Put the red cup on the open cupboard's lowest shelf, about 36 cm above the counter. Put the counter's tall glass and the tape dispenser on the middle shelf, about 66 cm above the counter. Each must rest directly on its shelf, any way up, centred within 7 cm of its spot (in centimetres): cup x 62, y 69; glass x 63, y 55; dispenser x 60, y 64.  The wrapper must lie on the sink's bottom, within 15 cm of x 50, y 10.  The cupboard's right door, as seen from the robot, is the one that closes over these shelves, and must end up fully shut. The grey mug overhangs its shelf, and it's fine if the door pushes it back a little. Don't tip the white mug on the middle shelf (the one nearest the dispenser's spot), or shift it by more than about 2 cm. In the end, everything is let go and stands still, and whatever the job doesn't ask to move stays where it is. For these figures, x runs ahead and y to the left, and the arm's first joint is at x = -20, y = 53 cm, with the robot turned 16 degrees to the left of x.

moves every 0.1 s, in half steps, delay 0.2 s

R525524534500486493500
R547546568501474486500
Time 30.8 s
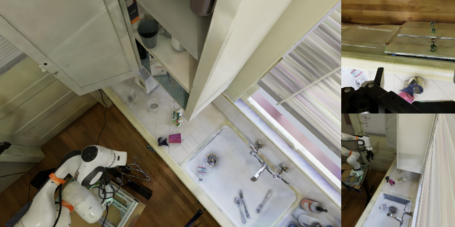C575 R437794250523597490433523571087e346729163

R567568595501462481500
R576582606498456480500
R579586611496454481500
R582586612494454482500
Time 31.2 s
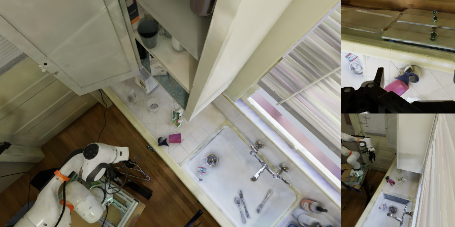C575 R446802263534594498425528560087e352724170

R585586613495456484500
R588586611496456486500
R598584607496460489500
R604582606495462491500
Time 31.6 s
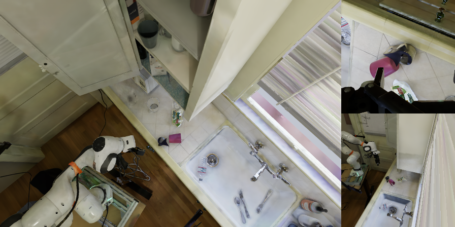C575 R455814277541591505417535544087e363716183

R612584604494464497500
R615586601494466501500
R622588600497470506500
R628586599501472509500
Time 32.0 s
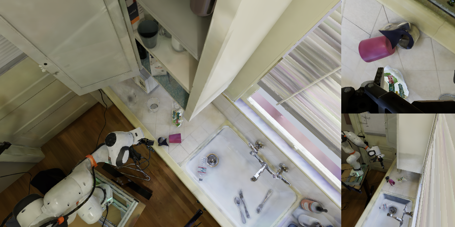C575 R470827291541590512411537527087e382713203

R632584601506474510500
R631580604513474511500
R631576608519476509500
R628572611524478509500
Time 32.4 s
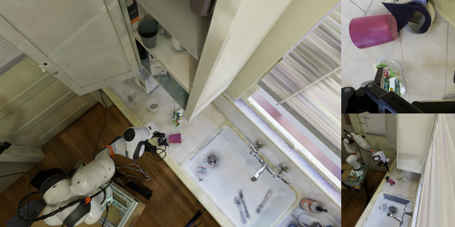C575 R486839304534592520406531517087e402717219

R615562604526480508500
R603552597525482506500
R583536579524486505500
R566524565520490502500
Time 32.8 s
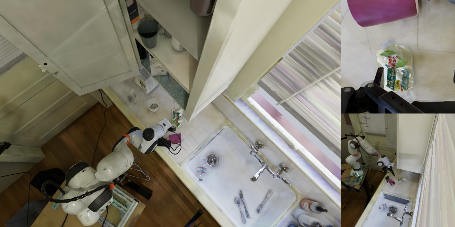C575 R499848315527591532404525511087e417725226

R545510545514494501500
R528500532509496499500
R516494523506496499500
R509490516
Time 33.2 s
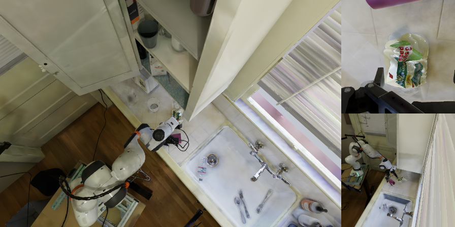C575 R506853322525589539403523510087e427732228

R509490511
R510490508
R510494506
R506498503
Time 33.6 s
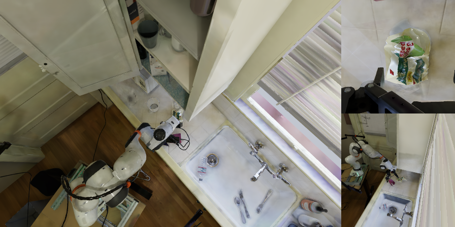C575 R507851323525588540403523509087e428733228

hold
hold
hold
hold
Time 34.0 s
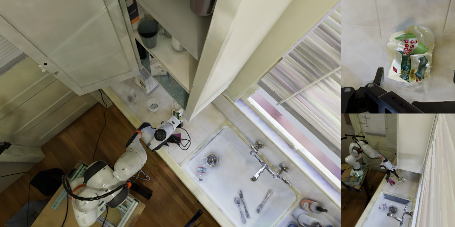C575 R507851323525588541403523509087e429733228

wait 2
R511524510500500504500
R521550520500500507500
R529576529500500507500
R531592537500500507500
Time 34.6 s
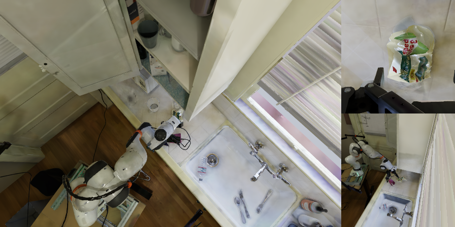C575 R508853324524588541403522509087e431735228

R523572531
R520558530
R518544527
R515530521
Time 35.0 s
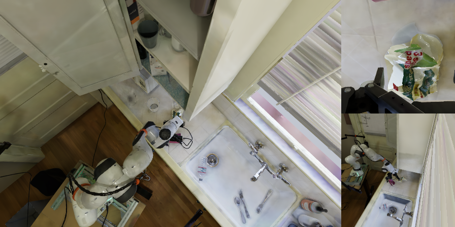C575 R511865328520588542402518510087e437743232

R512520516
R510512508495498496500
R508506505495498496500
R505504501495498496500
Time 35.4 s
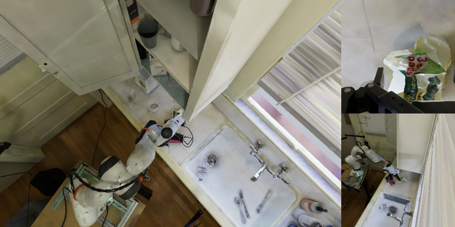C575 R512868331520588542402518510087e439746234

R503504501495498496500
R502504499495498496500
hold
R500502500497500499460
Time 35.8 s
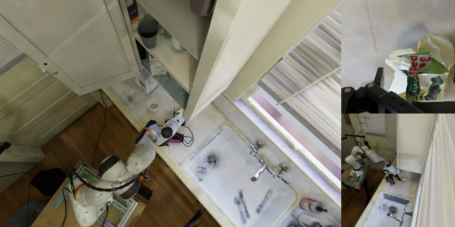C575 R513868331521589541402519509088e439747234

R500500500500502500460
R502500499501504502460
R499500498501504502460
R499502498499502503460
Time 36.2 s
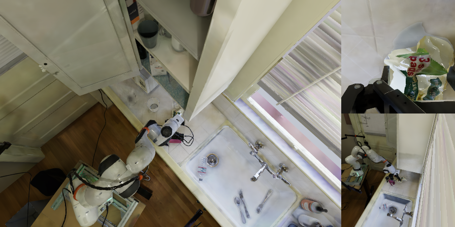C575 R513868331522589541402520508065e439747235

R496502498498500501460
R496502498498500501460
hold
hold
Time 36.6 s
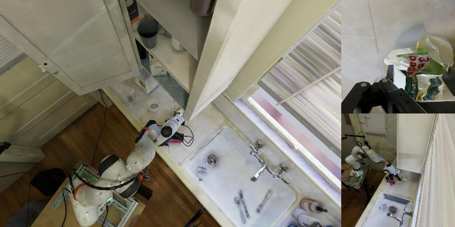C575 R513868331522589541402520509064e438747235

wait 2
R494482494
R494464490
R491430484
R487400478
R484410477
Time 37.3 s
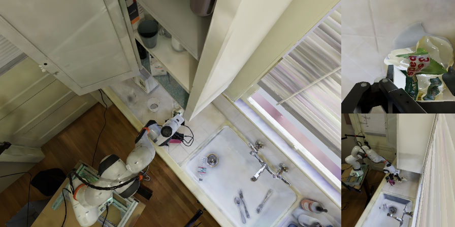C575 R513866331522589541402520509064e437745234

R481436476
R480466477
R481486483
R483492487
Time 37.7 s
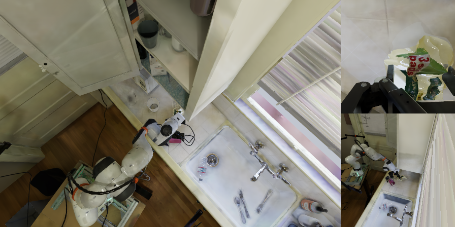C575 R513856330523589540403521509064e435740232

R487490489
R492486491
R493486492
R495490496
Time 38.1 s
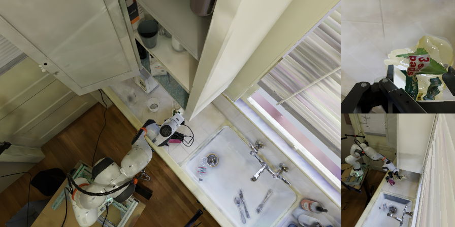C575 R512856328522589540402519509064e434739231

R497496499
hold
hold
R503504501
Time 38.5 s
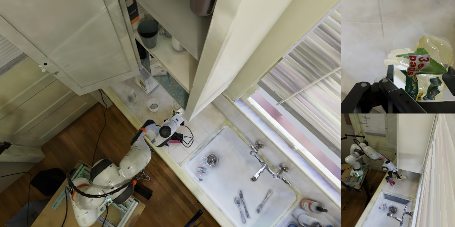C575 R511855328521589540402519510064e433738230

R503504501
R504502502
R504502502
R504502502
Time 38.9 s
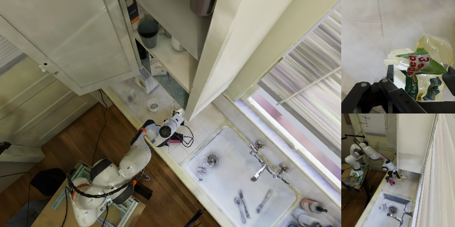C575 R511855328521589540402519509064e433738230

R504502502
R504502502
R504502502
R504502502
R504502502
R504502502
R504502502
R504502502
R547506486506512499490
R591508470511522496490
R628510453515532494490
R645512447517536493490
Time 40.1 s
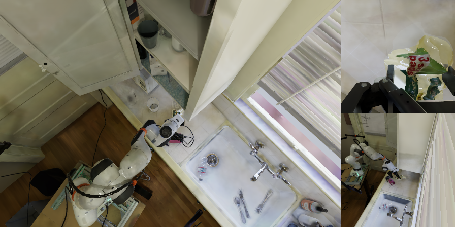C575 R517855325524588540403519515064e435740229

R645512443517538493490
R640510443517540493490
R631506435514540496490
R624502427512540497490
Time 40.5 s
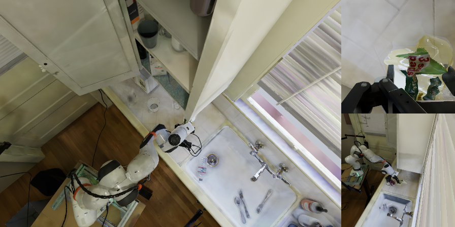C575 R536857314532586540407521530064e440744227

R608498411508540502490
R595494398505538504490
R578496384501536509490
R567498377495534512490
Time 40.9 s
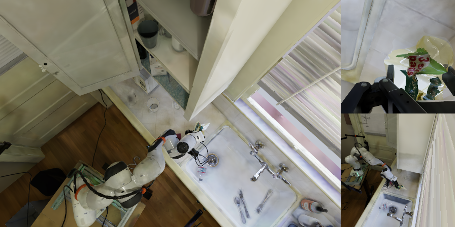C575 R555858297540585535415520549064e445748224

R562504373494534513490
R560510374491532512490
R561516376490532511490
R564524376489530509490
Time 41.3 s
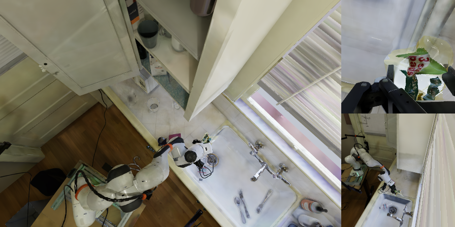C575 R565859276539589524422518560064e447749221

R568532379488530507490
R571538380486528508490
R574550385485528506490
R577560387484526505490
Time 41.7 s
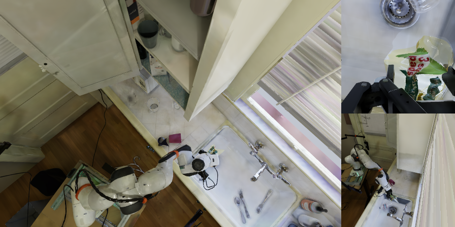C575 R573862258537592515429518568064e449753219

R576580397486524504490
R576596404485524502490
R572618421488520500490
R568632434490518499490
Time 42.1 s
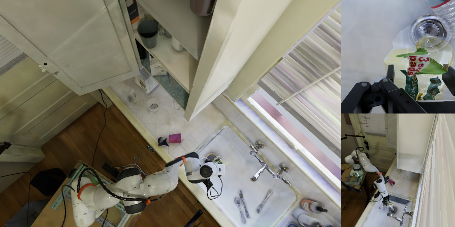C575 R582874239534594503437521575064e455766218

R558634457492512498490
R553632471494510497490
R545614485495508496490
R540598493497506495490
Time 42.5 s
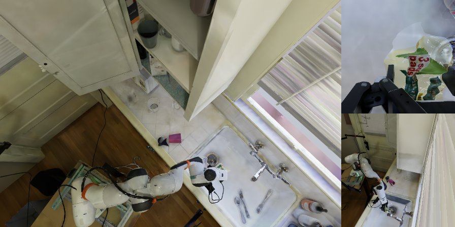C575 R587894231532595498439522577064e460784217

R536574495497506495490
R532556495497506495490
R529538494499506494490
R525526495499506494490
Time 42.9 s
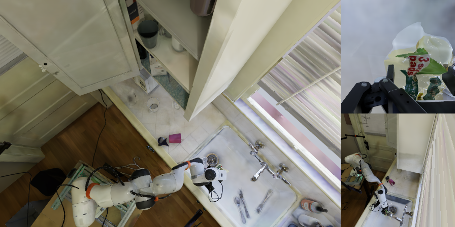C575 R589905231532595498440522577064e461798216

R520512495497506495490
R518504494497506495490
R515500494497506495490
R511498491498506497490
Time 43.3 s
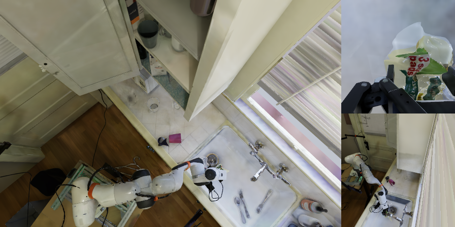C575 R591909232533594498440522577064e460806215

R508498490498506497490
R506500490498506497490
R505500492498506497490
R502502496
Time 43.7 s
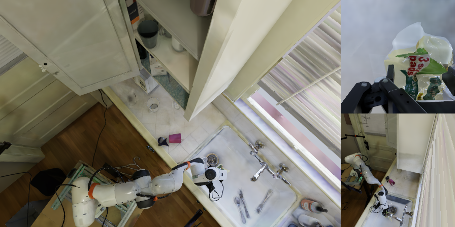C575 R592908231534594497441523577064e460808215

hold
hold
hold
hold
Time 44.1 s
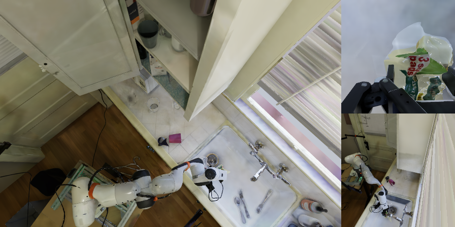C575 R592909230534594496442524578064e460809214

hold
R503498501500498500524
R501500502500498500524
R501500502500498500524
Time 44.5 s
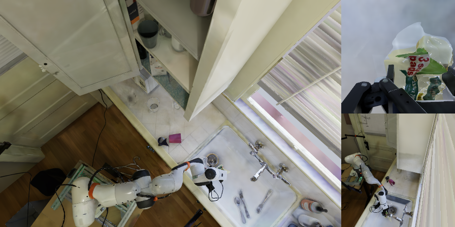C575 R592908231534594496443524578064e460809214

R500500500500498500517
R500500500500498500508
hold
hold
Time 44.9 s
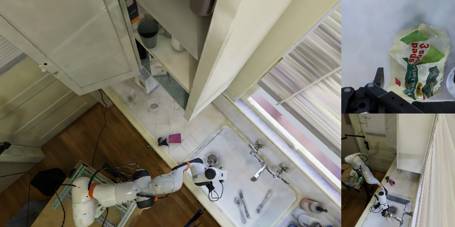C575 R592908231534594496443524578088e460809214

hold
hold
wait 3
R494452501
R488406503
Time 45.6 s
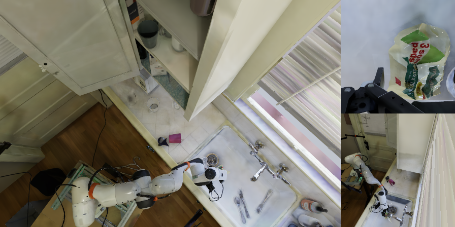C575 R592908231535594496442525578088e460807215

R468366509501504506500
R445340516503508512500
R412340536505514520500
R382354548508520525500
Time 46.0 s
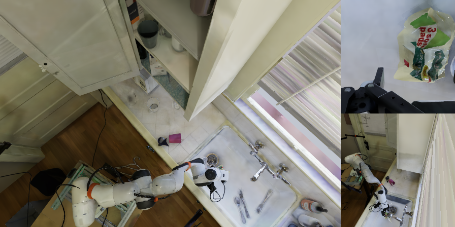C575 R595892232538592497443526578088e460792216

R350388565512528532500
R330414574517536537500
R319434579518538538500
R317442580518538538500
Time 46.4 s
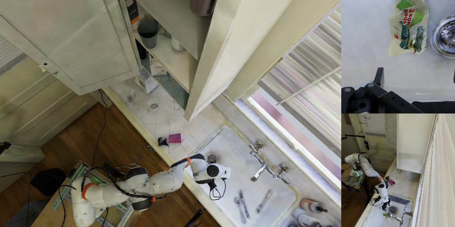C575 R586875241531595499448518583088e457772220

R318440577514534536500
R322434577511530535500
R324430576508526533500
R327426576506524529500
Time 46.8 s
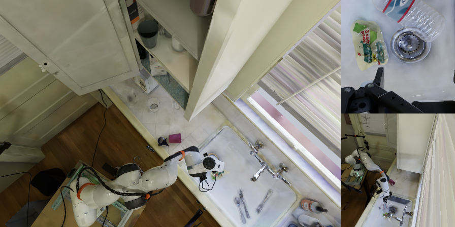C575 R564867256516599503459504591088e449755224

R329428575504524526500
R330434577503526524500
R330440577503530524500
R332444578502534522500
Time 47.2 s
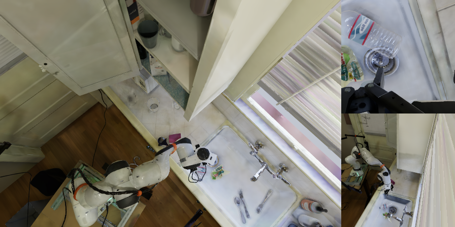C575 R548859268508600504466499594088e441745227

R334448577501538521500
R335450579501540521500
R350454568499536519500
R363460555501534518500
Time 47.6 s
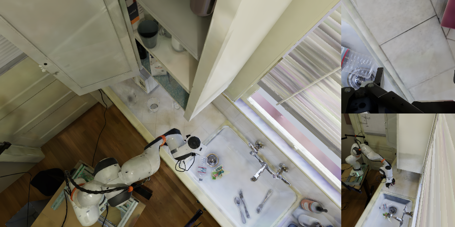C575 R529853283502600504479496598088e432737230

R389468535500528516500
R407474520499526514500
R430482504498520513500
R448486494499514510500
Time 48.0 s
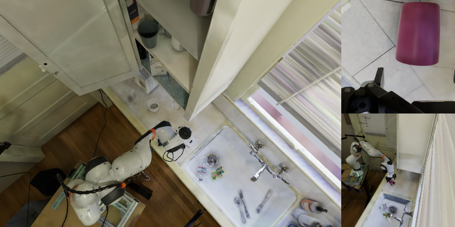C575 R515848294498600505491495599088e426733231

R456488489499512510500
R461490488499510510500
R462490490499510510500
R463490489499508510500
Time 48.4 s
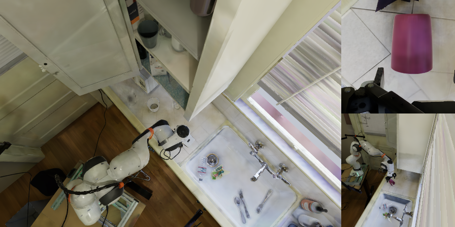C575 R513848294497600505493495600088e424731231

R469488490500506507500
R478490494
R486494496
R495498499
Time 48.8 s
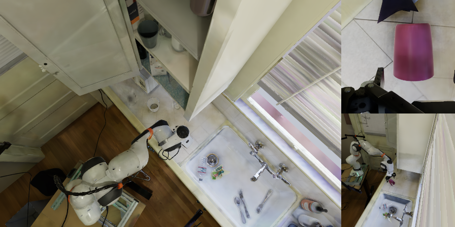C575 R510847293494600505496495600088e423730231

hold
R503504501
R505504501
R505504501
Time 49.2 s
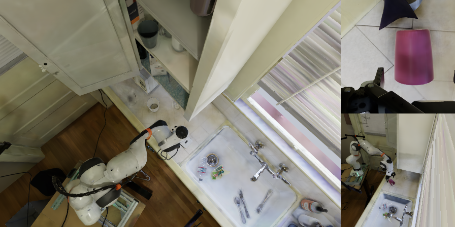C575 R508846292493600505497495600088e422729230

R505504501
R505504501
R506504503
R505504504
R505504504
R505504504
R506502503
R506502503
R506500503
R506500503
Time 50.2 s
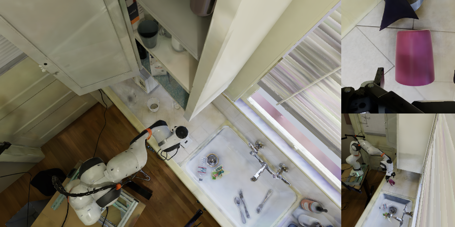C575 R508847292493600505497495600088e422730230

R504500502
hold
hold
hold
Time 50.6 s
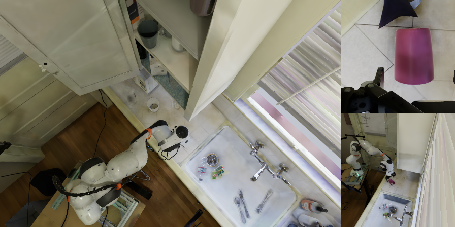C575 R509847293494600505497495600088e423730231

hold
R502530503501498497500
R501558506501496497500
R502568508501494497500
R497584506
R494590506
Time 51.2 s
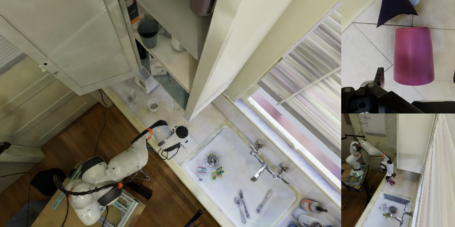C575 R509853294494600504496495600088e425733232

R493576504
R493564504
R493550504
R493532504
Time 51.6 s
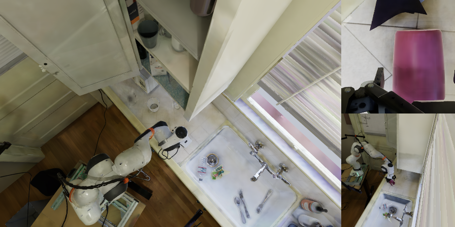C575 R509865294495600504495496600088e428737235

R493520504
R493508504
R493502504
R493498504
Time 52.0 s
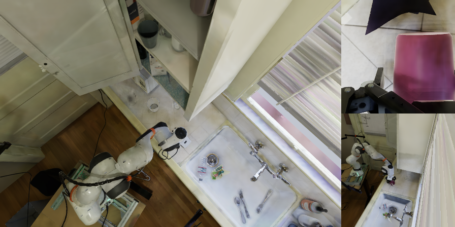C575 R509869294495600503495496600088e429739237

R493498504
R492500502
R493500500
R495500496500500500460
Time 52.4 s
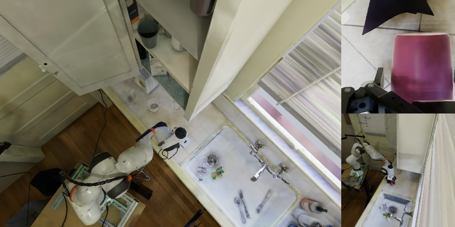C575 R509869295495600504494495600088e430739237

R497498495500500500460
R499496494500500500460
R500494496500500500460
R498494497500500500460
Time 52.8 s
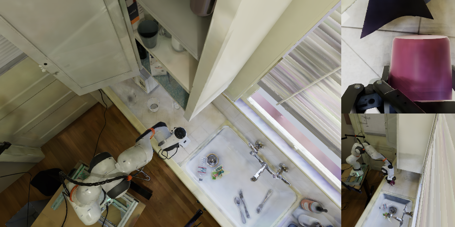C575 R509869295495600505494495600065e429739237

R498496497500500500460
R497496499500500500460
R499496498
hold
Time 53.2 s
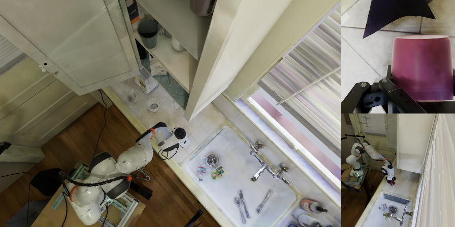C575 R508869294495600505494495600065e429738236

hold
hold
R502484499
R502466499
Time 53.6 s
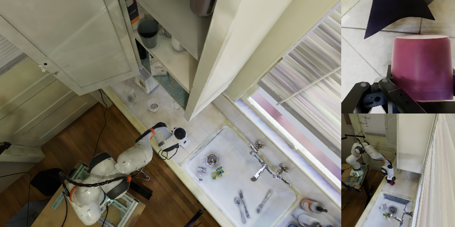C575 R508868294495600505494495600065e429737236

R503436498
R503410494
R497426490
R496450489
R494480490495500503490
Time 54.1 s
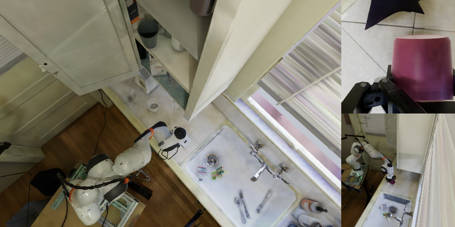C575 R510859295497600507494493600065e427735234

R494500490493500504490
R494508490493500504490
R495506491493500504490
R500504496
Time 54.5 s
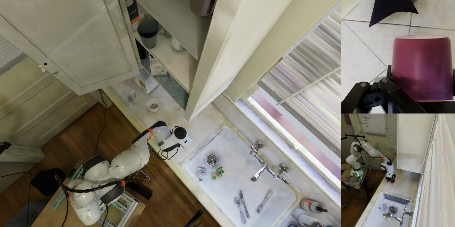C575 R509856294496600506494493600065e425733232

R503502498
R507502500
R508500502
R508500505
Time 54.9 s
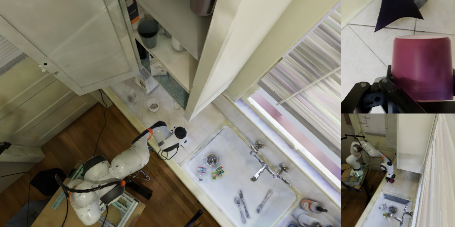C575 R508856293495600505493495600065e425733233

R506502506
R503504505
R502504503
hold
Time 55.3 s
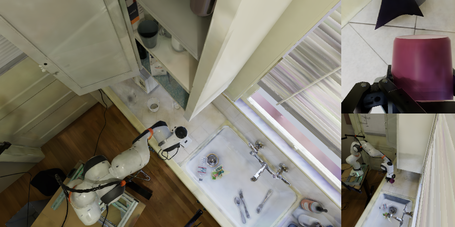C575 R509856294495600504494495600065e425733233

hold
hold
hold
hold
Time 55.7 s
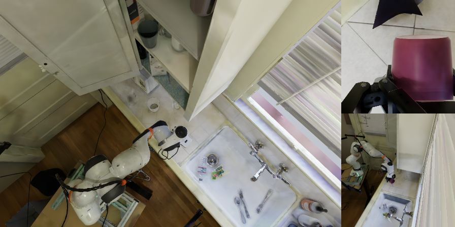C575 R509856294495600504494496600065e424733234

R486460520498498485490
R473422541496496470490
R459386561497494455490
R445364567498492450490
R436358561502492448490
R435360552502492448490
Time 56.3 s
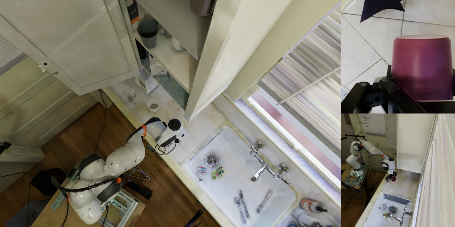C575 R508844303513599499491502600065e418729233

R437368546505492449490
R436374549507492449490
R436378554511490452490
R436380556512488453490
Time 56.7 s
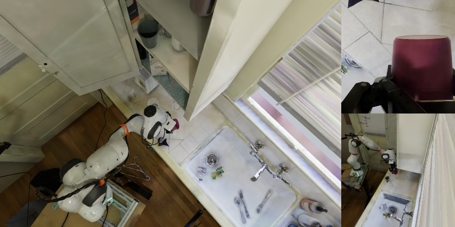C575 R500820314544590498489507599065e404721229

R435382559515486454490
R432384558516484456490
R431388559516484456490
R426392560514484457490
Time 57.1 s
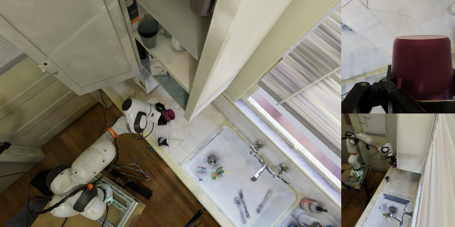C575 R494801326566575507485504599065e397717224

R426396560513486455490
R426400560511488456490
R427404561511488456490
R430406567511488456490
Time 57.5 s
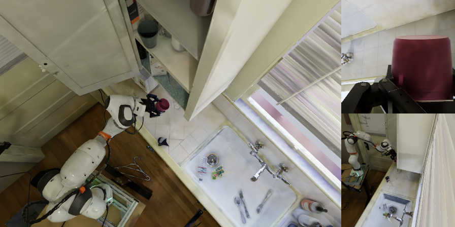C575 R486783336582555516480501598065e392715221

R435410571512488453490
R441416574512488453490
R472428582511490456490
R500442591508490458490
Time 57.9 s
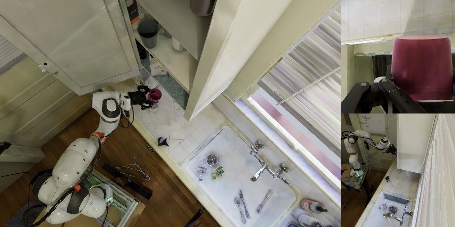C575 R478766346593530523476499597065e390715222

R540474583504492472490
R564504574500494484490
R567522558498496492490
R576530550496496498490
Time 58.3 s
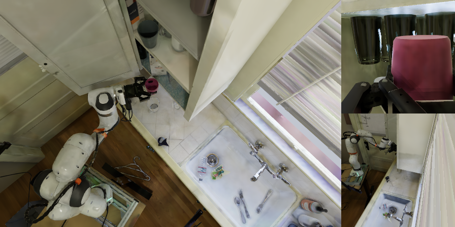C575 R483758356596513526474499597065e392718228

R580536548496494500490
R569536546496492505490
R565540543494492506490
R555540542494490506490
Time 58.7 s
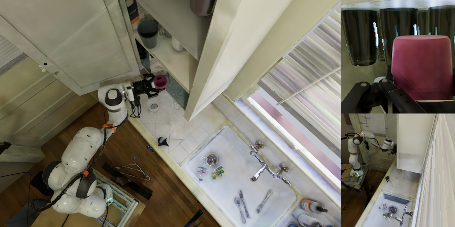C575 R494760359596510524476499597065e396721235

R547540540494490506490
R537538536494490506490
R528536532494490506490
R516538528494490506490
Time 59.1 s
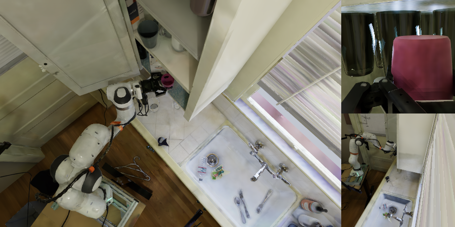C575 R503762362596510524476499597065e399724239

R510540524494490506490
R506544522494490506490
R502544520494490506490
R504546519494490506490
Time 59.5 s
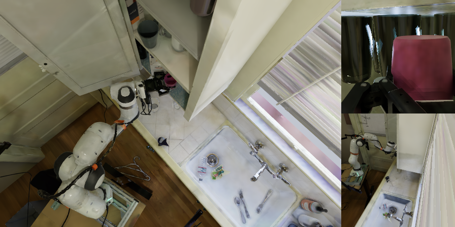C575 R505764363596510524476499597065e401726242

R503546517495490508490
R503540517495492508490
R500534516495492508490
R497530515495492508490
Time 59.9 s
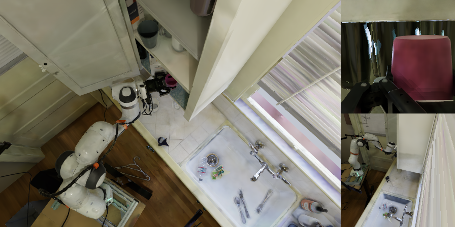C575 R506766364596510525475500597065e402727243

R496528514495490508490
R495528512495490508490
R496524509496492505490
R496518505497496502490
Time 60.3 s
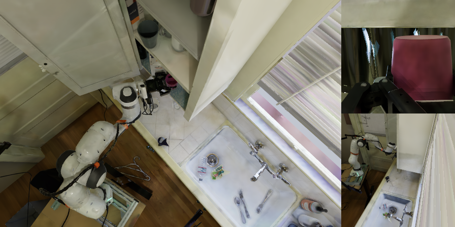C575 R507768365596512527473499596065e402728243

R495510503
R494504501
R496502500
R497502499
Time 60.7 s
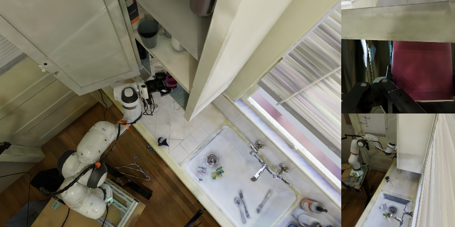C575 R507770366595512528472500596065e403728244

hold
R498502497
R498502497
R498502497
R498502497
R498502497
R498502497
R498502497
R498502497
R498502497
R498502497498500501518
R498502497498500501518
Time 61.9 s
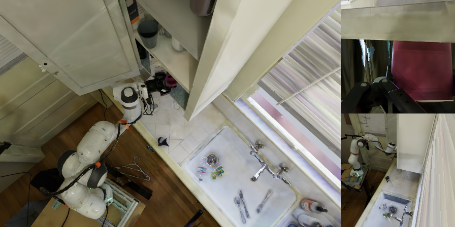C575 R506770366595512528471501596065e403728243

R498502497498500501518
R501498497501500502511
R503490498
R503486498
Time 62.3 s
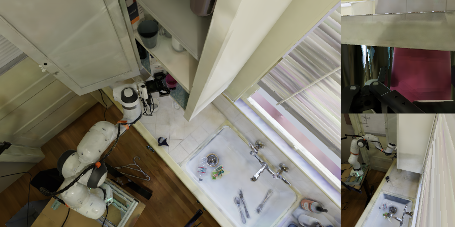C575 R506772366595513528471502596082e403728243

R502488499
R501494502
R501498502
hold
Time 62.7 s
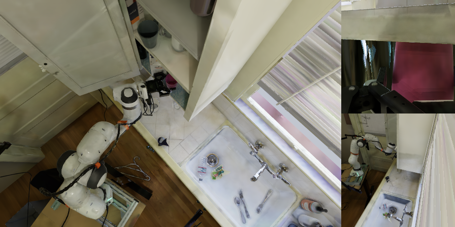C575 R506770365595513528471501596082e403727243

R501504502
R501504502
hold
R463498492
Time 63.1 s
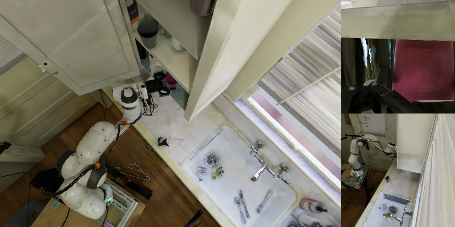C575 R506770365595513528471501596082e402727243

R423492480
R388488468
R368482453
R361494438505500504500
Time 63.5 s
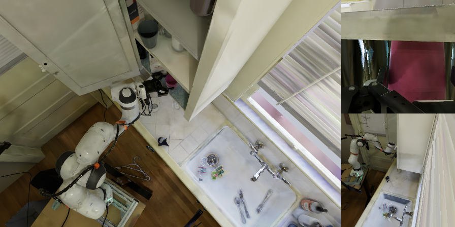C575 R499770366594515530469500595082e400725240

R362512428509498511500
R374542421516494519500
R384564417519492524500
R395590425514492524506
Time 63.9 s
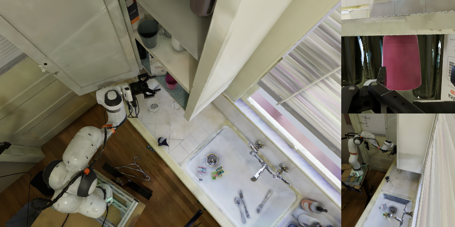C575 R479771361592519534466497594082e393719232

R404608436509492523506
R417620449500496516500
R426626460494498510500
R437632472488502503500
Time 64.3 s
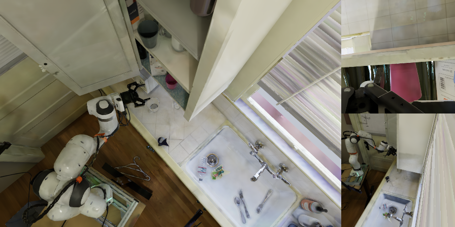C575 R463789352587530539462490592088e389716225

R447632480485504497500
R456636489482508492500
R460640496481510491500
R462642499483512491500
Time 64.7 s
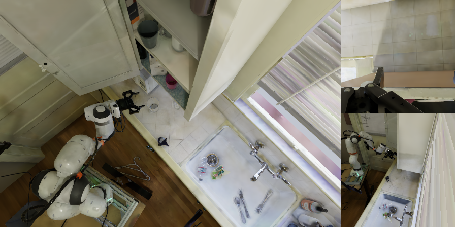C575 R454809348586535536461500592088e389718230

R462642499487512494500
R462638499496512498500
R462634502500512500500
R466618501508514502500
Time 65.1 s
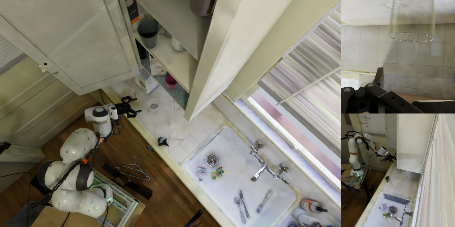C575 R448829346587538531464508593088e390723239

R469602502511514503500
R477576504514512504500
R484554505514510501500
R492528507512508497500
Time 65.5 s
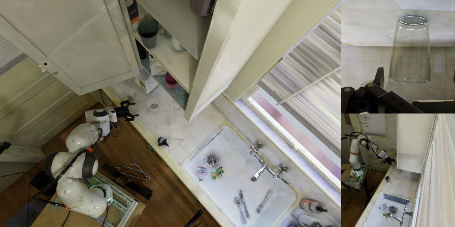C575 R442847344586542527468505594088e391728248

R498508508510506497500
R502498511509504495500
R502494511508504493500
R503494510508504493500
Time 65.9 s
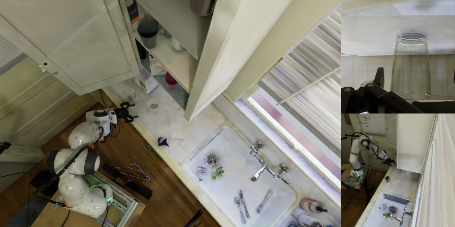C575 R441851344586544527469502595088e391731251

R502494508508504493500
R501496509506504494500
R501500506
R502502503
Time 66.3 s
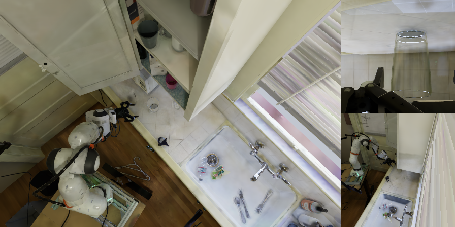C575 R441850344587541526471501596088e391731252

R504502502
R504500500
R503498501
hold
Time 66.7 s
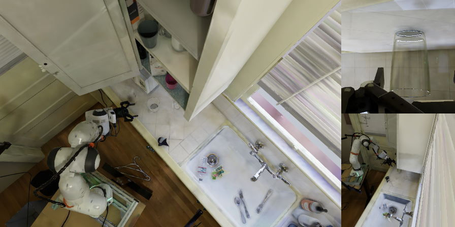C575 R441851345588540526472500596088e391732253

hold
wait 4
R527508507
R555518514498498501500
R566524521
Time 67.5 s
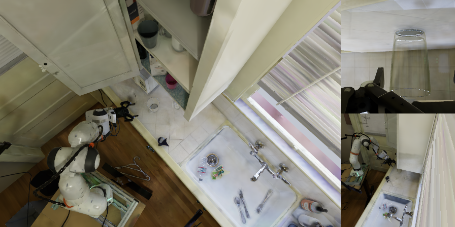C575 R442850345588540526472500596088e391732253

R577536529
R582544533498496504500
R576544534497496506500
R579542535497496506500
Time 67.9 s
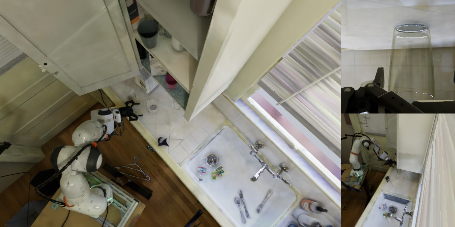C575 R454853347589538526472501596088e394735256

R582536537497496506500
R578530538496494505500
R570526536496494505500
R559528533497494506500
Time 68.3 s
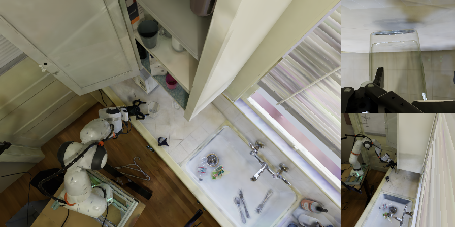C575 R464855350589538525473501596088e398739258

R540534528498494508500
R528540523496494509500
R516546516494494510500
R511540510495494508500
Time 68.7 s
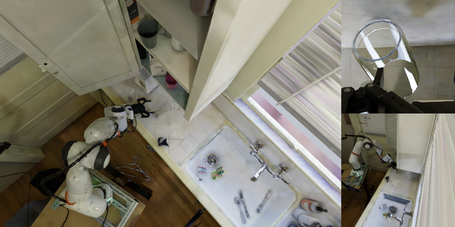C575 R471855353589538526472500596088e401741259

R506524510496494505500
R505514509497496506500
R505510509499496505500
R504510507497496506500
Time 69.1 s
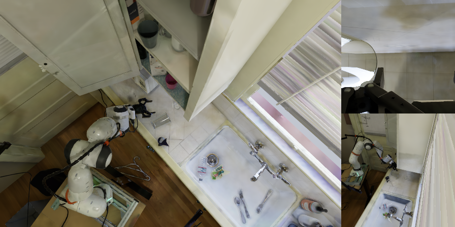C575 R471857353589538526472501596088e402743260

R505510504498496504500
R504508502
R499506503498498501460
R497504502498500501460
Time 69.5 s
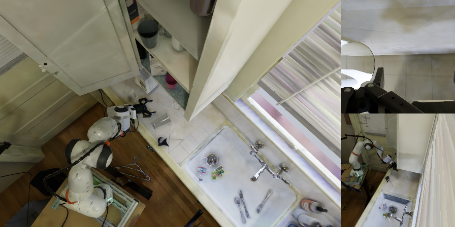C575 R472858354588540527471501596088e403743260

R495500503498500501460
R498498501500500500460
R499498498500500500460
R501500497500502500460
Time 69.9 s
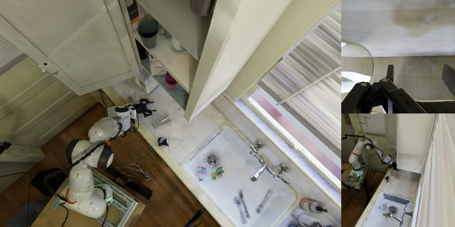C575 R472859355587541527470501595055e403743260

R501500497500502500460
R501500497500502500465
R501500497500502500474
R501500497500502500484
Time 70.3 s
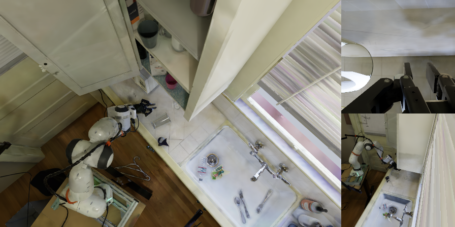C575 R472859355587541527470501595010e403743260

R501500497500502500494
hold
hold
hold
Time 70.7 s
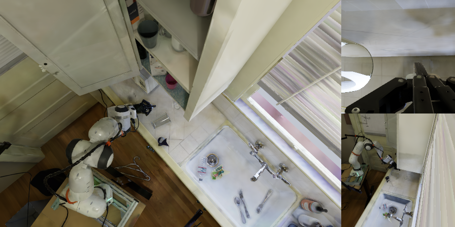C575 R472859354587541527470501595000e403743260

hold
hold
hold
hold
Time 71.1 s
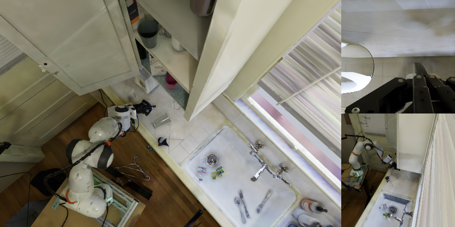C575 R472859354587541526471501596000e403743260

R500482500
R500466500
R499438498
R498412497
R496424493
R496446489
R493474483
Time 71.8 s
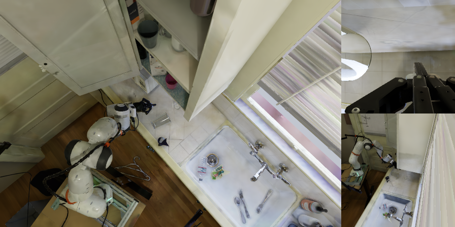C575 R473851356588540526471501596000e403741259

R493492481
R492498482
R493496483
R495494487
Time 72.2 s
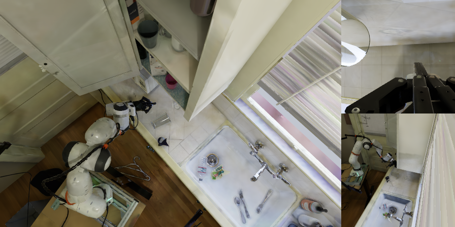C575 R473848356588540526471501596000e402738257

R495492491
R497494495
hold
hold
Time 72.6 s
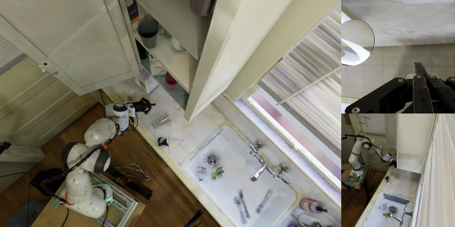C575 R472847354588541526471502596000e402737255

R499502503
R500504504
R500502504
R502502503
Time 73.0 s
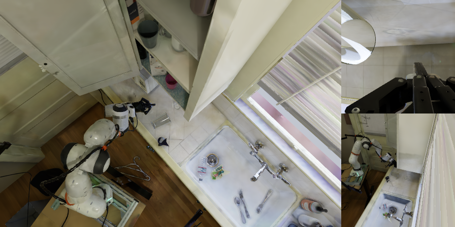C575 R472847354587541526471501596000e402737255

R502502503
R502502503
R502502503
R502502503
R502502503
R502502503
R502502503
R502502503
R502502503
R500502504
R505498492491502512537
R509496481480504526537
R513490467470506536540
R513478460466506541540
R507470456467504543540
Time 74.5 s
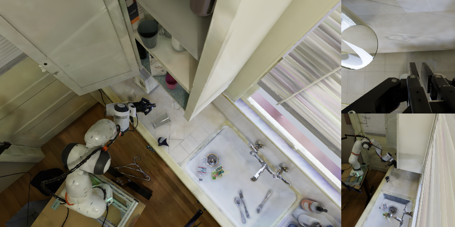C575 R473849352583551521473505596021e403736253

R501472455468502544540
R498476453470500548540
R497482451471500549539
R497484451475498552530
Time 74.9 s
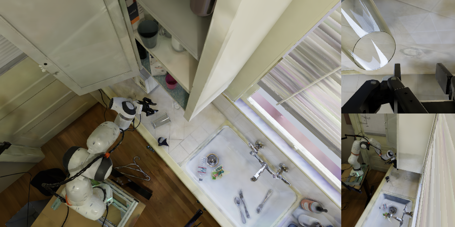C575 R475846346570571509475513596058e407732248

R497486451478496553520
R497486451480492553511
R497486448480488553500
R495484445482486552500
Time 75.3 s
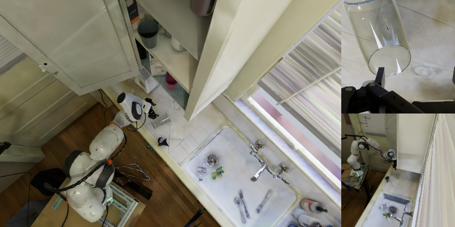C575 R477844339545589500470515594088e411730242

R493484441482484552500
R488484444484482549500
R487484450486482543500
R482486462488484535500
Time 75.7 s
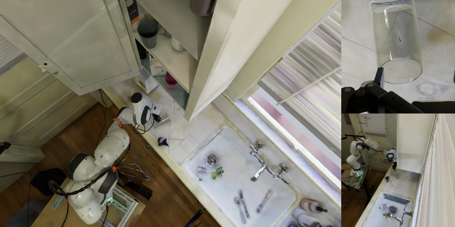C575 R480843333525597498462512592088e415730238

R478488471489486529500
R475494482492490521500
R474498487492492514500
R474500492493494511500
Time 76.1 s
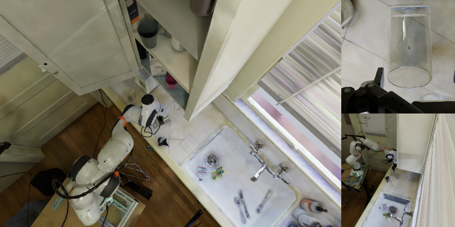C575 R481841328512599496456509589088e418730235

R475502494494496510500
R477500493494496510500
R479500492493496509500
R485500495495498508500
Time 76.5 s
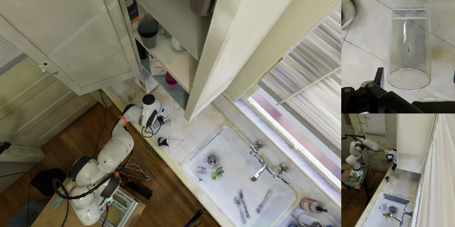C575 R479841328510599495454509588088e418730235

R490500499
R496500500
hold
hold
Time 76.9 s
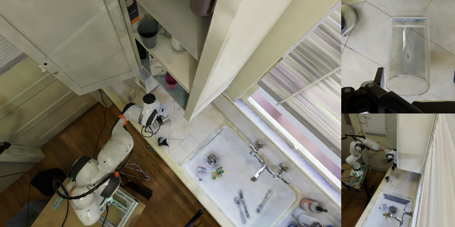C575 R478841327507600494453509588088e418730235

hold
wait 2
R501528495
R503558489499502498500
R505578485
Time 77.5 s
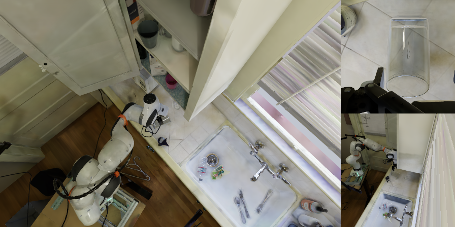C575 R478841327507600493453509588088e419730236

R510596485
R513602487502502492500
R516596491502502492500
R513580495501502490500
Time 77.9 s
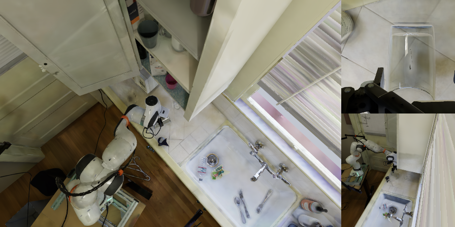C575 R478853325504600492453509588088e422734238

R511562498501504490500
R507540500503504489500
R506524503503502489500
R506510503503502489500
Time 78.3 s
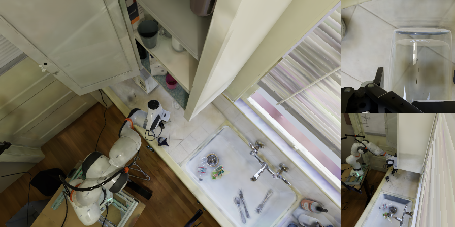C575 R479865324504600492453509588088e425738240

R505504501503502489500
R505502501501502490500
R505502501501502490500
R505502501501502490500
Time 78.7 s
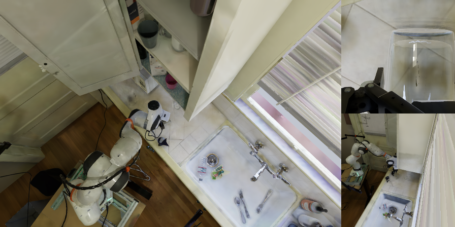C575 R479865324505600492453509588088e426738241

R503502501502502492500
R499502498501502495460
R499498494501502497460
R499496494500500500460
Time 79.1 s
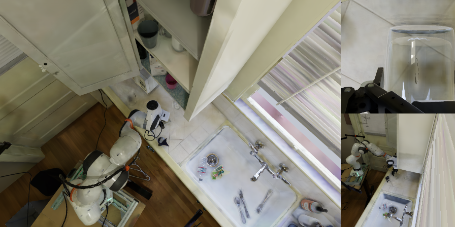C575 R479866325508599493454510588080e425738241

R499494494500500500460
R500494496500500500460
R500494496500500500460
R499494498
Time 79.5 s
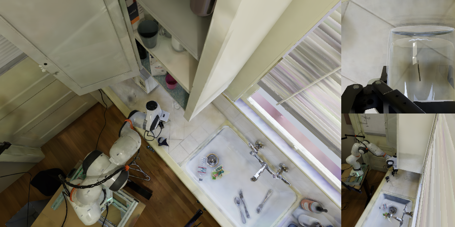C575 R479867324508599493455510588076e425738241

R500494500
R501494502
R501494502
R499478503
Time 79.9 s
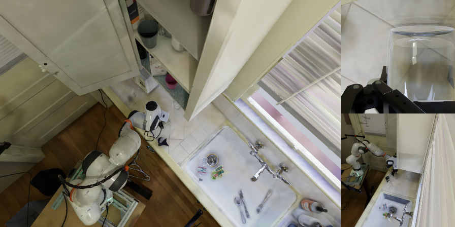C575 R479866324508599492455511588076e425738241

R498462504
R494434506
R487410505
R484426500
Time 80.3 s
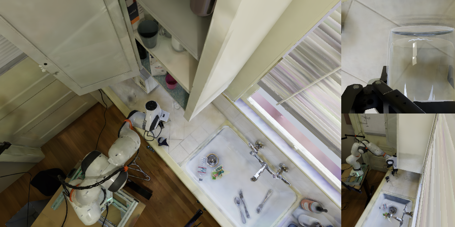C575 R480861325510599494455510589076e423735240

R483452498497498506490
R485480495497496506490
R487500494495496508490
R489506493495496508490
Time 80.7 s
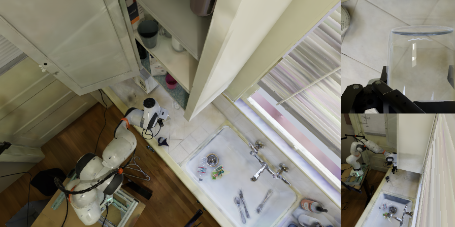C575 R480853326512599494456510589076e420733238

R491504496497496506490
R493502500499498505490
R497502502
hold
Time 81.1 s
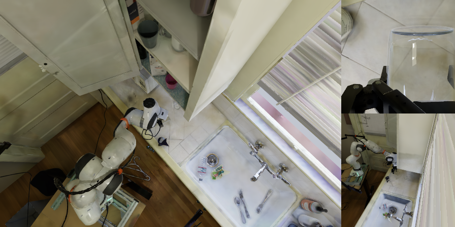C575 R478853325510599493455511589076e420732238

R502500503
R505500504
R505500504
R503500505
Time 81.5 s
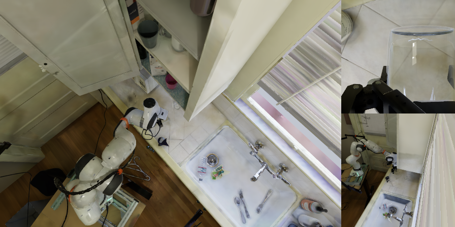C575 R478853325509599493455510588076e420732238

R503502505
R500502504
R502504503
hold
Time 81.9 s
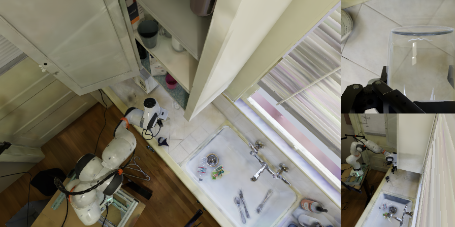C575 R478853325509599493455510589076e420732238

hold
hold
hold
hold
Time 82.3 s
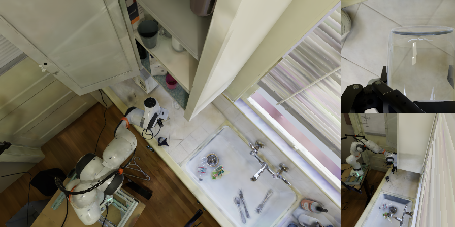C575 R478854325508599493455510589076e420733238

hold
R498450497499500487490
R498402492499498470490
R497356488500498456490
R491326477500502449490
R486318469501504446490
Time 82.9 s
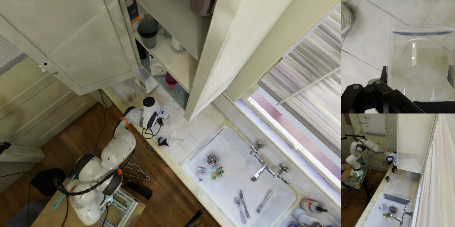C575 R480846327516598494454513588076e416729236

R488320460503504445490
R493326460506506448490
R498334462507506449490
R500336465511506452490
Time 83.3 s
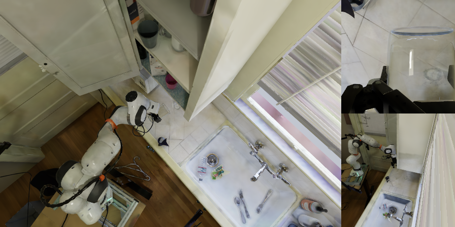C575 R479815327543590496459524588076e402720228

R503338470512506453490
R506338475516504456490
R508338479518504459490
R510340482522504462490
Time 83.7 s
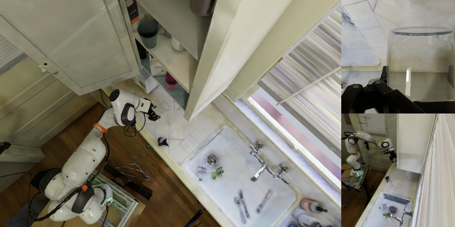C575 R481790325561579500466526590076e392715219

R513340487524504462490
R517340493527504463490
R519340501528502465490
R520338507531498466490
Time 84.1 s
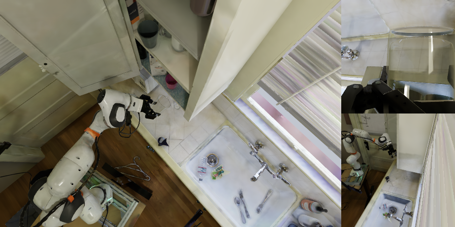C575 R483766324574567506473522594076e385713213

R523338512531496466490
R524336516530492464490
R523336519530490464490
R522336522527488463490
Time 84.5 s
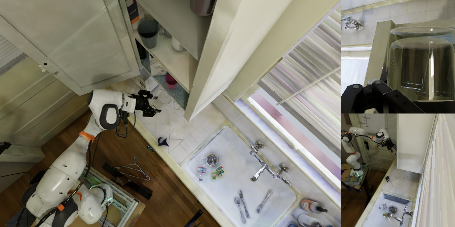C575 R486742324583553513476514596076e381712208

R521338525527488463490
R520336526527486463490
R519336528526484461490
R520336530525482460490
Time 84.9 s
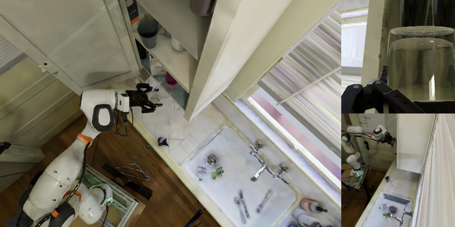C575 R489717326591536522474507596076e379712207

R521338532523480461490
R542354540523480463490
R562368550519480466490
R582412561515484475490
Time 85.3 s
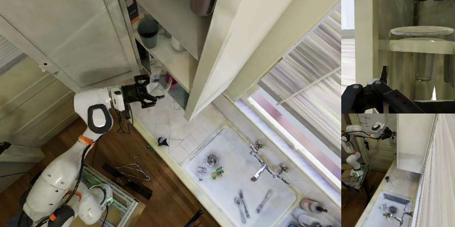C575 R492693328594516530469503595076e382712208

R594452570510486482490
R593478571507486489490
R592494573505488492490
R593498571505488492490
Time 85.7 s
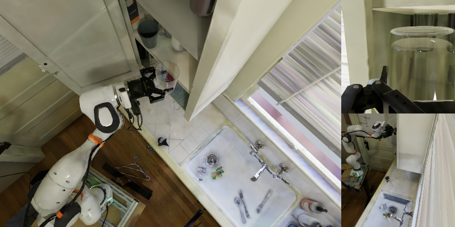C575 R505686332594508533467501594076e390714214

R582498565503488494490
R577500564502488492490
R567500558500490493490
R558498554499490491490
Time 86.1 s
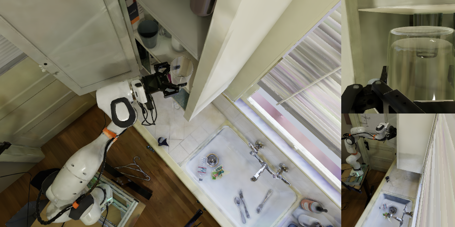C575 R516687337594508533467499594076e398716220

R548498550499488491490
R535496544498488492490
R525500539497488490490
R515506533498490492490
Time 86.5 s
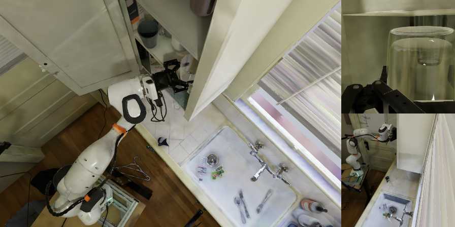C575 R524689341594508533467498594076e405720225

R508510533498490492490
R504512530498490492490
R503512528498490492490
R503512528500490493490
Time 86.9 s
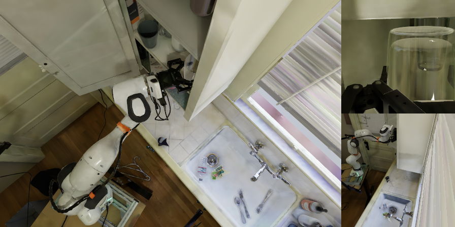C575 R527691342594508533467500594076e408721227

R502510527500490493490
R499506526502490492490
R496502525503490494490
R494502525501490495490
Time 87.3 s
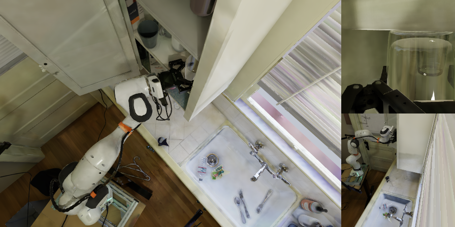C575 R528692343594507533467501594076e409722228

R494502525501490495490
R494502525501490495490
R494502522501492495490
R496502516501494497490
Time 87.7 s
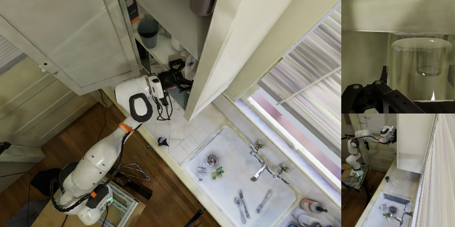C575 R528692344593506536464501593076e409722228

R497502511
R497502506
hold
hold
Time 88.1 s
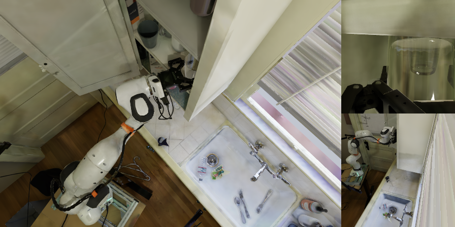C575 R528692346593504538462501593076e409722228

hold
hold
hold
R502502499500500500514
R502502499500500500512
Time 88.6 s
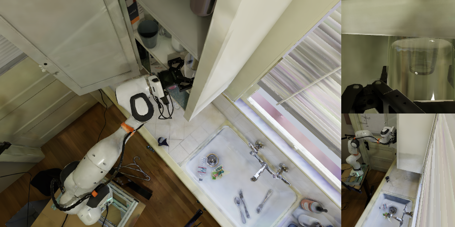C575 R527692346593504538462501593076e409722228

R502502499500500500512
R500502500500500500506
R500504500
R500504500
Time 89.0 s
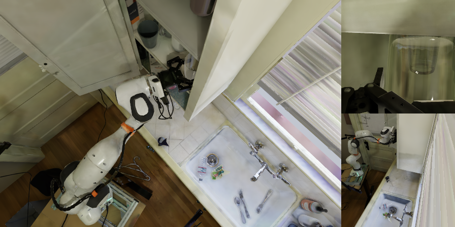C575 R528692346593504538462501593088e410722228

R500504500
R500504500
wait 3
R459496482
R421492468
R384490450
R362490431
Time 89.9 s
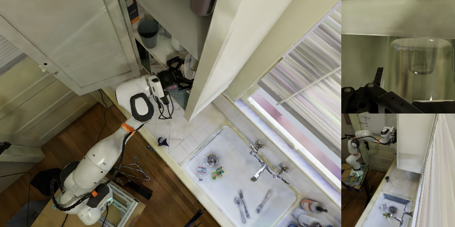C575 R524691346592503539461500592088e405720225

R360524413502504508500
R369562400505508516500
R392608396508510521500
R410638395508512525500
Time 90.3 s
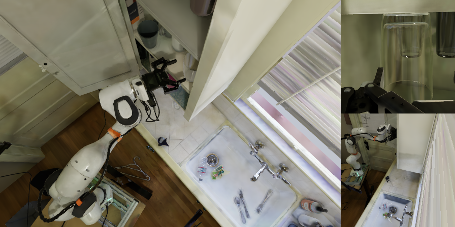C575 R506691340591505541459496591088e393715216

R424656399508514525500
R432658401509514523500
R437658405507516519500
R439654408505518516500
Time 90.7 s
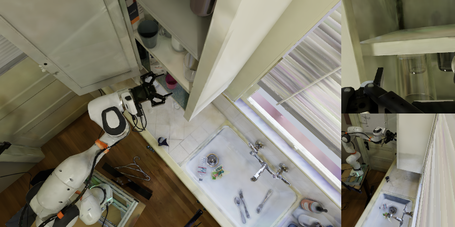C575 R496712330591514539463486592088e381712206

R444652412500520512500
R446650420498522508500
R450650427496524505500
R455648431494524501500
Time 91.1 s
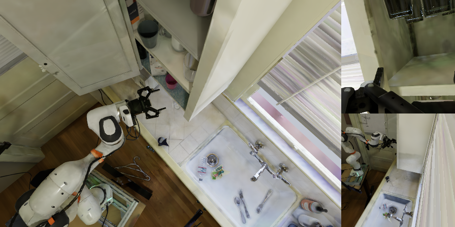C575 R490735321592521533471481594088e374712201

R460648436490526499500
R464646440489526497500
R468644442488526495500
R472644449485526495500
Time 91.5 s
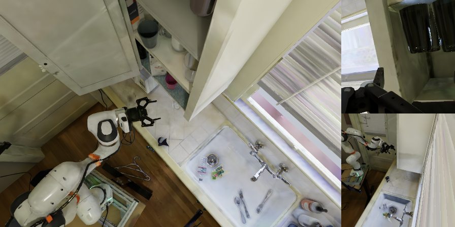C575 R484758315594524522481484597088e372712201

R476646451485524497500
R477646458486522499500
R477646458487518501500
R477646458488518503500
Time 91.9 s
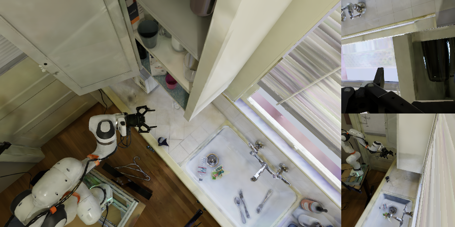C575 R481778309596526512490489599088e374712204

R475646457487516505500
R473646458488514507500
R471646459489512509500
R470646457490512511500
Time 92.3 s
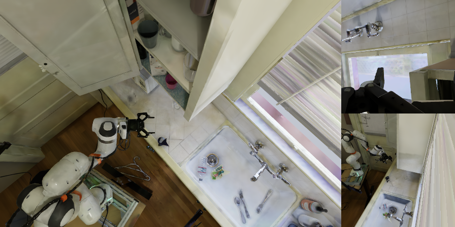C575 R477801304595531505497493600088e380713211

R470644457491510512500
R469644455492510514500
R469644455492508514500
R469644455493508516500
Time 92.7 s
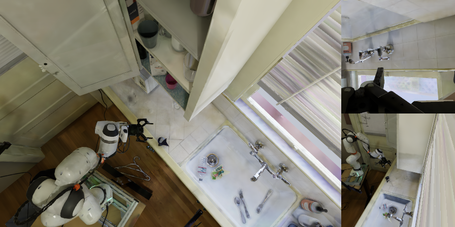C575 R473824299592540500502496600088e388714219

R471628459492506514500
R476612463494504513500
R483584468493504509500
R489564474495504508500
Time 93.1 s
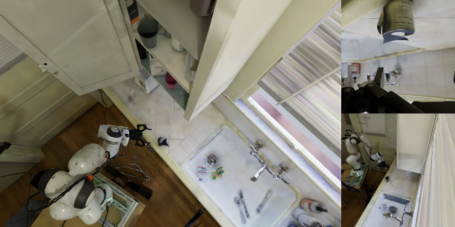C575 R468845294587549497505498600088e396717226

R495536480
R499514487
R502502492
R501496495
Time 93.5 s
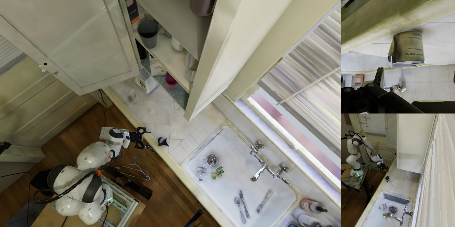C575 R466853291585553495506500600088e401720229

R501496495
R501496495
R501496495
R501496495
R501496495
R501496495
R502496496
R501498497
hold
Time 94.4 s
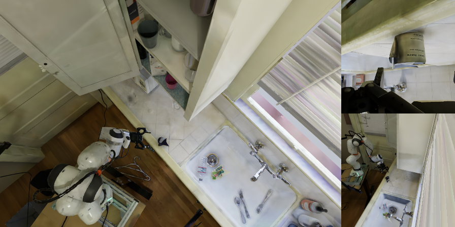C575 R466853291585552495506500600088e401720230

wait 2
R526512496497498499500
R553526495498496501500
R568536493
R583552495
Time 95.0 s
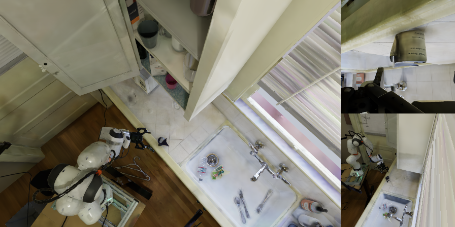C575 R470853290586551495505501600088e403721230

R586562500
R578564507504500507500
R566562510504500507500
R554554512506500506500
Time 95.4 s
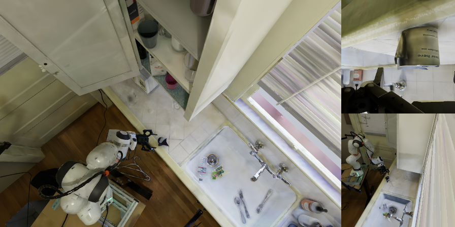C575 R480858287587549494505503600088e409723232

R536542514507500508500
R524532514507500508500
R514522512509500507500
R509518511508498505500
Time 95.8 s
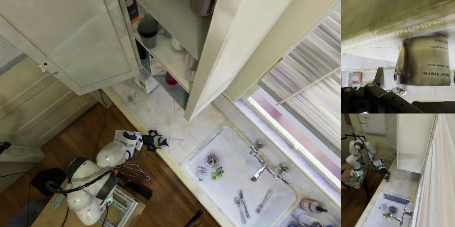C575 R487863287586550494505504600088e415727234

R506516510508498505500
R505514509508498505500
R504514507506500506500
R504514507506500506500
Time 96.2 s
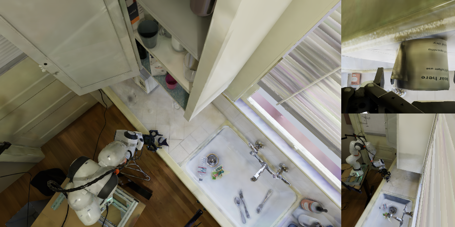C575 R487863288586550494504504600088e416728235

R505512504505500504460
R505510504504500502460
R501506502504500502460
R501502502501500502460
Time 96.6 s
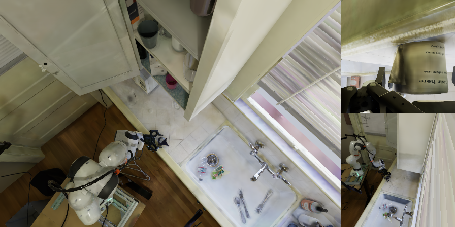C575 R488865289585552496504502600069e416728235

R498500501500500500460
R498498501500500500460
R498498501500500500460
R498498501500500500460
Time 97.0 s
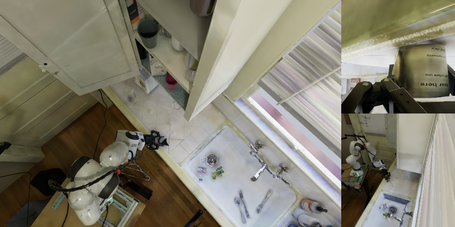C575 R488865289585552496504501600062e417728235

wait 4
R498484501
R498468501
R497438499
R500410496
R499418491
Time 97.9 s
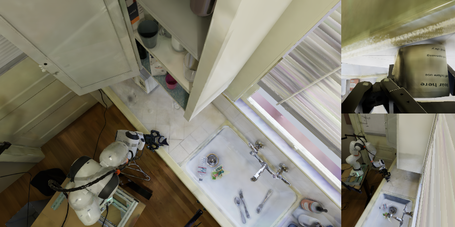C575 R488863290585553497504499600062e415727233

R496436486
R492462479495500499490
R490480478493500500490
R492488479493500500490
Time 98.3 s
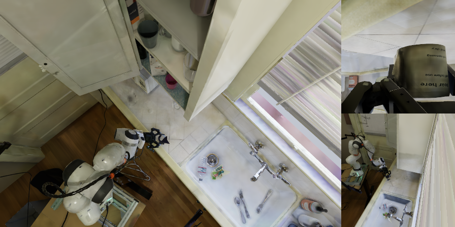C575 R489855292585552498504498600062e411724231

R493488481493502500490
R496486486
R497486490
R500488496
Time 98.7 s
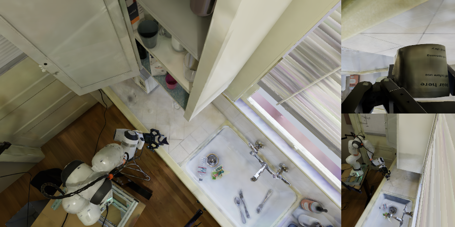C575 R488855290585553496504500600062e410723230

R501494497
hold
hold
hold
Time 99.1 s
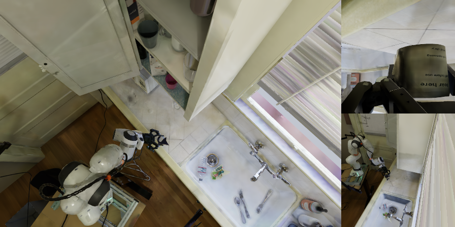C575 R487853289585552496504501600062e409722229

hold
R499456514500504500490
R497410530500506500490
R496364549
R497336558503502498490
R496330560
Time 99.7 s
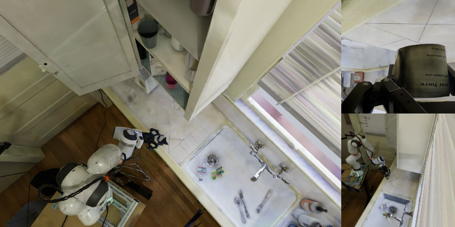C575 R487846291585553492508503600062e404720226

R493334560
R493342562503492501490
R494346564503490501490
R496348568504488502490
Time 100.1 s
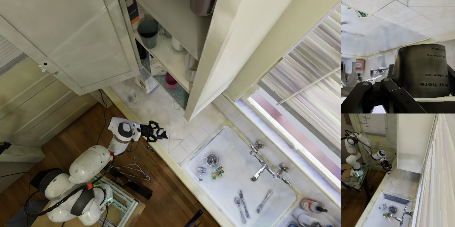C575 R487817299585551491509502600062e392715218

R498348568504486502490
R500346572504482502490
R503346572504480502490
R504348574504478502490
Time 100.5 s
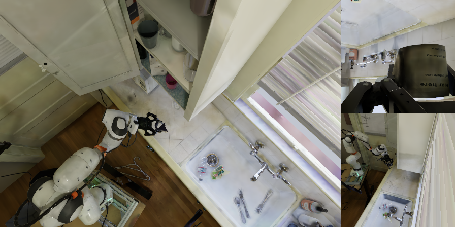C575 R486794307586551495504502600062e384713213

R506348573504476502490
R509348574503472501490
R511348575503472501490
R511346575503470501490
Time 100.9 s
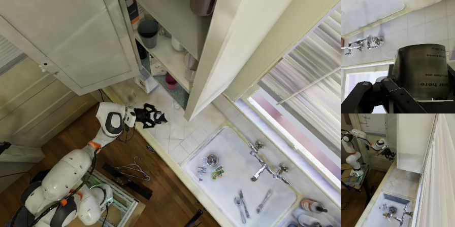C575 R486774315586552503495502600062e380712210

R511346575504470502490
R510344576504468502490
R511344575503468501490
R509342574503468501490
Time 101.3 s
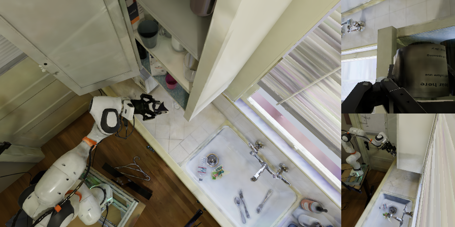C575 R486752323584552515481502598062e379712208

R508342572503466501490
R505342571503466501490
R503344572503464501490
R496346565503464501490
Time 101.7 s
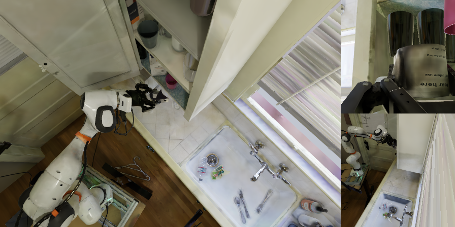C575 R483725331580553530464502593062e380712207

R489346560503462501490
R492350558503460501490
R498354559500460500490
R532398570500470500490
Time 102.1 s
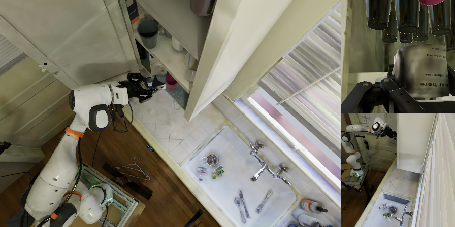C575 R479702337572552546446501584062e383712209

R562438582500480500490
R581474590501488502490
R594498593499492503490
R599506593
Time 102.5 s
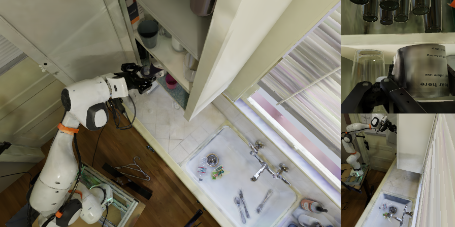C575 R483692344567552553437502578062e390714216

R591506583
R583506579
R576504569
R568504560
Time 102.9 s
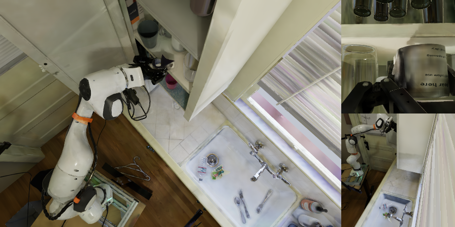C575 R492694353565553554435501576062e399718226

R561502552
R550502542
R539506535501504495490
R531510526501504495490
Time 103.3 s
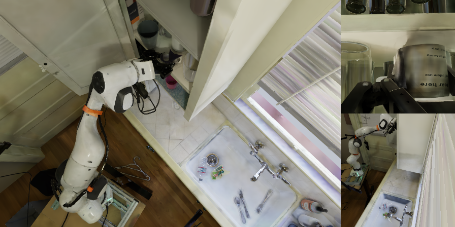C575 R499695359564554555435500576062e406724234

R526514520500504496490
R524514516501504495490
R524512516501504495490
R526514517501504495490
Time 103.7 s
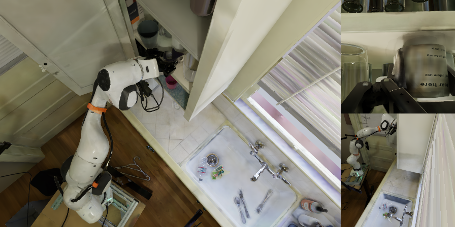C575 R501697361563554555434500576062e409726237

R525514515501504495490
R524510516503504494490
R521506516502504492490
R520504514502504492490
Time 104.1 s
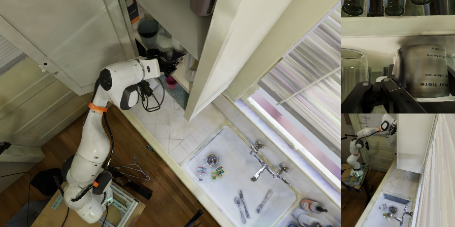C575 R502699362563555555435500576062e409727238

R519502512503504494490
R519502512503504494490
R519502512503504494490
R516504511501504495490
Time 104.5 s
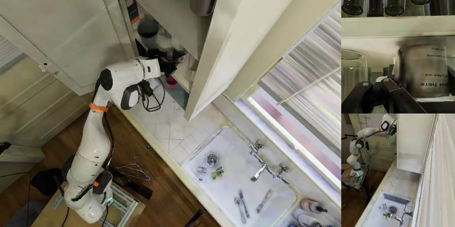C575 R503699362564554555435500576062e409727238

R510504508
R503500505
hold
hold
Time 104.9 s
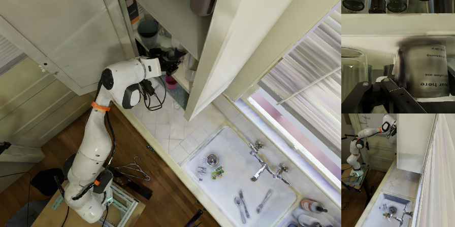C575 R504700363566552554435502576062e410728239

hold
hold
hold
hold
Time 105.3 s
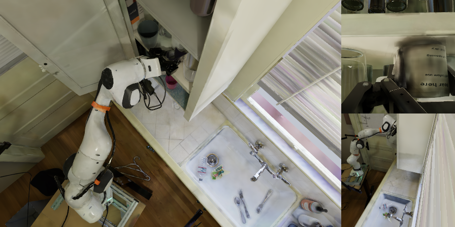C575 R504700363566552554436501577062e410728239

hold
hold
hold
hold
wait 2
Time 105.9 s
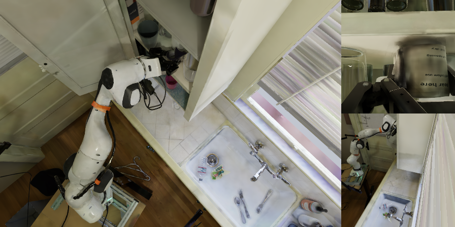C575 R504699363566552554436501577061e410728240

hold
R500500500500500500515
R500500500500500500515
R500500500500500500515
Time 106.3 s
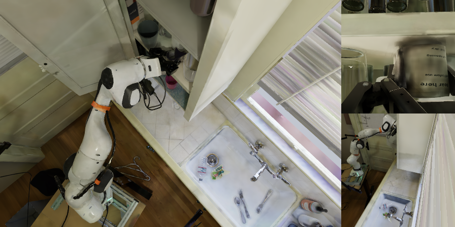C575 R504700363566552554436501577061e410728240

R500500500500500500509
hold
R500504500
R500504500
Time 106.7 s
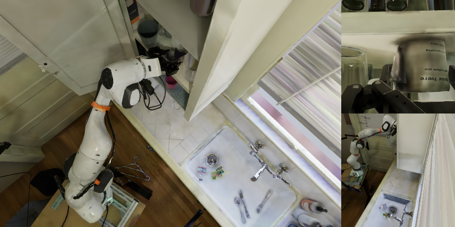C575 R504699363566552554436501577076e409727239

R500504500
R500504500
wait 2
R469492474
R437482449
R406472423
R386464405
R370472405498508504487
R358484412495514508487
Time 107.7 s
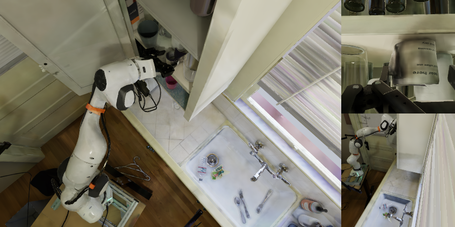C575 R493694356566552554436501577075e402721231

R348500431488522512464
R343504451485528514473
R345502466485526514460
R351494476487522513460
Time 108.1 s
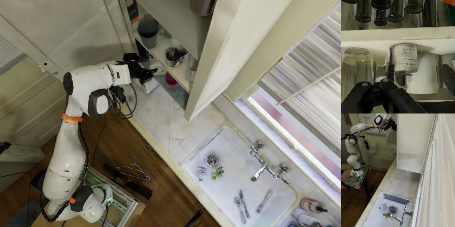C575 R473691348568558545443502582053e392716223

R358486479490514511460
R363480483490508511466
R362478486492500510476
R361476489491494508486
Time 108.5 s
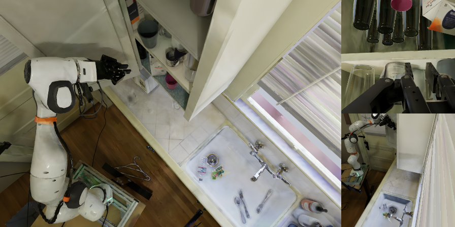C575 R446690342568565533451507587009e386715223

R360476492491486508495
R359476490491482508500
R358476488491476508500
R358476488491470508500
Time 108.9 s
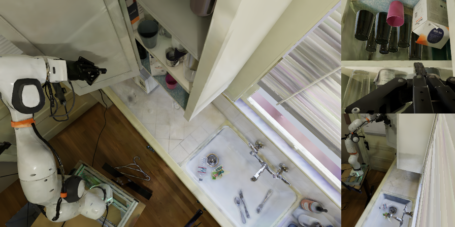C575 R424686338565569533447510584000e382715224

R357474486490464506500
R358474484489460504500
R357472482490458503500
R355472483491456501500
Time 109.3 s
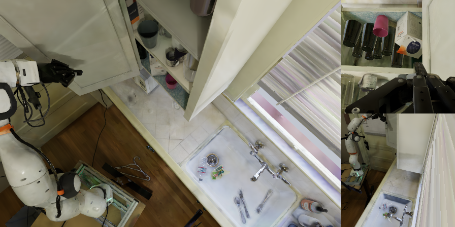C575 R404683335558572539436510576000e378715224

R354474488493456500500
R352476492495456499500
R350480502499460498500
R350484509502462496500
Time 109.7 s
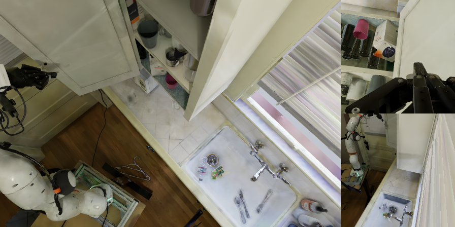C575 R382678331550572547423512563000e374716224

R351490527511470491500
R351496539519476489500
R372502559530490484500
R393508575540502481500
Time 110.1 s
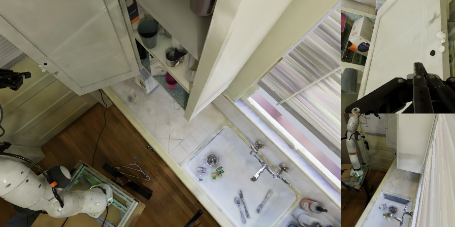C575 R360676331545569557415513551000e369716224

R425514581542514477500
R445518581544518476500
R464520589545520478500
R477522595546520480500
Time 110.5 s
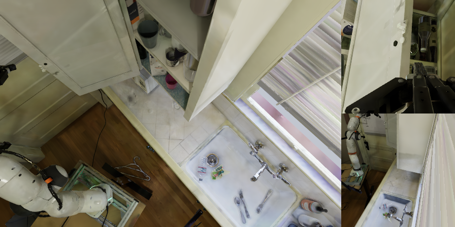C575 R347678343556549566421509560000e367717225

R510520608540518481500
R538518619535514484500
R558510607523506489500
R568504592513500495500
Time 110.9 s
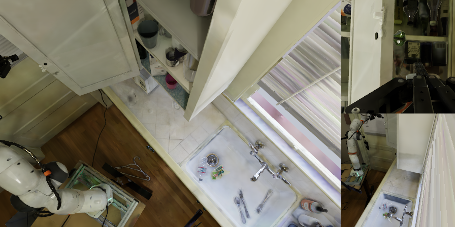C575 R350681358568531567429503571000e368718229

R557498566507496496500
R544492546503494498500
R519494528502492499500
R502498520500492500500
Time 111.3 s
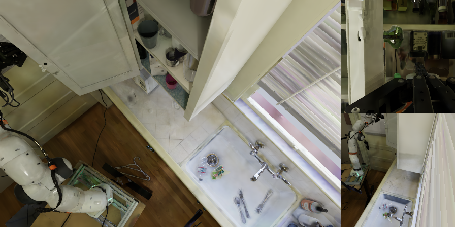C575 R360681367570527566431501572000e369720233

R492500514500492500500
R489500513500492500500
R489500513500492500500
R489500513500492500500
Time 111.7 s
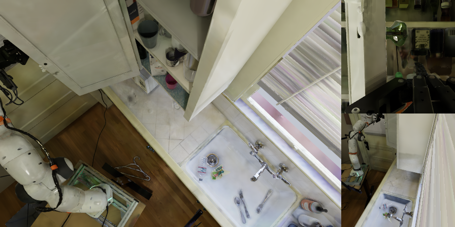C575 R361681367570526566431501573000e370720233

R493502511497494499500
R497504506
R499504505
R499504503
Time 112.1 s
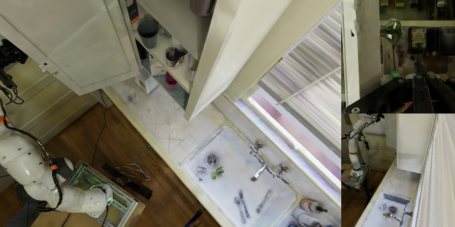C575 R360681369568526568429500571000e370720233

hold
hold
hold
hold
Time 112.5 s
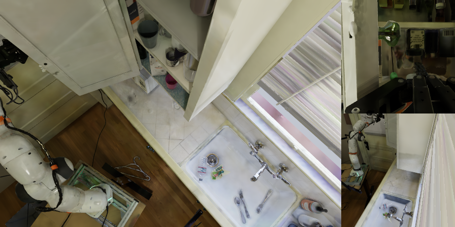C575 R360681369568526568429502570000e370720233

hold
R514500473
R526500445
R540496418
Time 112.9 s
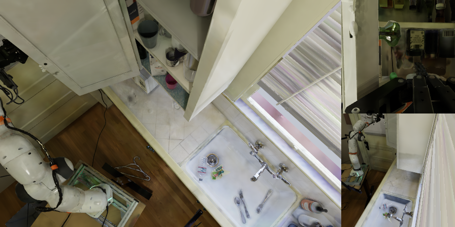C575 R360682369567528569428501570000e371718230

R536494419
R540500407504506495500
R549506402503508494500
R557512397504508495500
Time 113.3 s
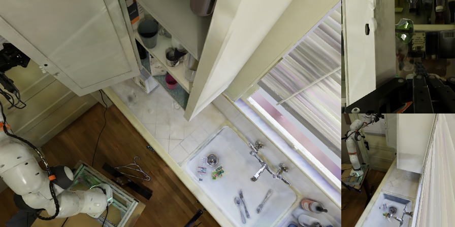C575 R363679361565529570427500568000e372715222

R549514413504508495500
R555514408502510496500
R560516404502510496500
R565516401502510496500
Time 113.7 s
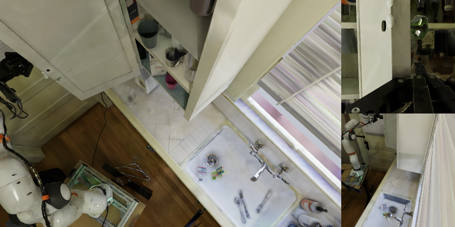C575 R369679350566528569428500569000e372713206

R554516417501510495500
R560516416501510495500
R562516417500510496500
R569518413500508496500
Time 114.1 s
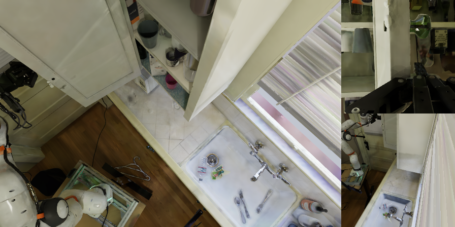C575 R376679340568527568430500571000e372712195

R557516427501508497500
R563516426501508497500
R569516427501508497500
R575518423500508496500
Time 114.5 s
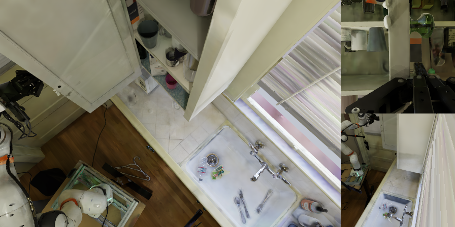C575 R384679331570526566432500573000e372714185

R562518436500506496500
R566518435499506498500
R568520434499506498500
R578520431499506498500
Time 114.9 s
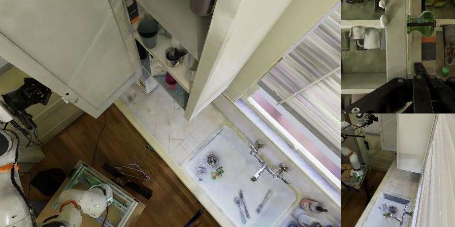C575 R393678324572525564433500575000e372715178

R562520443499506498500
R565520445499506498500
R568520446
R579520444499506498500
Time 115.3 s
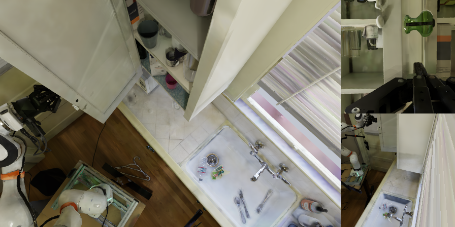C575 R403678316574525563435500576000e373717171

R563520454
R569518455
R572518457501506497500
R584518457501506497500
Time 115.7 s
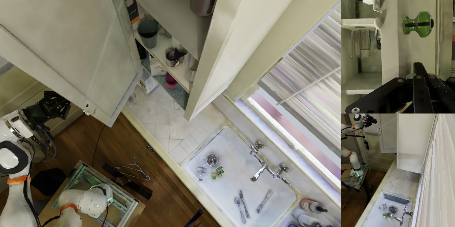C575 R414679310575525561437500577000e374720165

R569516464500506496500
R575516465500506496500
R580514467499508494500
R592512467500508493500
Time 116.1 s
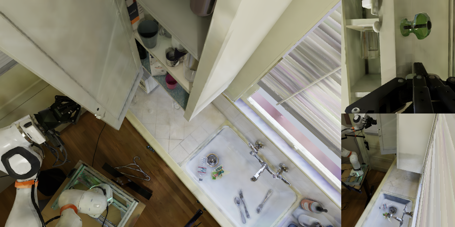C575 R424679306575525561438499578000e375721162

R574512473499508494500
R578512475499508494500
R580512478500508493500
R590512479500508493500
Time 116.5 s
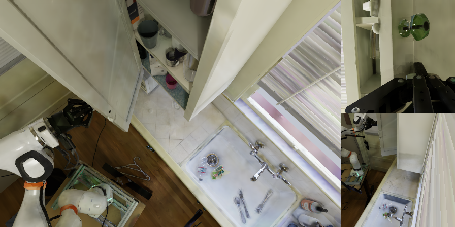C575 R436679303577524559439499580000e375721161

R573512482499506494500
R578512487499506494500
R582510493499506494500
R594510498499508494500
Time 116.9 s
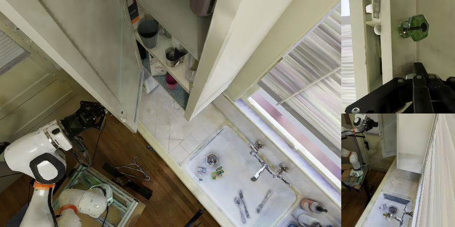C575 R447679301578523558441499580000e376721162

R576512499499508494500
R579510504499508494500
R583504511499506494500
R594502514499506494500
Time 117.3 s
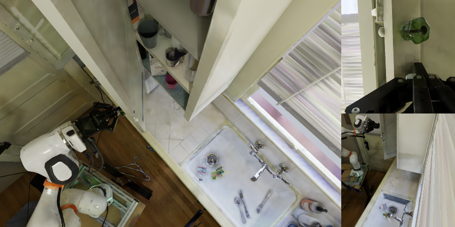C575 R458680300580522557442499582000e377720163

R577500513500506496500
R583500519499508494500
R584498525499508494500
R593498529499508494500
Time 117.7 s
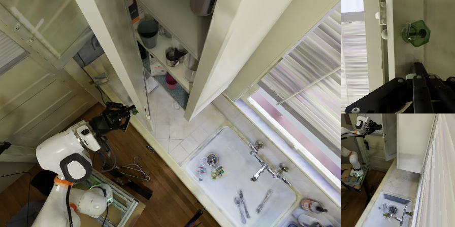C575 R469681301580521556443499582000e379719167

R575498525499506494500
R580498529499506494500
R583498535499506494500
R593498540500508493500
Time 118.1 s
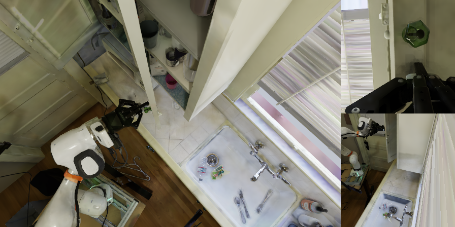C575 R481681305581519555444499583000e382716174

R576498534499508494500
R579498539499508494500
R580498546500506493500
R571498542501506495500
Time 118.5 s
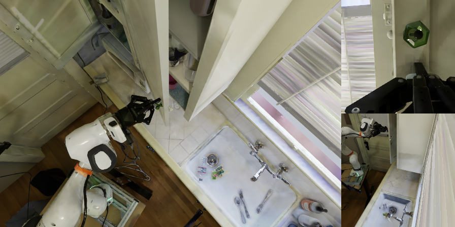C575 R492681309583518553446500584000e385714182

R572500543500506496500
R571500546501506497500
R553498539
R550500538
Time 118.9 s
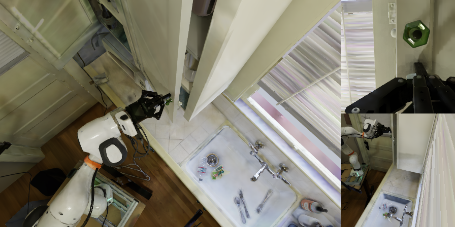C575 R500681313584516552447501585000e388713189

R546500535
R535500528
R534500526501502497500
R531502526
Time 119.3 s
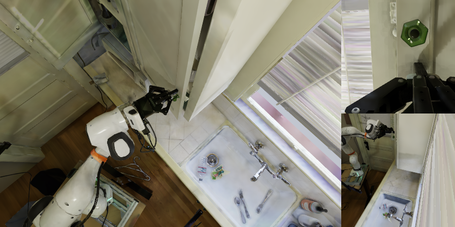C575 R507680317584515551448501585000e391712196

R524504521
R524506521
R523506519
R519506517
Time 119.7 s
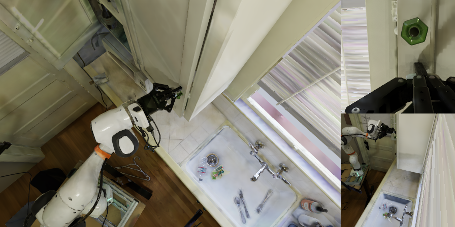C575 R509680319585514551448500585000e392712200

R519506517
R519506517
R519506517
R519506517
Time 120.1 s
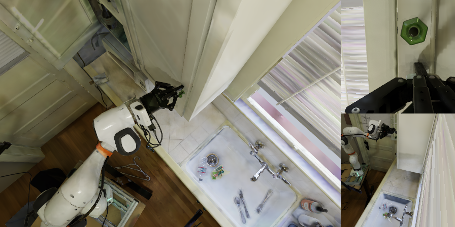C575 R511680320585514551448500585000e393712202

R519506517
R517506518
R515508514
R512508512
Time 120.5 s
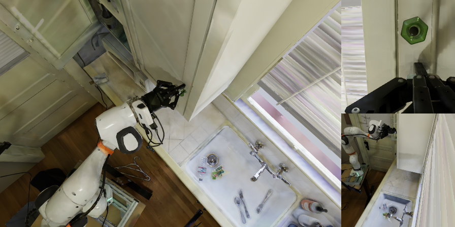C575 R512680321585514551448500585000e393713204

R511508510
R511508510
R511508510
R511508510
R511508510
R511508510
R482508485498502501514
R454508462498502501508
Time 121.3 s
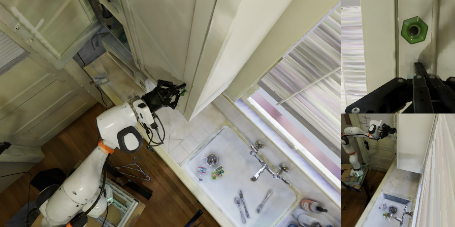C575 R512680321585514551448500585001e393713203

R427508436498502501540
R406516416499504503537
R402520409500504504540
R406526411501504506540
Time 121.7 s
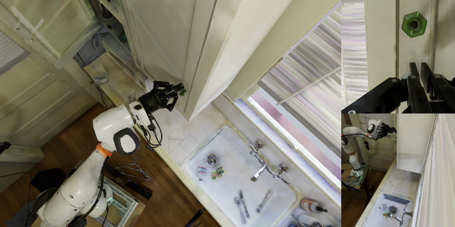C575 R506677316585512551448502585025e390713196

R422530427500504507540
R439534440499504505540
R458534460499504505539
R474532471499504505530
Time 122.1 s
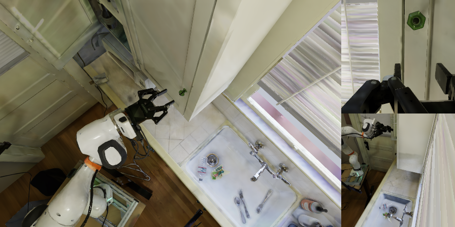C575 R497677308584513552447501585057e386713186

R484528481499506503521
R487524487499506503512
R488522488499506503500
R488520488499506503500
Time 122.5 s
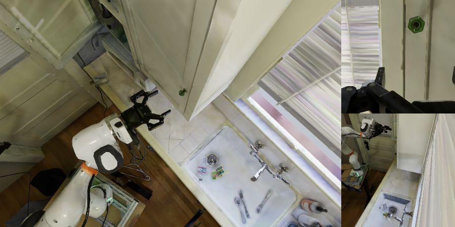C575 R495678306584513553447501585088e384714182

R490516487
R493510488
R495504491
R500502496
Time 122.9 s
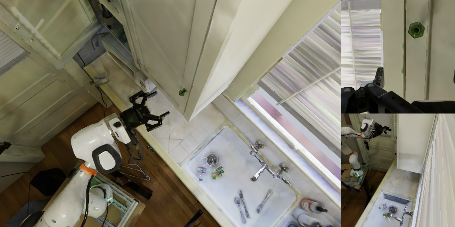C575 R494680305585514551449501586088e383714181

hold
hold
R502500503
R502498503
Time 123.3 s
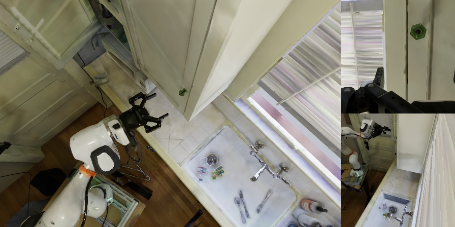C575 R493681304585515550449501586088e383714180

R502498503
R502498503
R502498503
R502498503
R502498503
R502498503
R502498503
R502498503
R502496503
R501496502
R501496502
R501496502
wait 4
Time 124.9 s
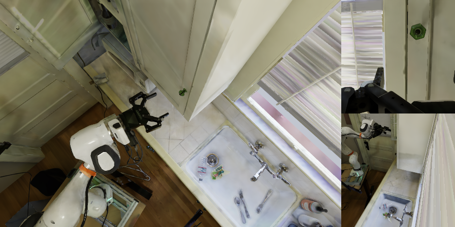C575 R493681304585514550449501586088e383714181

hold
hold
hold
hold
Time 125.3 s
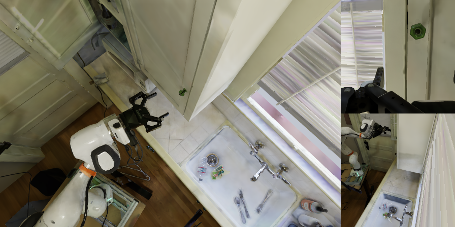C575 R493681304585514550449501586088e383714181

hold
hold
hold
hold
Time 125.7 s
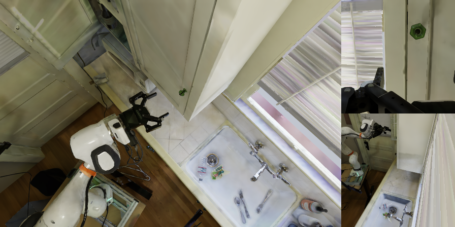C575 R493681304585514550449501586088e383714181

hold
hold
hold
hold
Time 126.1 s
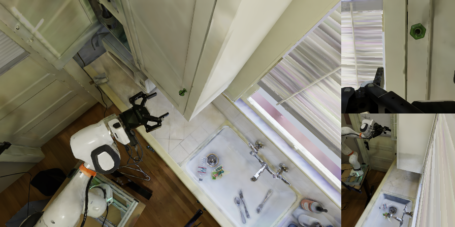C575 R493681304585514550449501586088e383714181

done
